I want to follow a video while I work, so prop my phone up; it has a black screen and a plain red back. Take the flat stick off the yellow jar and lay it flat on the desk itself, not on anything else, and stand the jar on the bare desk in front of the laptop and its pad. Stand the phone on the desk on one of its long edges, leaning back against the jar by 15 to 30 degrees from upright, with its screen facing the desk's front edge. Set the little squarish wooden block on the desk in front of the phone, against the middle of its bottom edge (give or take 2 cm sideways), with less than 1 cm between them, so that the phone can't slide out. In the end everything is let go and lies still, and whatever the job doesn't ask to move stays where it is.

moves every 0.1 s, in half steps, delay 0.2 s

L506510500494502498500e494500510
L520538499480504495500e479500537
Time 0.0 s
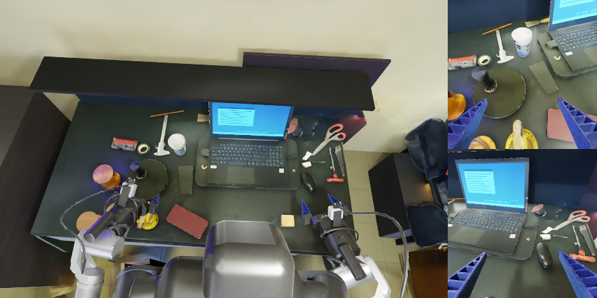C565 R586749322478530593597503522104e610696197 L426746327523559578596502471103e404719212

L532570497464506495500e462498569
L526586491450506500500e453490598
L501586482442502510500e452480612
L469572475443496520500e456468612
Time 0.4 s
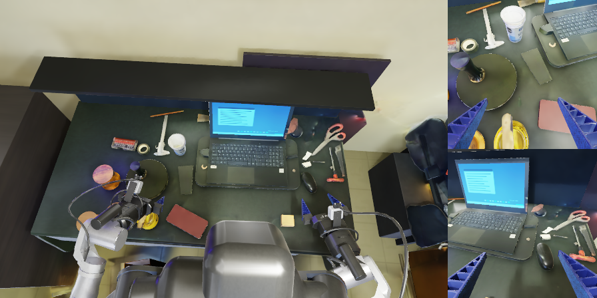C565 R586749322478530593597503522104e610696197 L430757326526572564595493469103e399718221

L445548474449490526500e465460597
L437524480461488525500e475462575
L456508490479492519500e488474544
L482502497492496508500e495490516
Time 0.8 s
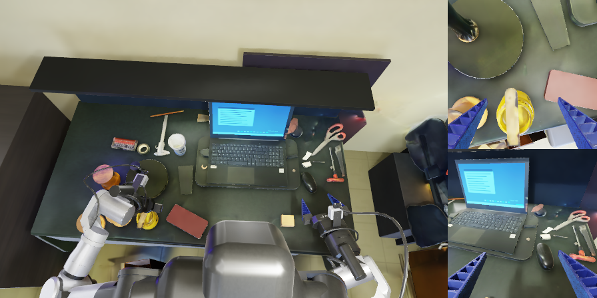C565 R586749322478530593597503522104e610696197 L422770320512594531597496476103e391712241

L496502498
hold
hold
hold
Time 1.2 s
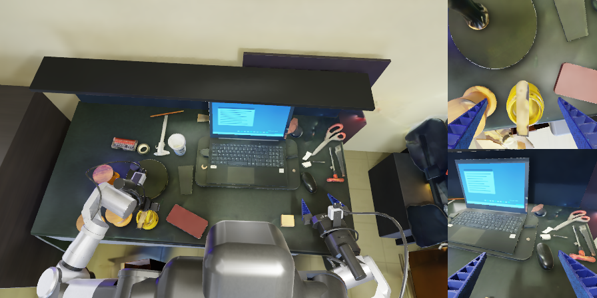C565 R586749322478530593597503522104e610696197 L418770320505597525598500479103e390709246

L498512500500502500460
L500524502500502500460
L502536500500502500460
L502540500500502498473
L502540498498500498486
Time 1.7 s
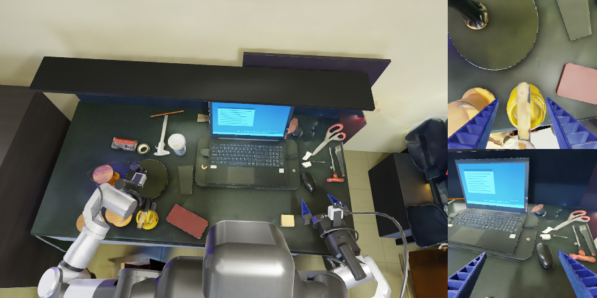C565 R586749322478530593597503522104e610696197 L418773320505596526598501478064e390710246

L500534500
L502524500
L502512500502502500469
L502504500502502500469
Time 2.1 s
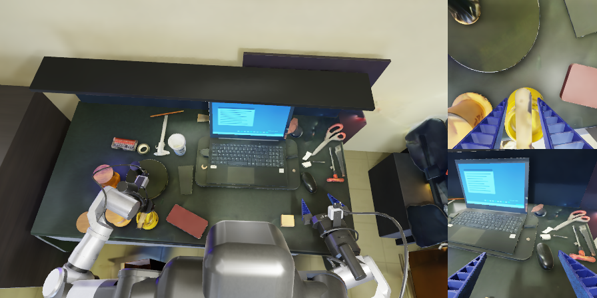C565 R586749322478530593597503522104e610696197 L418781320506597525598500478045e392713245

L502500500500500500482
L502500500500500500491
L502500500500500500491
L502500500500500500491
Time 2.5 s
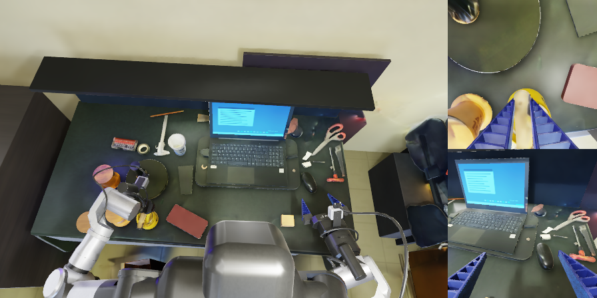C565 R586749322478530593597503522104e610696197 L418782320506597526597500477023e392713244

L500480500
L500460500
L498468506
L500488504
hold
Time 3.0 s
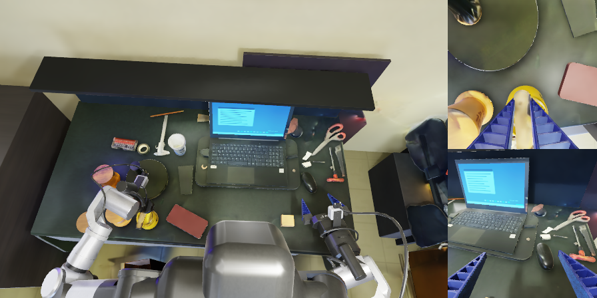C565 R586749322478530593597503522104e610696197 L418777320506597525597500477023e391712245

hold
L528500507500512500490
L557500514502524498490
L554502512502522498490
L552502512502522500490
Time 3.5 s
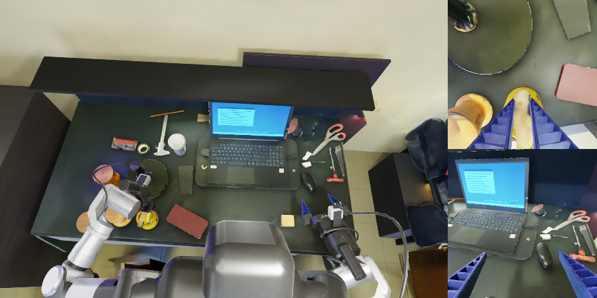C565 R586749322478530593597503522104e610696197 L422777321507596525596500472023e392712247

L565502516502528500490
L554502512500522498490
L552502512500522498490
L561504514500528498490
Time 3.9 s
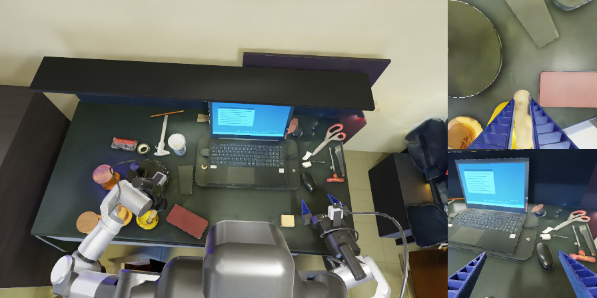C565 R586749322478530593597503522104e610696197 L434777324513596525589500455023e395714253

L552502510500522498490
L550502510502520500490
L563504514502526500490
L552502512500522500490
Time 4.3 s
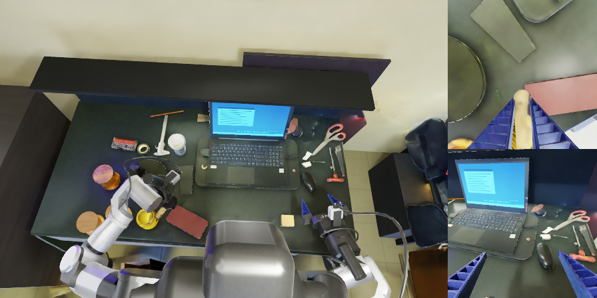C565 R586749322478530593597503522104e610696197 L446777326518596523580499440023e398716260

L550502512500522500490
L563504514502526498490
L552504510500520498490e519498533
L550502512500522500490e521494537
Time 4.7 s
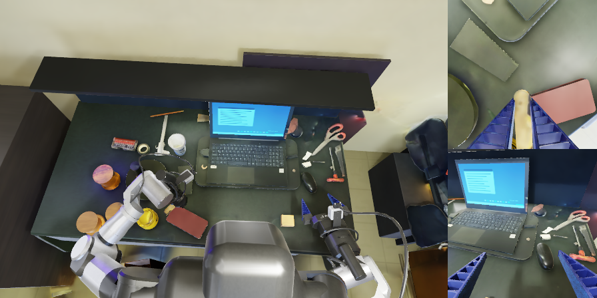C565 R586749322478530593597503522104e610696197 L458778329522595520568499427023e404718267

L559502516502528500490
L552502512502520498490
L550504510500520500490
L563504514500528500490
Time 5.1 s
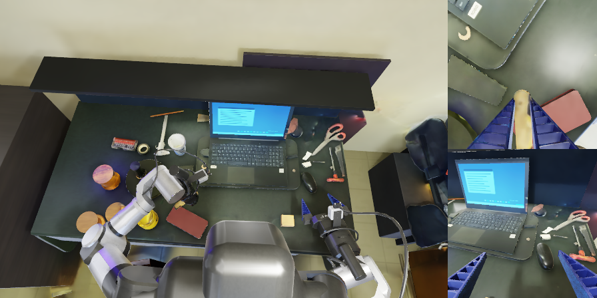C565 R586749322478530593597503522104e610696197 L470778331526595517554500416023e410718275

L552502512500522498490
L548512512502518498490
L556522512502524500490
L538514507500516500490
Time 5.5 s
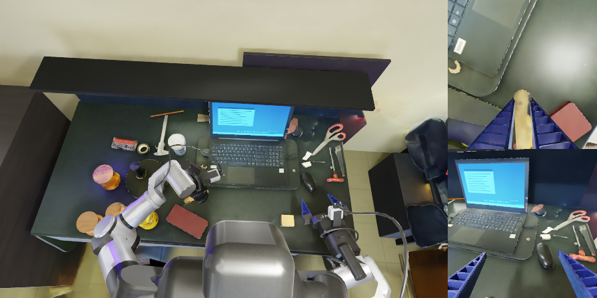C565 R586749322478530593597503522104e610696197 L481779334530595513540500408023e417718281

L512530506
L506546504500504500490
L506550498
L502536500
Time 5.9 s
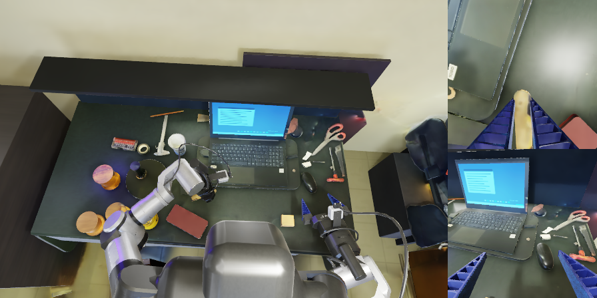C565 R586749322478530593597503522104e610696197 L488784336532594511530501405023e422719284

L500530498
L498526498
L498522498
L498518498
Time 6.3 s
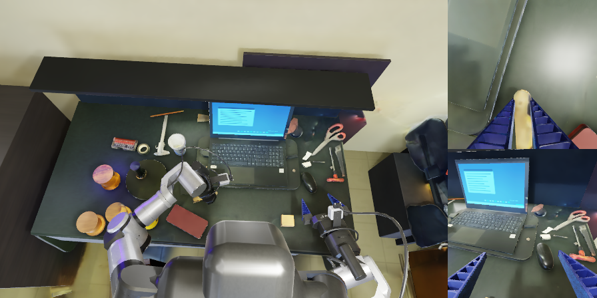C565 R586749322478530593597503522104e610696197 L489791336532594510529500404023e424721283

L500516498
L500514498
L498514500
L498514500
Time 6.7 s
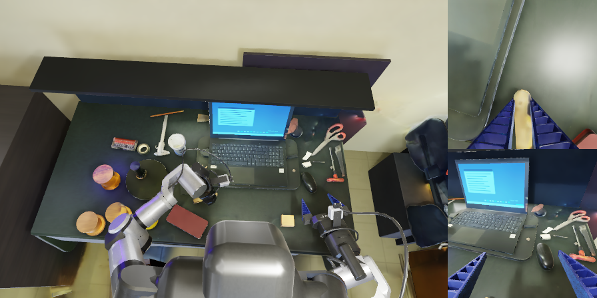C565 R586749322478530593597503522104e610696197 L489794336532594510530500404023e425722282

L498512498
L500510498
L498506498500502500517
L498504498500502500517
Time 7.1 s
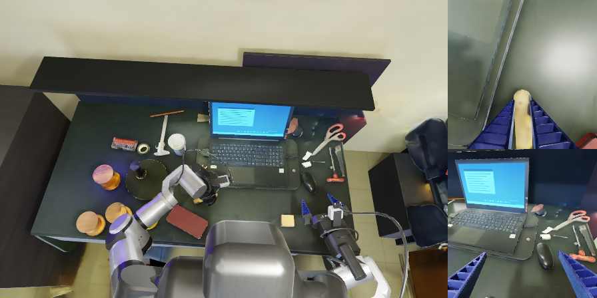C565 R586749322478530593597503522104e610696197 L489796336532594510530500404023e425723282

L498502500498500500512
hold
hold
hold
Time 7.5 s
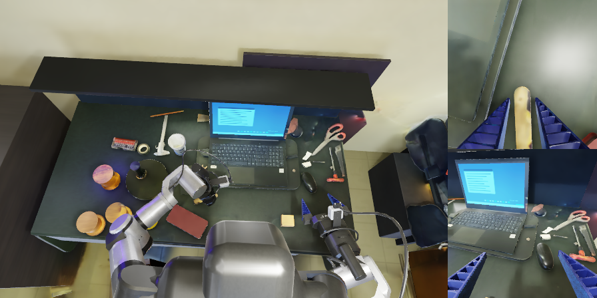C565 R586749322478530593597503522104e610696197 L488797336532594509529500404039e425723282

hold
L492460496
L482420493500498502500
L460410491504496502540
L443422480502496500540
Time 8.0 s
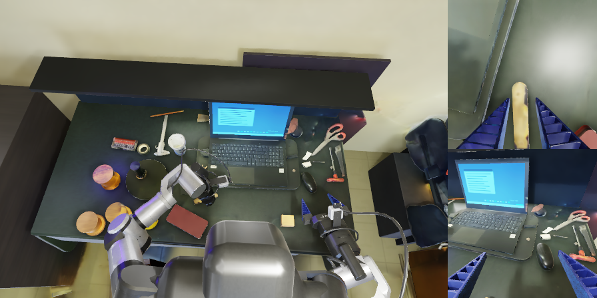C565 R586749322478530593597503522104e610696197 L487792334531595508529499404039e423721282

L435448476500496502540
L439466478500496502531
L445476478500496502518
L441486480500496502506
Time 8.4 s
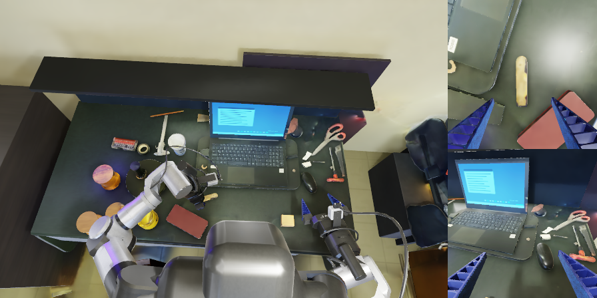C565 R586749322478530593597503522104e610696197 L475778331530595510532500405091e412716279

L437494476500496500500
L433498476500496502500
L435498474500496502500
L435500474500496500500
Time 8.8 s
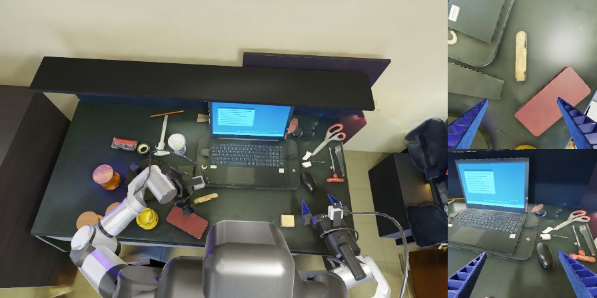C565 R586749322478530593597503522104e610696197 L462776326528595511535500406102e402713272

L433500474498496502500
L433500476498494502500
L435498476
L433500474500496502500
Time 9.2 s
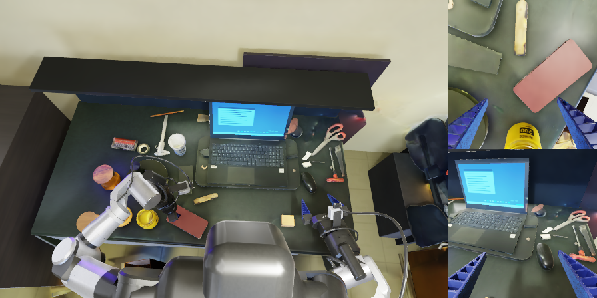C565 R586749322478530593597503522104e610696197 L448776320527596510537500407102e393708262

L433500476500494504500
L433500474
L439500478500496502500
L459500485
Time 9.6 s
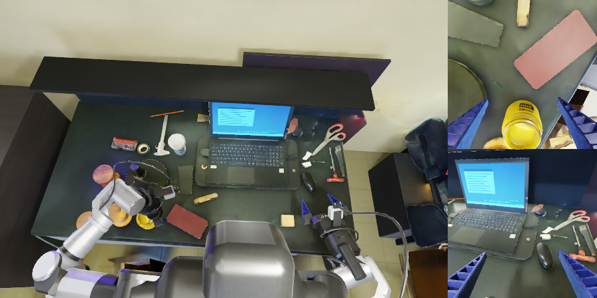C565 R586749322478530593597503522104e610696197 L435775315525596511540500408102e387702253

L468500489
L466500489500498500500
L466500489
L474500491498496502500
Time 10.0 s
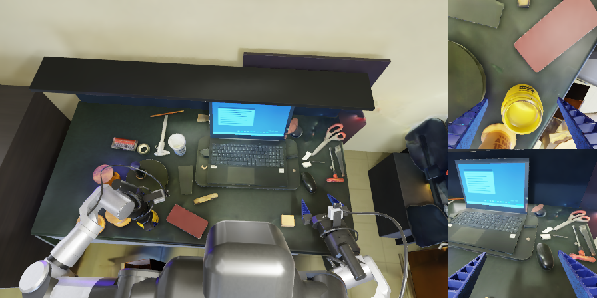C565 R586749322478530593597503522104e610696197 L426775312525596512541500409102e384698247

L478500493
L482500495
L484500497
L488498498
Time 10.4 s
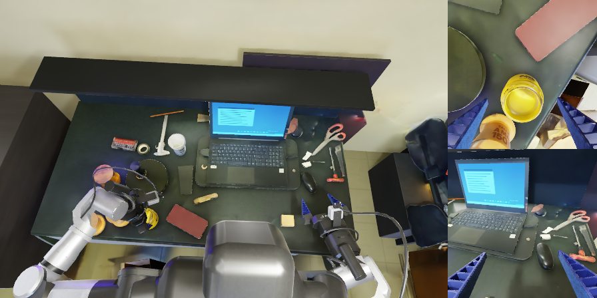C565 R586749322478530593597503522104e610696197 L421776310524597511543500410102e383695244

L488498498
L488500498
L488500496
L490500498
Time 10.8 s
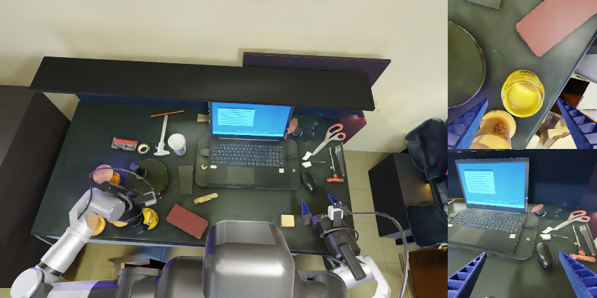C565 R586749322478530593597503522104e610696197 L419775309524597511543500410102e383694243

L494500500
hold
hold
hold
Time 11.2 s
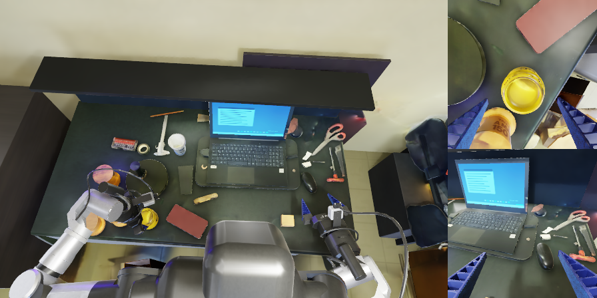C565 R586749322478530593597503522104e610696197 L418776309524597511543500410102e383694242

L498524500
L498550500
L502558496
L502554498
L502532498
L500522498
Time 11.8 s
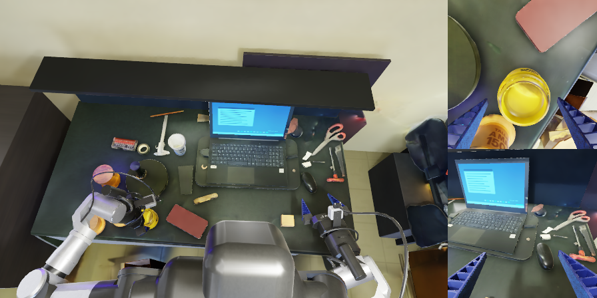C565 R586749322478530593597503522104e610696197 L417785309523597511543500410102e384699242

L498524502
L502518498500498500463
L502506500500498500463
L500502500500500500476
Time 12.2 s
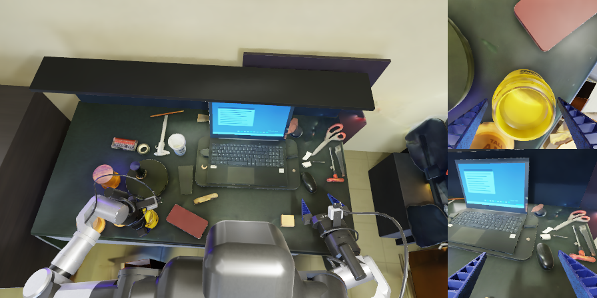C565 R586749322478530593597503522104e610696197 L417790309523597511543500410096e386702242

L502502500500500500485
L502502500500500500484
L500502500500500500484
L500470500
L500438498
L500452504
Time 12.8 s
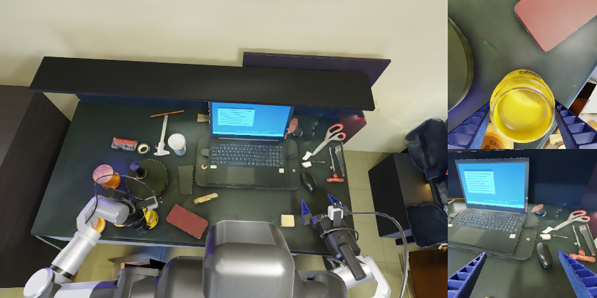C565 R586749322478530593597503522104e610696197 L418789308524597511544500410082e385702242

L500486502
hold
hold
L530498505500496500490
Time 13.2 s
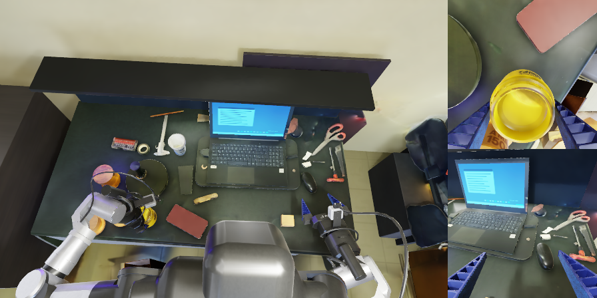C565 R586749322478530593597503522104e610696197 L418783309523597512544500410082e384698242

L558498512500494500490
L575498517500496498490
L573498517500494500490
L573496517502494500490
L575496517502494498490
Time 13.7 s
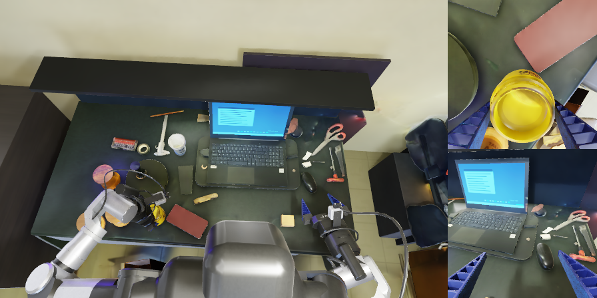C565 R586749322478530593597503522104e610696197 L428783311522597512549500413082e387703246

L573498517500494500490
L571498516500494500490
L571496518502494500490
L571498518500494500490
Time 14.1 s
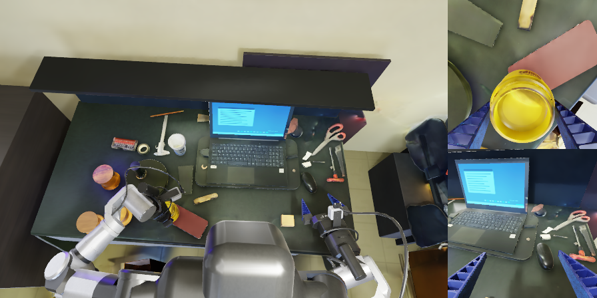C565 R586749322478530593597503522104e610696197 L443783315522597514554500416082e392711254

L573498515500494498490
L571498518500494500490
L569498516500494500490
L569498518502492500490
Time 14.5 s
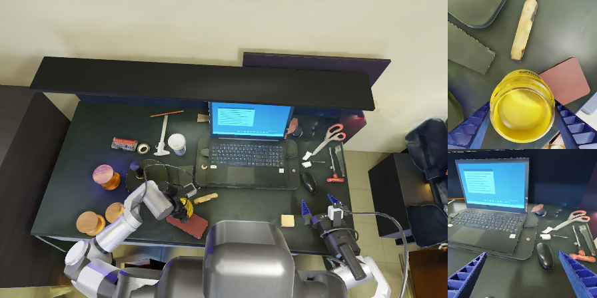C565 R586749322478530593597503522104e610696197 L458782318521597515559500419082e401718262

L567500518500492500490
L571500516500494500490
L567500518500492502490e548502546
L569500516500492500490e546496546
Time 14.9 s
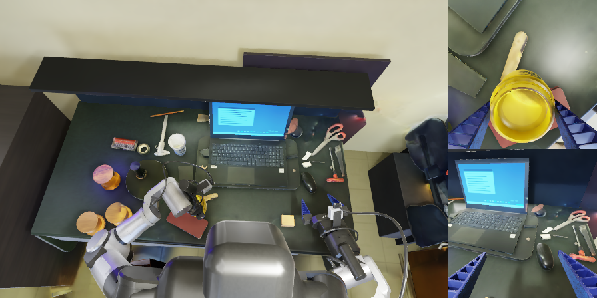C565 R586749322478530593597503522104e610696197 L473782321520597517564500423082e412723271

L567498520502494500490
L569500516500494500490
L567500516500492502490
L567500518500492502490
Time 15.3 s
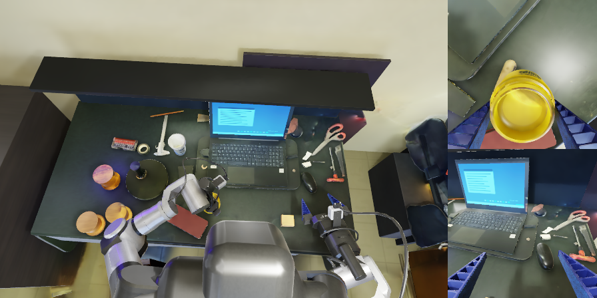C565 R586749322478530593597503522104e610696197 L487782325519596518568500427082e423724279

L569500518500492500490e555486536
L567500518500492500490e551480536
L561506516500494502490
L553510514500494500490
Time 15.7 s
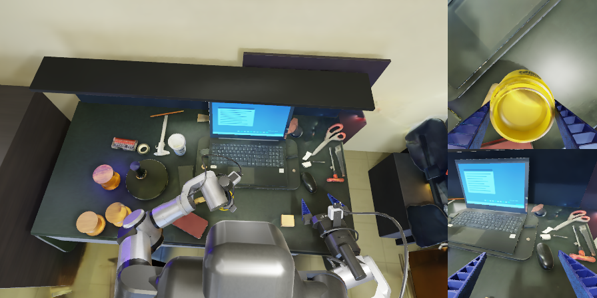C565 R586749322478530593597503522104e610696197 L502782328518597519573500432082e436723285

L540512513500494500490
L532510511
L518506505500498502490e511482518
L508510504502496500490e501482518
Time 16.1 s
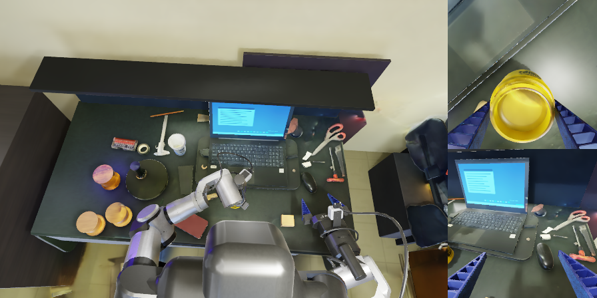C565 R586749322478530593597503522104e610696197 L513784330517597519576500435082e445722289

L504516508
L506518502
L506512504
L506510502
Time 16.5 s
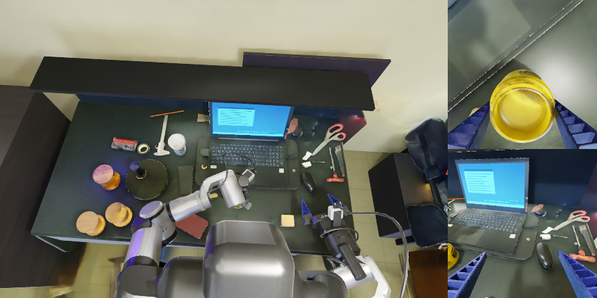C565 R586749322478530593597503522104e610696197 L515787331517596520577500436082e447720291

L504508504500498502490
L504508502e502486512
L504508504e500486512
L500508506
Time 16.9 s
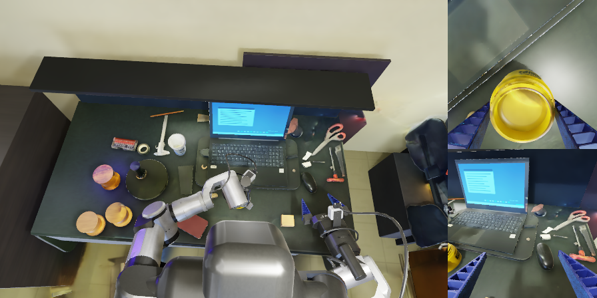C565 R586749322478530593597503522104e610696197 L517789331517597520577500437082e449720291

L500504502
L502500500500500500522
L500500500500500500522
L500500500500500500516
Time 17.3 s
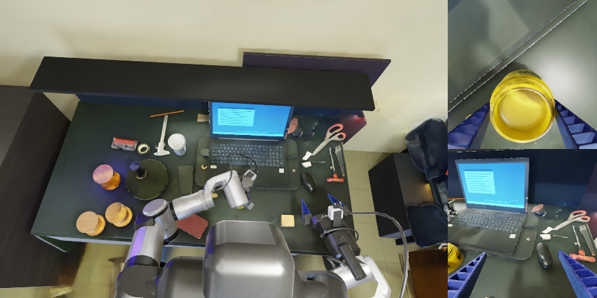C565 R586749322478530593597503522104e610696197 L517790332516597520577500437084e449718292

Le496490508
Le496490508
L496500502
hold
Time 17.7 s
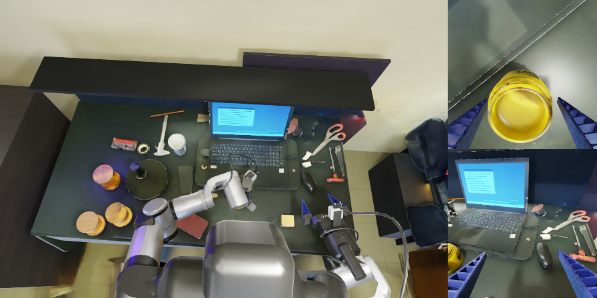C565 R586749322478530593597503522104e610696197 L517790331516597520578500437102e449718293

hold
hold
L500456498
L498412498
L488418496502514500500
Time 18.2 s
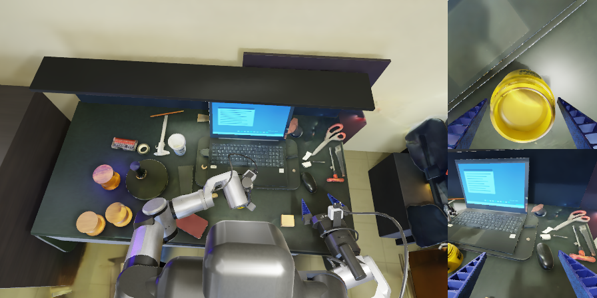C565 R586749322478530593597503522104e610696197 L517789331516597520578500437102e448717293

L472448489500524502500
L453478482498528506500
L447490478500534506500
L441500472498536508500e440476504
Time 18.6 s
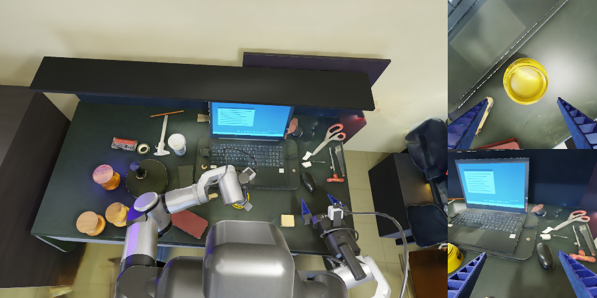C565 R586749322478530593597503522104e610696197 L512776329516597518569501428102e442712296

L441502470498536508500e442472502
L441500476500538508500
L441500472498538508500
L441502472496536508500
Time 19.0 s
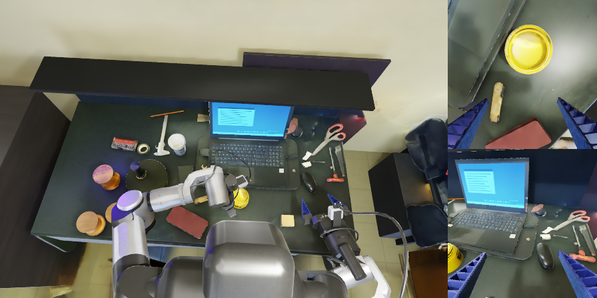C565 R586749322478530593597503522104e610696197 L500775324515598513547504412102e431708297

L443502472498536506500
L441502472498536506500
L441502470496536508500
L443506472498536508500
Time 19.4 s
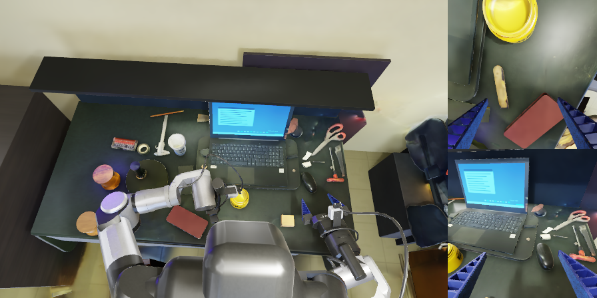C565 R586749322478530593597503522104e610696197 L487775319512599508520505402102e420704294

L445512472498536508500
L447524472496536508500
L449530474496536508500
L453532476498532508500
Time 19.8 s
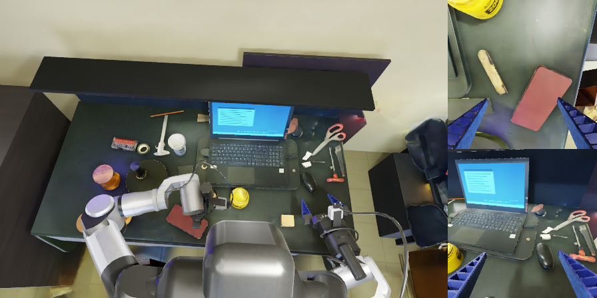C565 R586749322478530593597503522104e610696197 L475777314508600504492504400102e411700291

L461528481498526506500
L469524483498522504500
L482512491500512502500
L486510490498508502500
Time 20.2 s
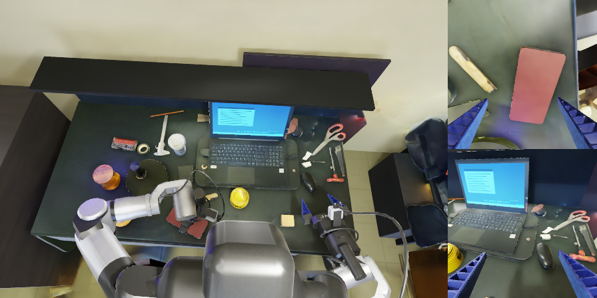C565 R586749322478530593597503522104e610696197 L466783310504600501469502405102e407699288

L484512493498512502500
L482514493498510502500
L486510494500508502500
L488508494500506502500
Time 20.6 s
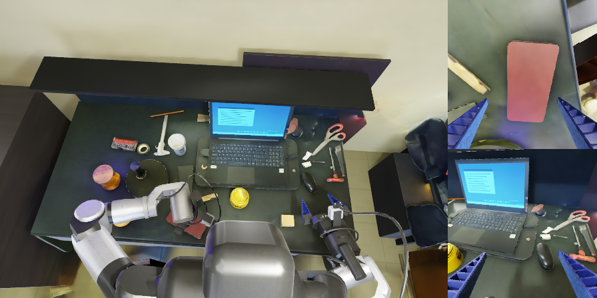C565 R586749322478530593597503522104e610696197 L463785308502600500461501408102e405699286

L490508494500506502500
L492508496500506502500
L492506494498506502500
L492506494498506502500
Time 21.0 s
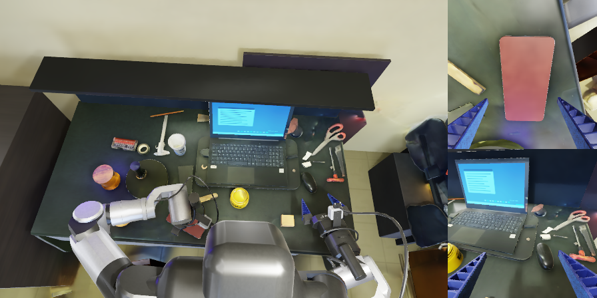C565 R586749322478530593597503522104e610696197 L461787307501600500457501410102e404699285

L492506496
L496504498
hold
hold
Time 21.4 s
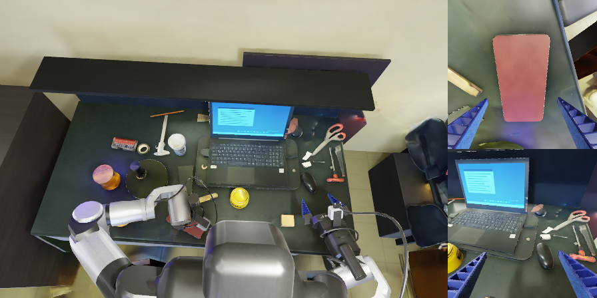C565 R586749322478530593597503522104e610696197 L460787307500600500453500411102e403699285

hold
L496526500
L498552502
L498552498
L498540498
L498522498500500500464
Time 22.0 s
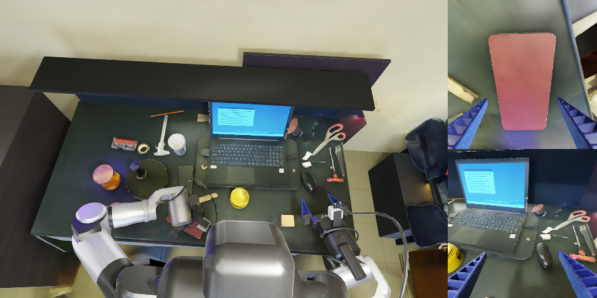C565 R586749322478530593597503522104e610696197 L459794307500600500454500411102e404701284

L500506498500500500464
L500500500500500500478
L500500500500500500485
L500500500500500500485
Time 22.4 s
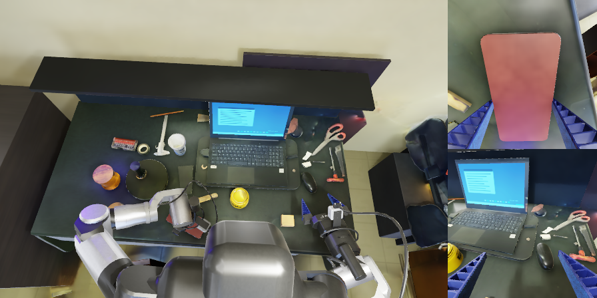C565 R586749322478530593597503522104e610696197 L459798307500600500454500411082e405703284

L500500500500500500485
L500460500
L500420500
L508438510
L508478510
L502498502
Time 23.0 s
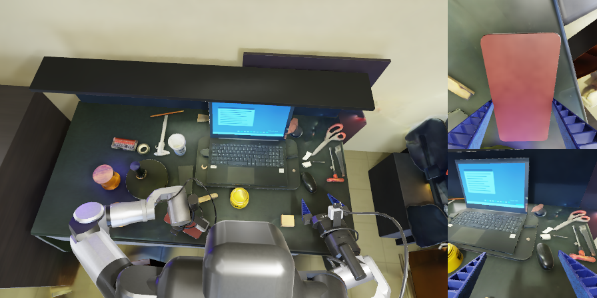C565 R586749322478530593597503522104e610696197 L458789306499600499454499411083e403700285

hold
hold
L502498502
L502498502
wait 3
L510482504494486498490
L518464507486472496490
L523458517486466496490
L519460517484466499490
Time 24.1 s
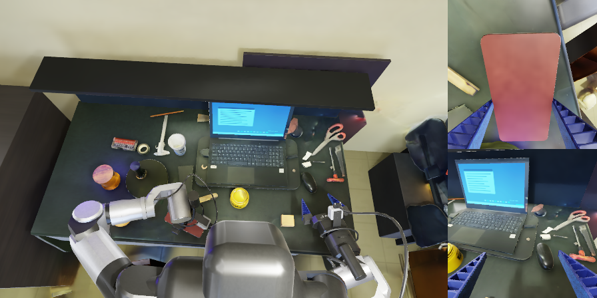C565 R586749322478530593597503522104e610696197 L460786306501600495460496408083e404698286

L518460513484468499490
L519460515486466496490
L523462515484466497490
L525464515484466499490
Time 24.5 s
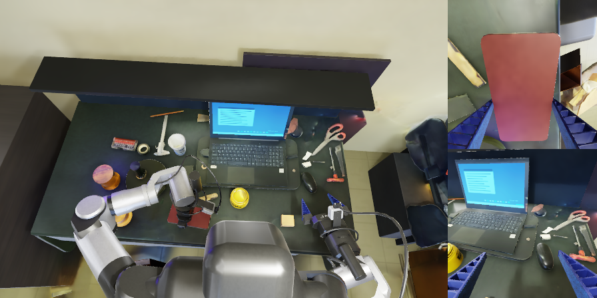C565 R586749322478530593597503522104e610696197 L465777308505598484484485403083e408696290

L531470519484468497490
L533476519484468497490
L535478519484466499490
L537478519482466499490
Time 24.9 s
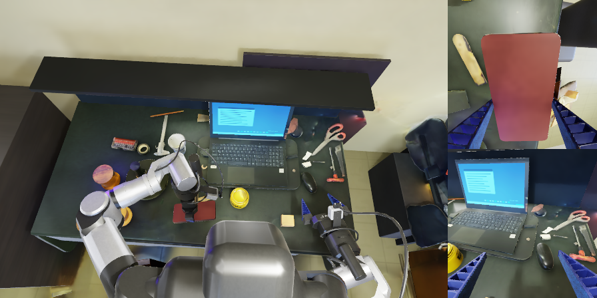C565 R586749322478530593597503522104e610696197 L471770311513596474507473404083e412696294

L539478521482466497490
L537478521484466497490e523486517
L537478519484466497490e521482517
L535480519484468499490
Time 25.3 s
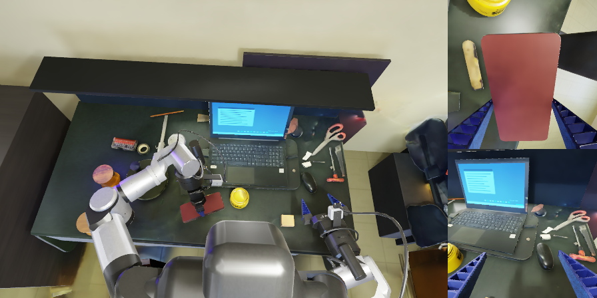C565 R586749322478530593597503522104e610696197 L479765315522591466529460413083e418696297

L533482515484470499490
L528484513486474498490
L522486513488480498490
L514490508494488498490
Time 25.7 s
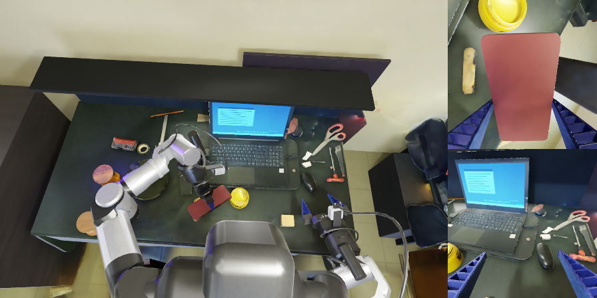C565 R586749322478530593597503522104e610696197 L486761318532587462547451427083e422694300

L512492506496490498490
L512492504494490498490
L514492506494490498490e504488506
L512492506494490498490e502486506
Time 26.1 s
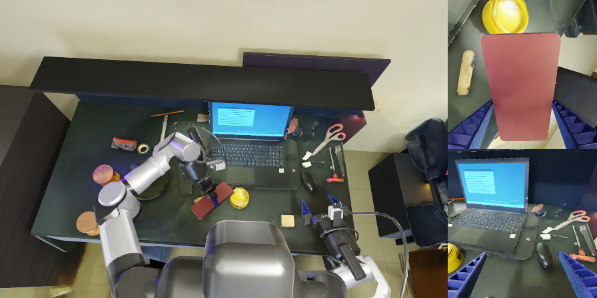C565 R586749322478530593597503522104e610696197 L489760320536585461553447434083e424694301

L506496504496492500490
L504496502496492500490
L508494504496492500490
L508494506496492500490
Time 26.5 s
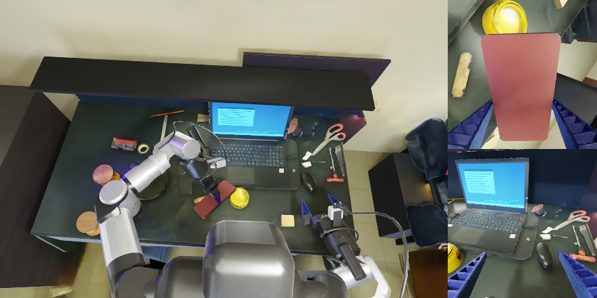C565 R586749322478530593597503522104e610696197 L491758320539583461557444439083e425692301

L506496502
L504498500
hold
hold
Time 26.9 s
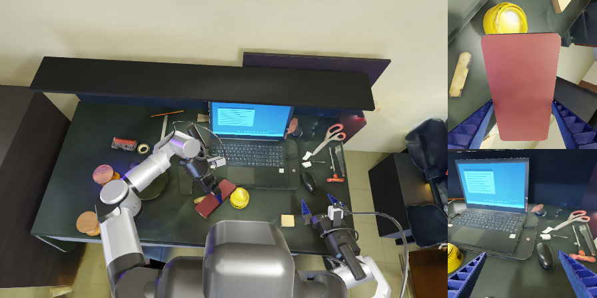C565 R586749322478530593597503522104e610697197 L492758321541582461559443443083e425692302

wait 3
R494500504500500504500e502502504
R480502513496500514500e504510514
R461504523493500526500e511520528
R439506534489500538500e516530543
R419506541486498549500e518534557
R401502541480496553500e520536571
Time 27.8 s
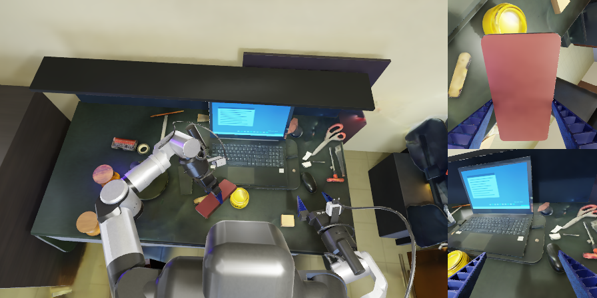C565 R580750326474530592596518521104e611699201 L492758321541582461559443443083e425692302

R387500538472492557500e519534581
R373496532468488557500e519530591
R371496522464488551500e517522599
R368494507458486547500e514512602
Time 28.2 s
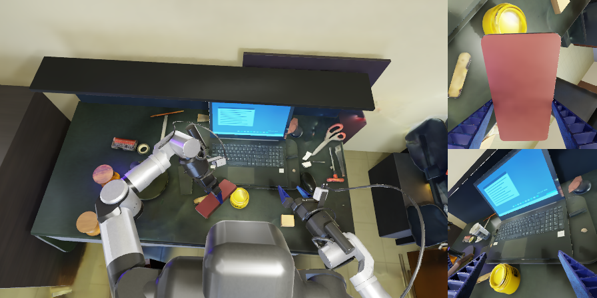C565 R558750333458532585579560516104e615706216 L492758321541582461559443443083e425692302

R374492492453482542500e510502602
R387492482451482534500e507494600
R403494475453486526500e503486592
R419494469455488518500e501480584
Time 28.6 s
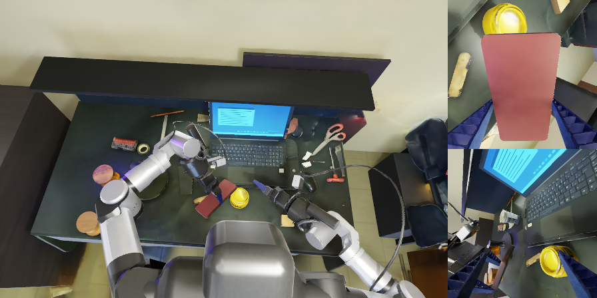C565 R531749333438540567552586497104e618708237 L492758321541582461559443443083e425692302

R435496464456488512500e499474574
R453496468464490507500e498474562
R469500473470494503500e498476548
R481502481478496501500e497482536
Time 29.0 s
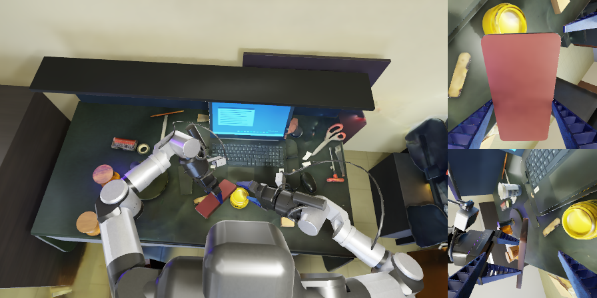C565 R514748326427550546541587471104e618704253 L492758321541582461559443443083e425692302

R490500488488496498500e499488522
R498502496e498494510
hold
hold
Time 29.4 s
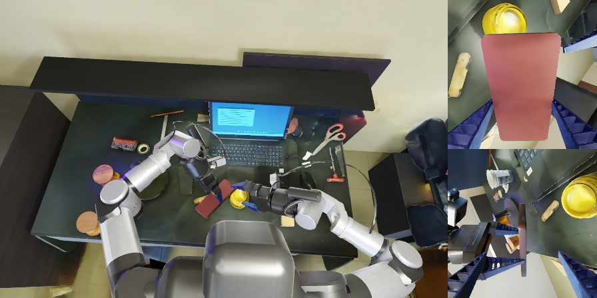C565 R510747323425555536541582461104e618701260 L492758321541582461559443443083e425692302

hold
hold
R486512508500502500460
R474522513500502500460
R470520511498500500460
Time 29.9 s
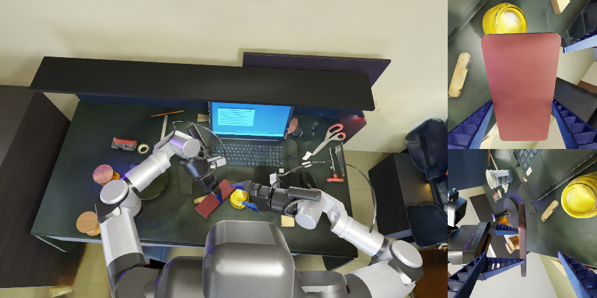C565 R510748323425555537541582460097e617701260 L492758321541582461559443443083e425692302

R480514509500500500465
R482510509500500500478
R484510507500500502492
R486508506
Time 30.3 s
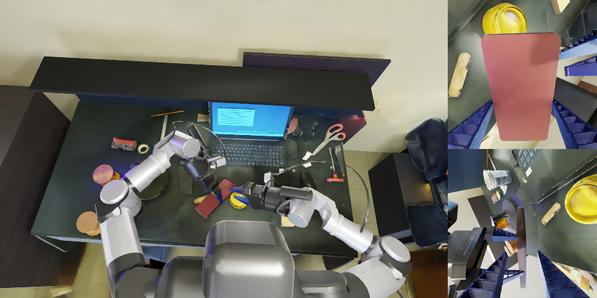C565 R506752325426556537542582460042e613706263 L492758321541582461559443443083e425692302

R488508506
R488506504
R488506504
R488508504
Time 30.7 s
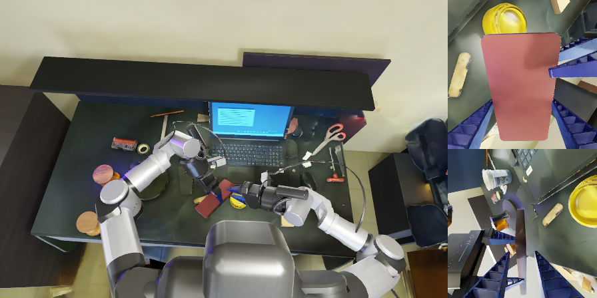C565 R503754327425555537541582460037e611709264 L492758321541582461559443443083e425692302

R492504502500500500463
R498502500498500500463
R498500500500500500478
R498500500500500500489
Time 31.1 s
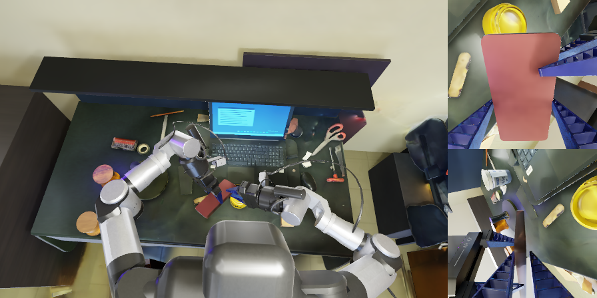C565 R502755327425555537541582460017e610710265 L492758321541582460559443443083e425692302

R498500500500500500489
R498500498500500500489
hold
hold
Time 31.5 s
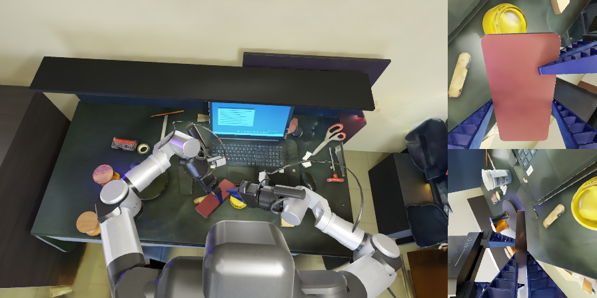C565 R502755327425555537541582460012e610710265 L492758321541582461559443443083e425692302

hold
hold
L500498500500500498521
L500498500500500498521
L498502500500500500515
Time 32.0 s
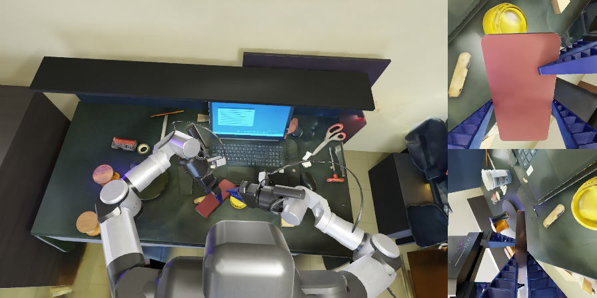C565 R502755327425556537541582460012e609710265 L492758321541582460559443443085e425692302

R496488506 L494506500
R496488506 L496506500
R498492504 L496504500
R498494502 L498502498
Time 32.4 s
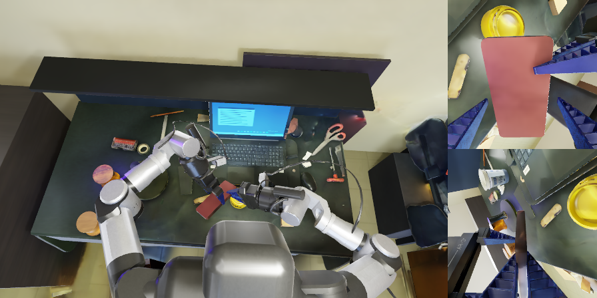C565 R502756327426556536542581460012e610710265 L493757321542582461559442443102e425692302

R498496502 L480480509
L463458521
L465452527
L456482510
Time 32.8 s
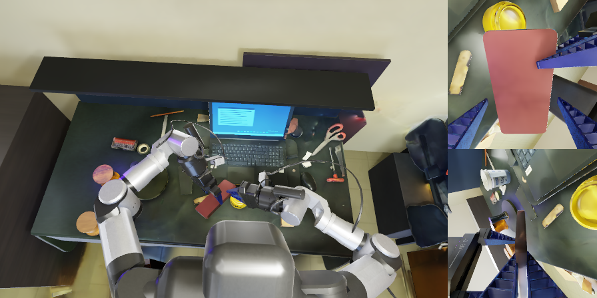C565 R502755327426556537541582460012e609710265 L489755322541582460559443443102e424691301

L442508496
L446516490
R506502498492504496490 L451520486
R512504494484510495490 L447526482e461496479
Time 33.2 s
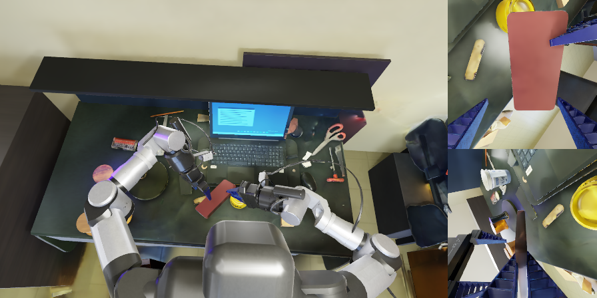C565 R502755327425556537541582460012e609710265 L479753324541582461559443443102e418689299

R514506494482510493490 L441532482e461496477
R512506496488506494490 L460524487
R516506495482510493490 L488508492
R524508489472518487490
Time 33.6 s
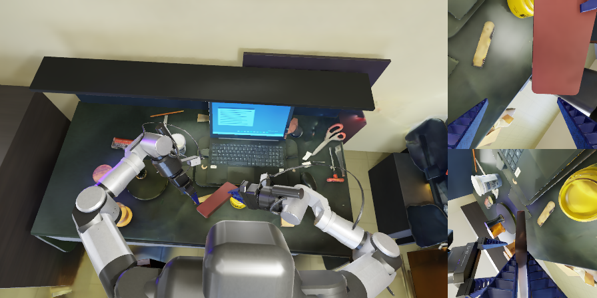C565 R503756326429562535541576449012e609709267 L468758321541582461559443443102e411689295

R526508491471518485490
R524508491474516487490
R524510491472518487490
R524510491470518487490
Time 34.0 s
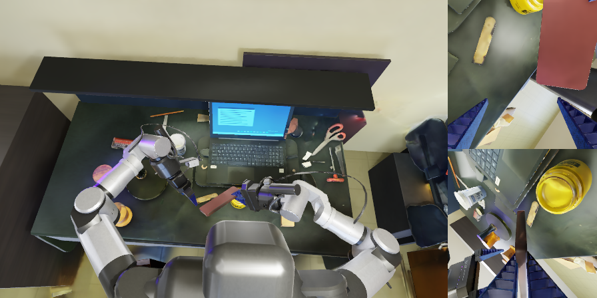C565 R508757324439574529540560431012e609708270 L467759320541582460559443443102e410689295

R526508493470518487490
R528510493472520487490 Le500486504
R528510493472520487490 Le500486504
R528512491470518487490
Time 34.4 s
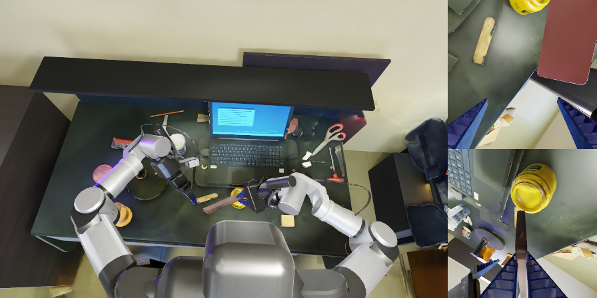C565 R512759321449584519533539414012e607705275 L467758320542582460559442443102e410689295

R528512491470518487490
R528514491467518485490
R528514491467518485490
R528512491470520487490
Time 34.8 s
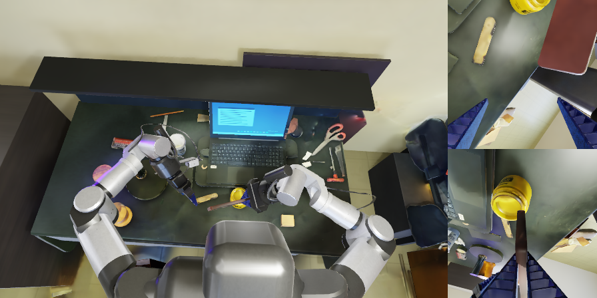C565 R517760319458591505523516404012e604703280 L467758320542582460559443443102e410687295

R530514487470520487490
R530514487467518485490
R530512489467518485490
R530512489467520485490
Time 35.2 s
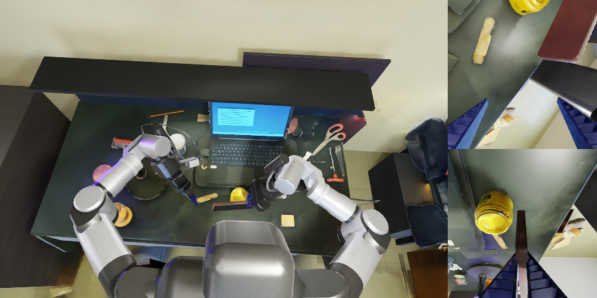C565 R521762317465593489510493401012e600702284 L467758320542582460559443443102e410687295

R528528491472516487490
R524542497478512489490
R518546499486508492490
R512540502494504496490
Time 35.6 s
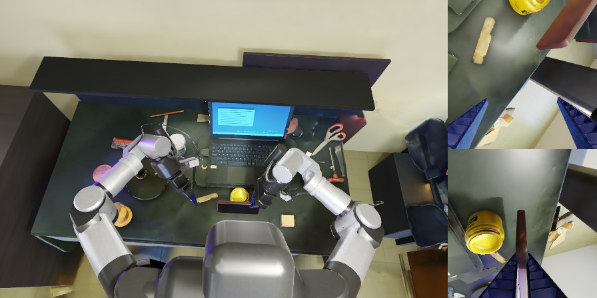C565 R526766315471592474497472404012e596702287 L467758320542582460559443443102e410687295

R508536502 Le500488504
R510532498 Le500488504
R510526498
R510522498
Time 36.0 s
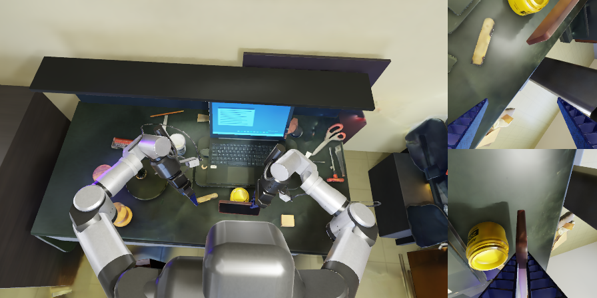C565 R526773317471592472494469405012e594704288 L467758320542582460559442443102e410686295

R508518496
R508516494
R510516496
R510516496
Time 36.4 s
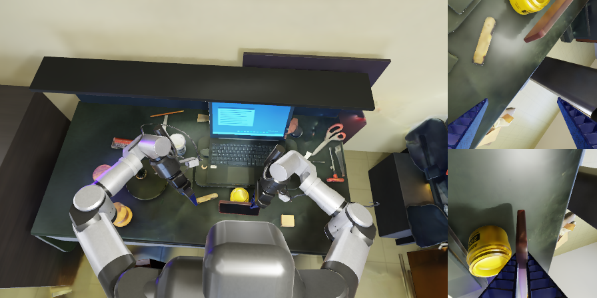C565 R526776317471592472494469405012e593705288 L467758320542582460559443443102e410686295

R510516496
R508514494
R508510494
R508506494
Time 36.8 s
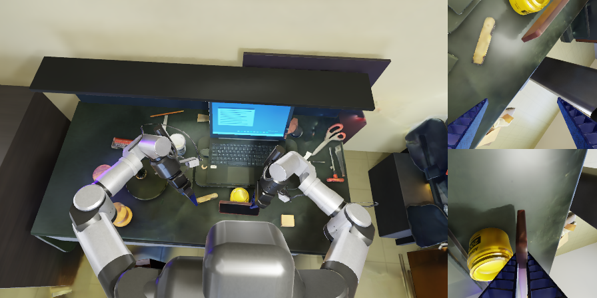C565 R527778318471592472494469405012e592706288 L467758320542582460559443443102e410686295

R510506494
R510506494
R508504496
R504502498
hold
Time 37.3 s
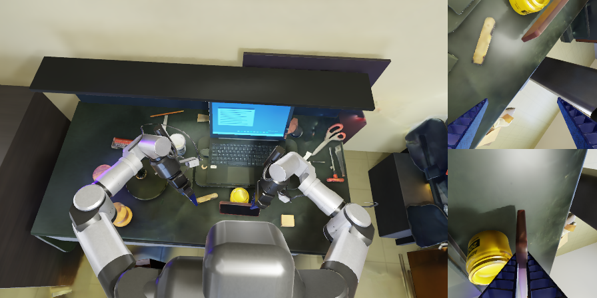C565 R527779317472592471494469405012e592706287 L467758320542582460559443443102e410686295

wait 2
R500510502
R500518504
R498518504
R498516504
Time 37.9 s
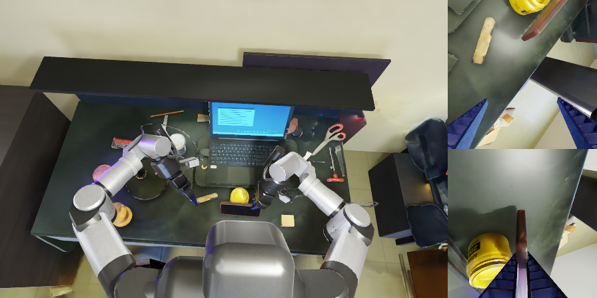C565 R528780317472592471494468405012e592707287 L467758320542582460559443443102e410686295

R498514504
R498514502
R498514502
R498512502
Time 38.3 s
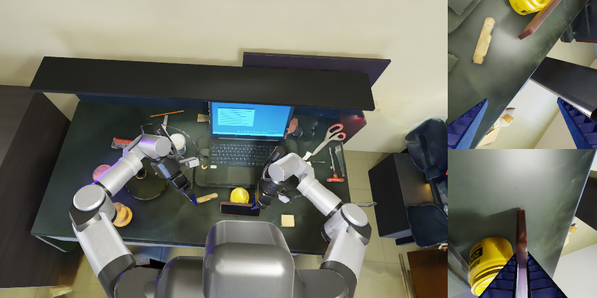C565 R528783318472592471493468405012e590708288 L467758320542582460559443443102e410686295

R498506500498500500515
R498506500498500500515
R500506500500500498511
R502504500
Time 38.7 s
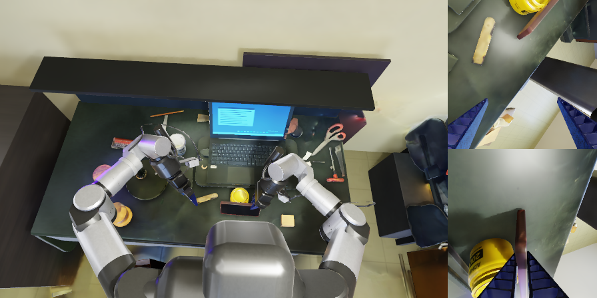C565 R527784318472591470494468406019e590708288 L467758320542582460559443443102e410686295

R502504498
hold
hold
hold
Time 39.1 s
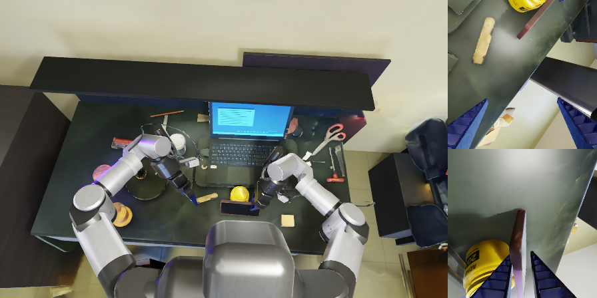C565 R527785318472592471493468406026e589708288 L467758320542582460559443443102e410686295

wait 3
R500500500500500500475
R500500500500500500475
R500500500500500500487
R500500502500500500489
R500500502500500500489
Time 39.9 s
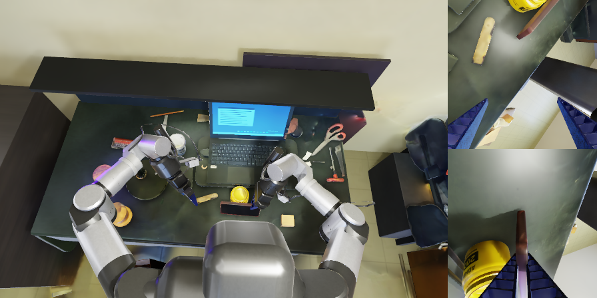C565 R528785318473592470494468406012e589708288 L467758320542582460559443443102e410686295

R500500502500500500489
R500496502
R500492502
R500492508504500500490
R500492514508500500490
R500496510506500502490
R498500502
R498500500
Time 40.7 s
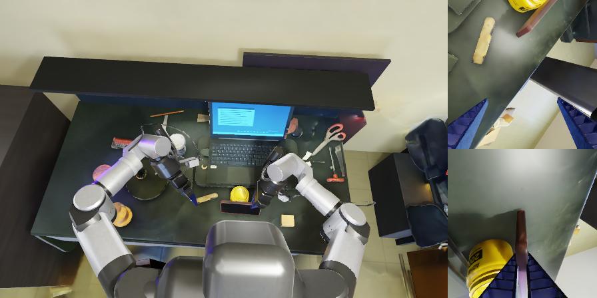C565 R528785320473593473493470405012e590708288 L467758320542582460559443443102e410686295

R498502500
R498502500500502500514
hold
hold
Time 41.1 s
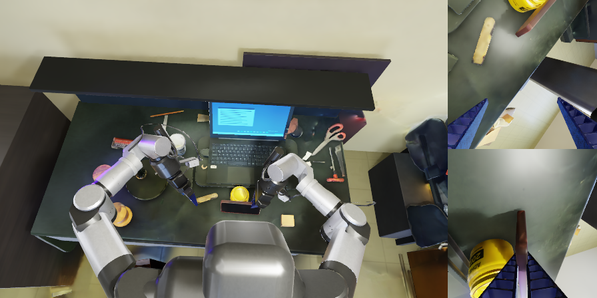C565 R528785320473593474494471405013e590708288 L467758320542582460559443443102e410686295

R500500498498500502491
R498500498498500502489
R500500498500500500493
hold
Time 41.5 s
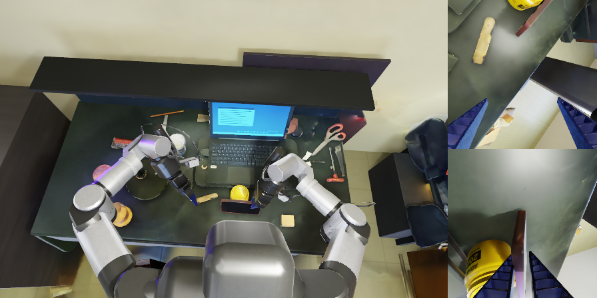C565 R528785320473593474493471405019e590708288 L467758320542582460559443443102e410686295

hold
hold
hold
hold
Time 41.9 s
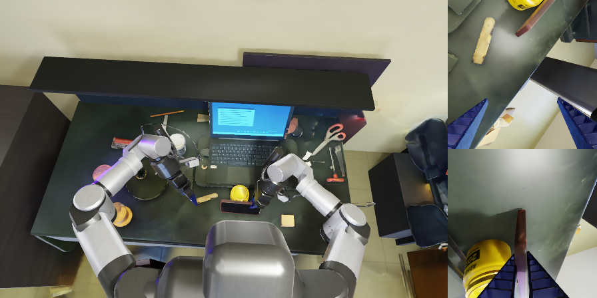C565 R528785320473593474493471405015e590708288 L467758320542582460559443443102e410686295

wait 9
R500500500500500500504
hold
hold
hold
hold
hold
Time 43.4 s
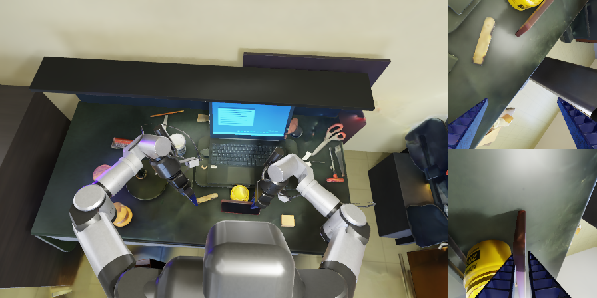C565 R528785320473593474493471405018e590708288 L467758320542582460559443443102e410686295

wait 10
R500500500500500500508
R500500500500500500508
R500500500500500500505
hold
hold
hold
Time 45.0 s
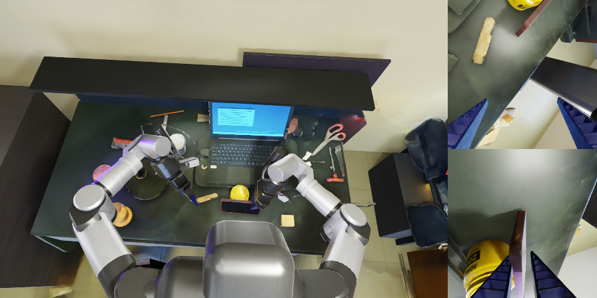C565 R528785320473593474493471405026e590708288 L467758320542582460559443443102e410686295

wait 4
R500500500500500500510
R500500500500500500510
R500500500500500500506
hold
hold
hold
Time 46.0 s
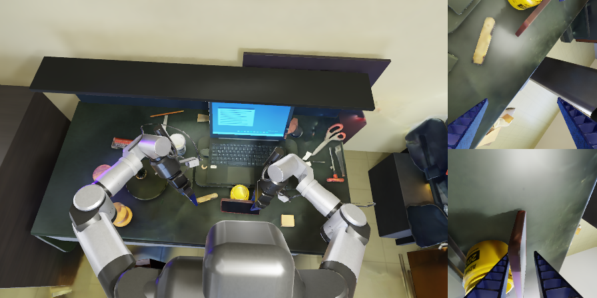C565 R528785320473593474493471405035e590708288 L467758320542582460559443443102e410686295

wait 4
R510460514496500500500
R521422525
R541424525504500492540
R554446500505498484540
R559472482509494480530
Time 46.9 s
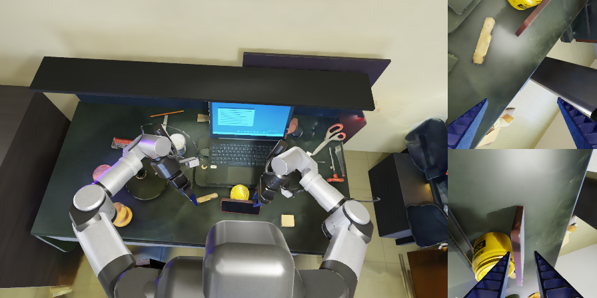C565 R531776322474592472493469405043e592704289 L467758320542582460559443443102e410686295

R561490476515494477512
R549500470509494482500
R545514470509494482500e531476485
R553526472513496478500e531478481
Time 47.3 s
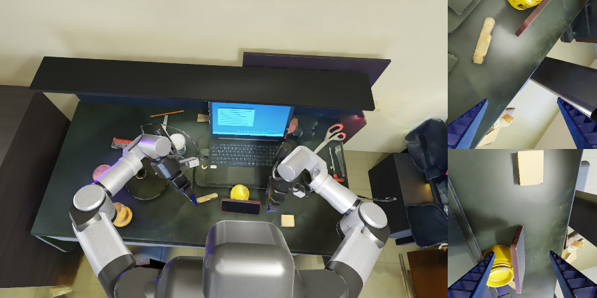C565 R544770319488597479492478403079e600698287 L467758320542582460559443443102e410686295

R545522476509494482500
R541528475509494482500
R547534476511496480500
R539532473507496484500
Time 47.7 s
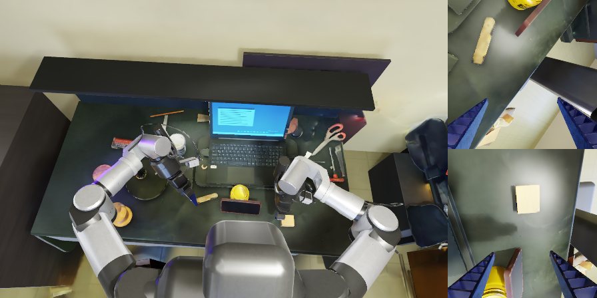C565 R554775315503599487492487401080e605695283 L467758320542582460559443443102e410686295

R522518485504498490500
R518514487504498492500
R522516487506498490500
R521518483504498492500
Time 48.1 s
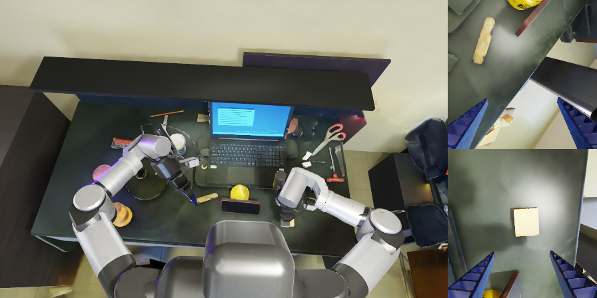C565 R561780311514599493493494400080e608695280 L467758320542582460559443443102e410686295

R518514487504498494500
R514510492504500494500
R510508494502500494500
R510508494
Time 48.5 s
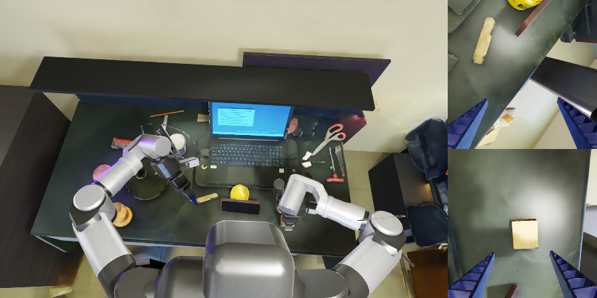C565 R565783309520598496494498400080e609696279 L467758320542582460559443443102e410686295

R508510492502498496500
R510508494504498496500
R508506494e502492502
R504504496e500490504
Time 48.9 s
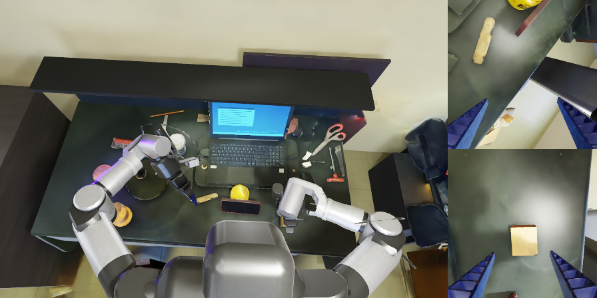C565 R567785308523597498495500400080e609696278 L467758320542582460559443443102e410686295

hold
hold
hold
hold
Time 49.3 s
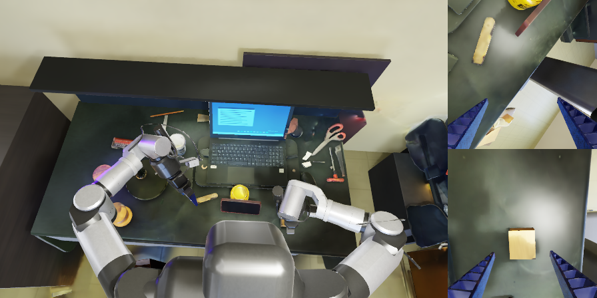C565 R568785307524597499495500400080e609696278 L467758320542582460559443443102e410686295

R502528500
R502554500500502498500
R502542494
R500532496
R502536500
R502526494498500500460
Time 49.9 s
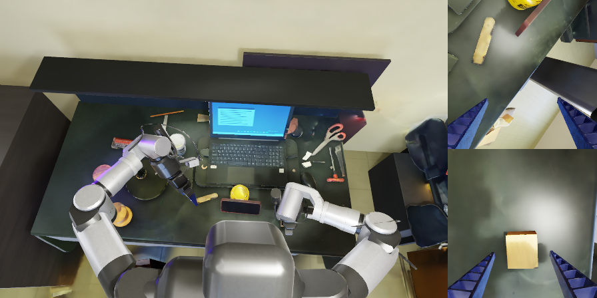C565 R568793307524597499494500400080e608699278 L467758320542582460559443443102e410686295

R502508498500500500460
R500502500500500500464
R500502498500500500482
R500502498500500500485
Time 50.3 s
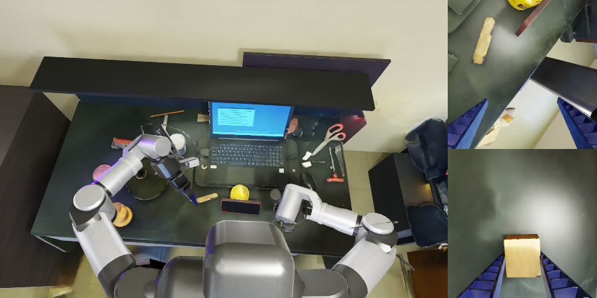C565 R568796307524597499494500400046e607701278 L467758320542582460559443443102e410686295

R500502498500500500486
R500502498500500500486
R500466498
R500430498
R498448510
R496484508
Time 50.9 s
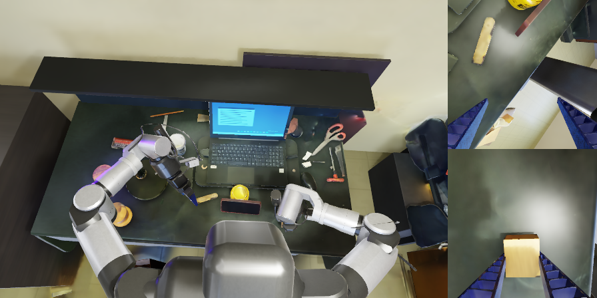C565 R569792306525597498494499400045e608700278 L467758320542582460559443443102e410686295

hold
hold
R482498499500484500490
R464498493500468500490
R452500490500462500490
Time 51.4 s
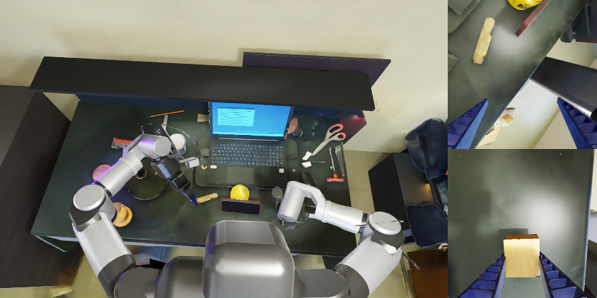C565 R568788307525597499496500400045e609697278 L467758320542582460559443443102e410686295

R454498492500460500490
R454498492500460500490
R456498492500462500490
R454500492500462500490
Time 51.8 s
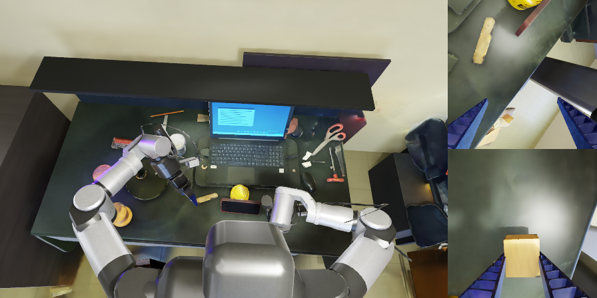C565 R559788305524597506524500403045e605699282 L467758320542582460559443443102e410686295

R456500494500462500490
R454502496500462500490
R454502502502462500490
R454502502500462500490
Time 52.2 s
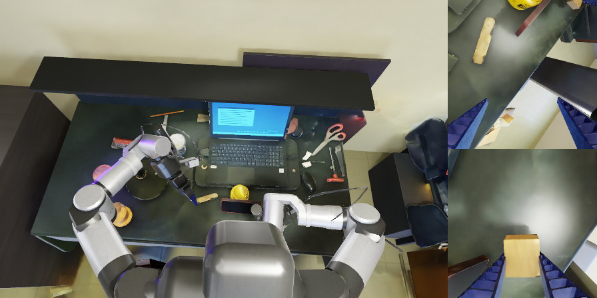C565 R549788303521597512550500413045e599701285 L467758320542582460559443443102e410686295

R454504504500462500490
R454504506502462500490
R456504504500462500490e467494523
R456504504500464500490e467494523
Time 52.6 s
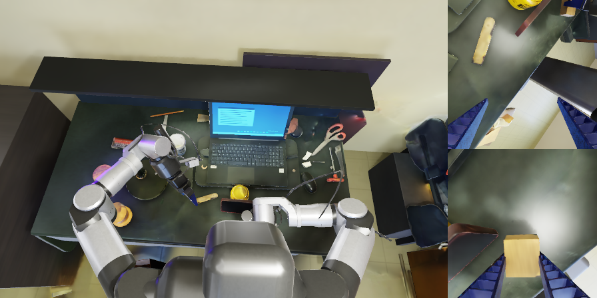C565 R540789303517597518572500431045e593702289 L467758320542582460559443443102e410686295

R456504506502464500490
R454506504500462500490
R454506506500462500490
R458504505502466500490
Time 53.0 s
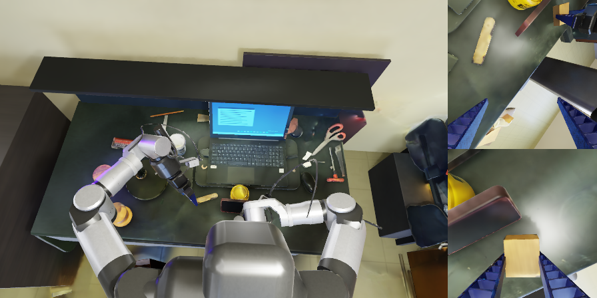C565 R530790304511597521589500454045e586702293 L467758320542582460559443443102e410686295

R466502505502472500490
R472502503500478500490
R486502502500488500490
R488502502500490500490
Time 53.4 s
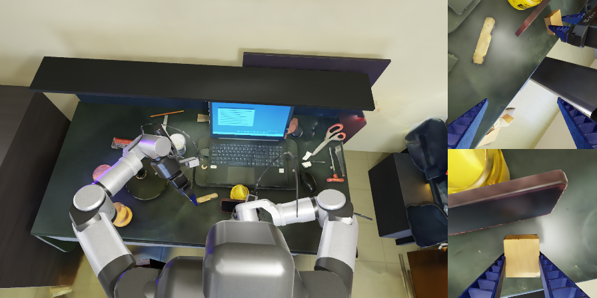C565 R522791304506597524597500476045e581702296 L467758320542582460559443443102e410686295

R486502502500488500490
R484500503500488500490
R486500502502488500490
R486502502502488500490
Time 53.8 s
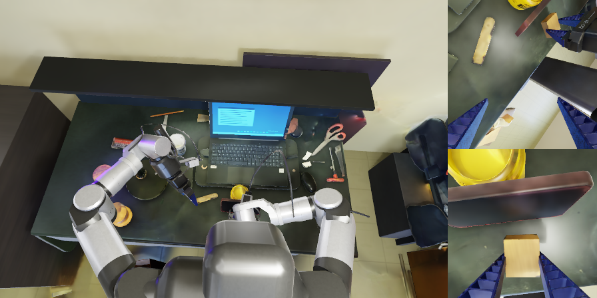C565 R519791304503597524599500484045e579702297 L467758320542582460559443443102e410686295

R486502502500488500490
R488500504500492500490
R494500502
hold
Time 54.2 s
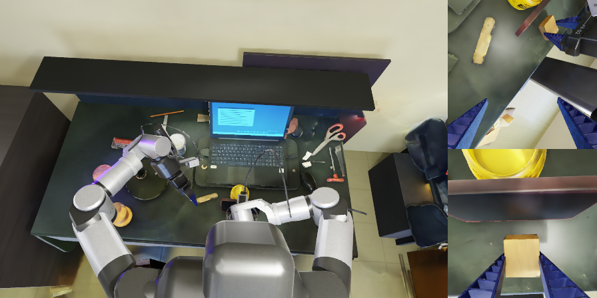C565 R517791304501597524600500493045e577702297 L467758320542582460559443443102e410686295

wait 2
R496508506
R496514510
R498516510
R498514506
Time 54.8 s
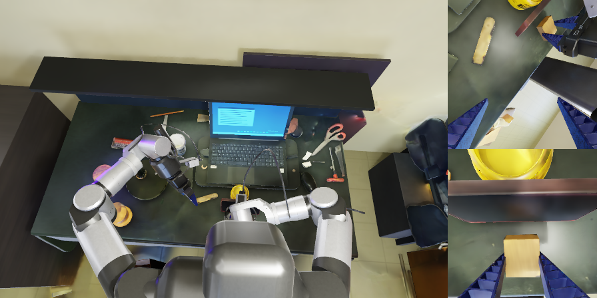C565 R516792305501597524600500493045e576702298 L467758320542582460559443443102e410686295

R496512506
R496512506
R498514506
R500510504
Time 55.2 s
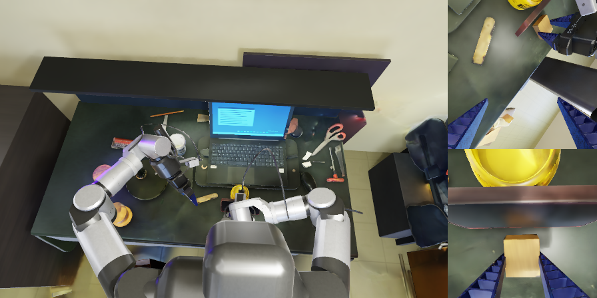C565 R515795307501597525600500493045e575703297 L467758320542582460559443443102e410686295

R500506502500502500518
R500502500500502500518
R500502498500500500513
hold
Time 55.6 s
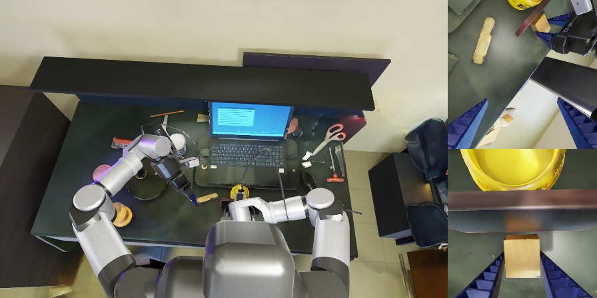C565 R515796308501597525600500493054e574703297 L467758320542582460559443443102e410686295

hold
hold
R502456498
R506412496
R516392505
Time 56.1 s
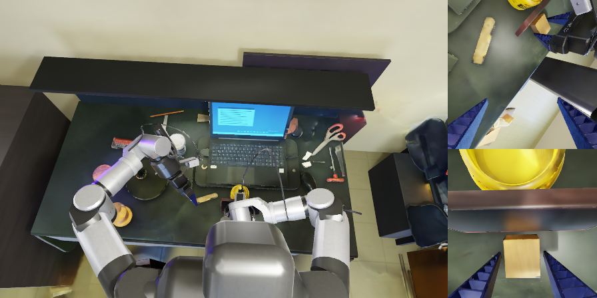C565 R515795307502597524600500493062e575702297 L467758320542582460559443443102e410686295

R528398503
R540400505
R544400504
R526442505
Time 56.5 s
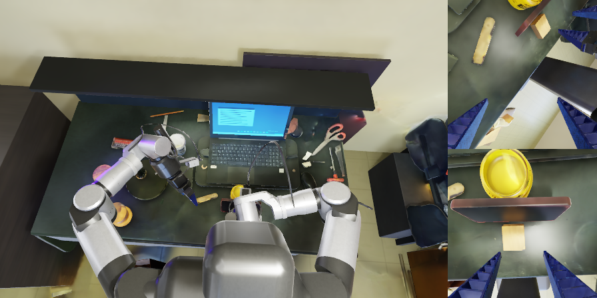C565 R520775306502597524600500493062e581692300 L467758320542582460559443443102e410686295

R504482504
hold
hold
hold
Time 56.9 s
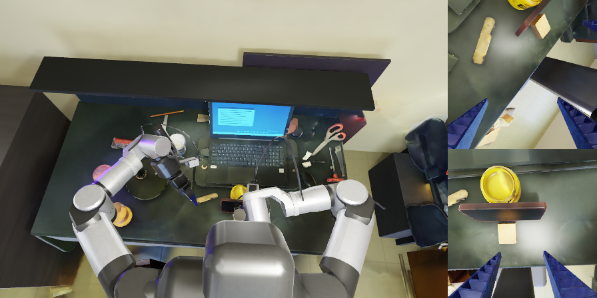C565 R525765307501597524600500493062e587685299 L467758320542582460559443443102e410686295

hold
hold
hold
hold
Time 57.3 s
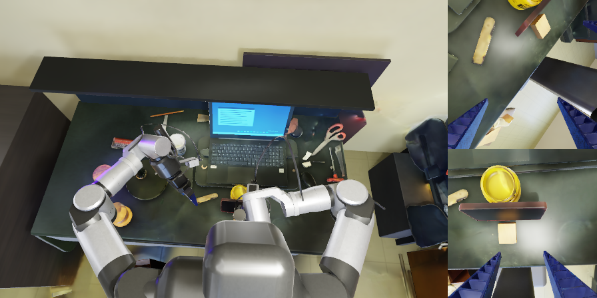C565 R525765307501597524600500493062e587685299 L467758320542582460559443443102e410686295

hold
hold
hold
hold
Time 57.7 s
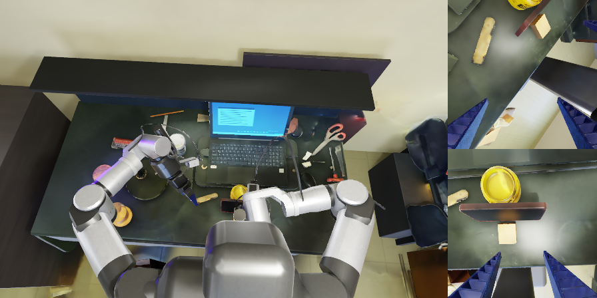C565 R525765307501597525600500493062e587685299 L467758320542582460559443443102e410686295

hold
hold
hold
hold
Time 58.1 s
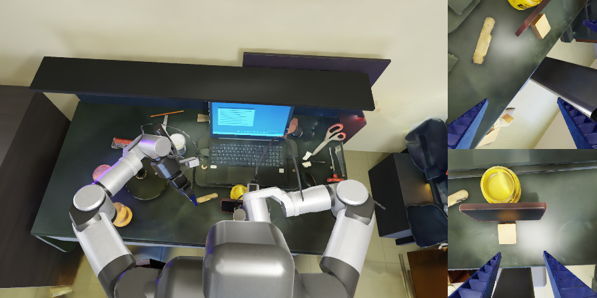C565 R525765307501597525600500493062e587685299 L467758320542582460559443443102e410686295

done
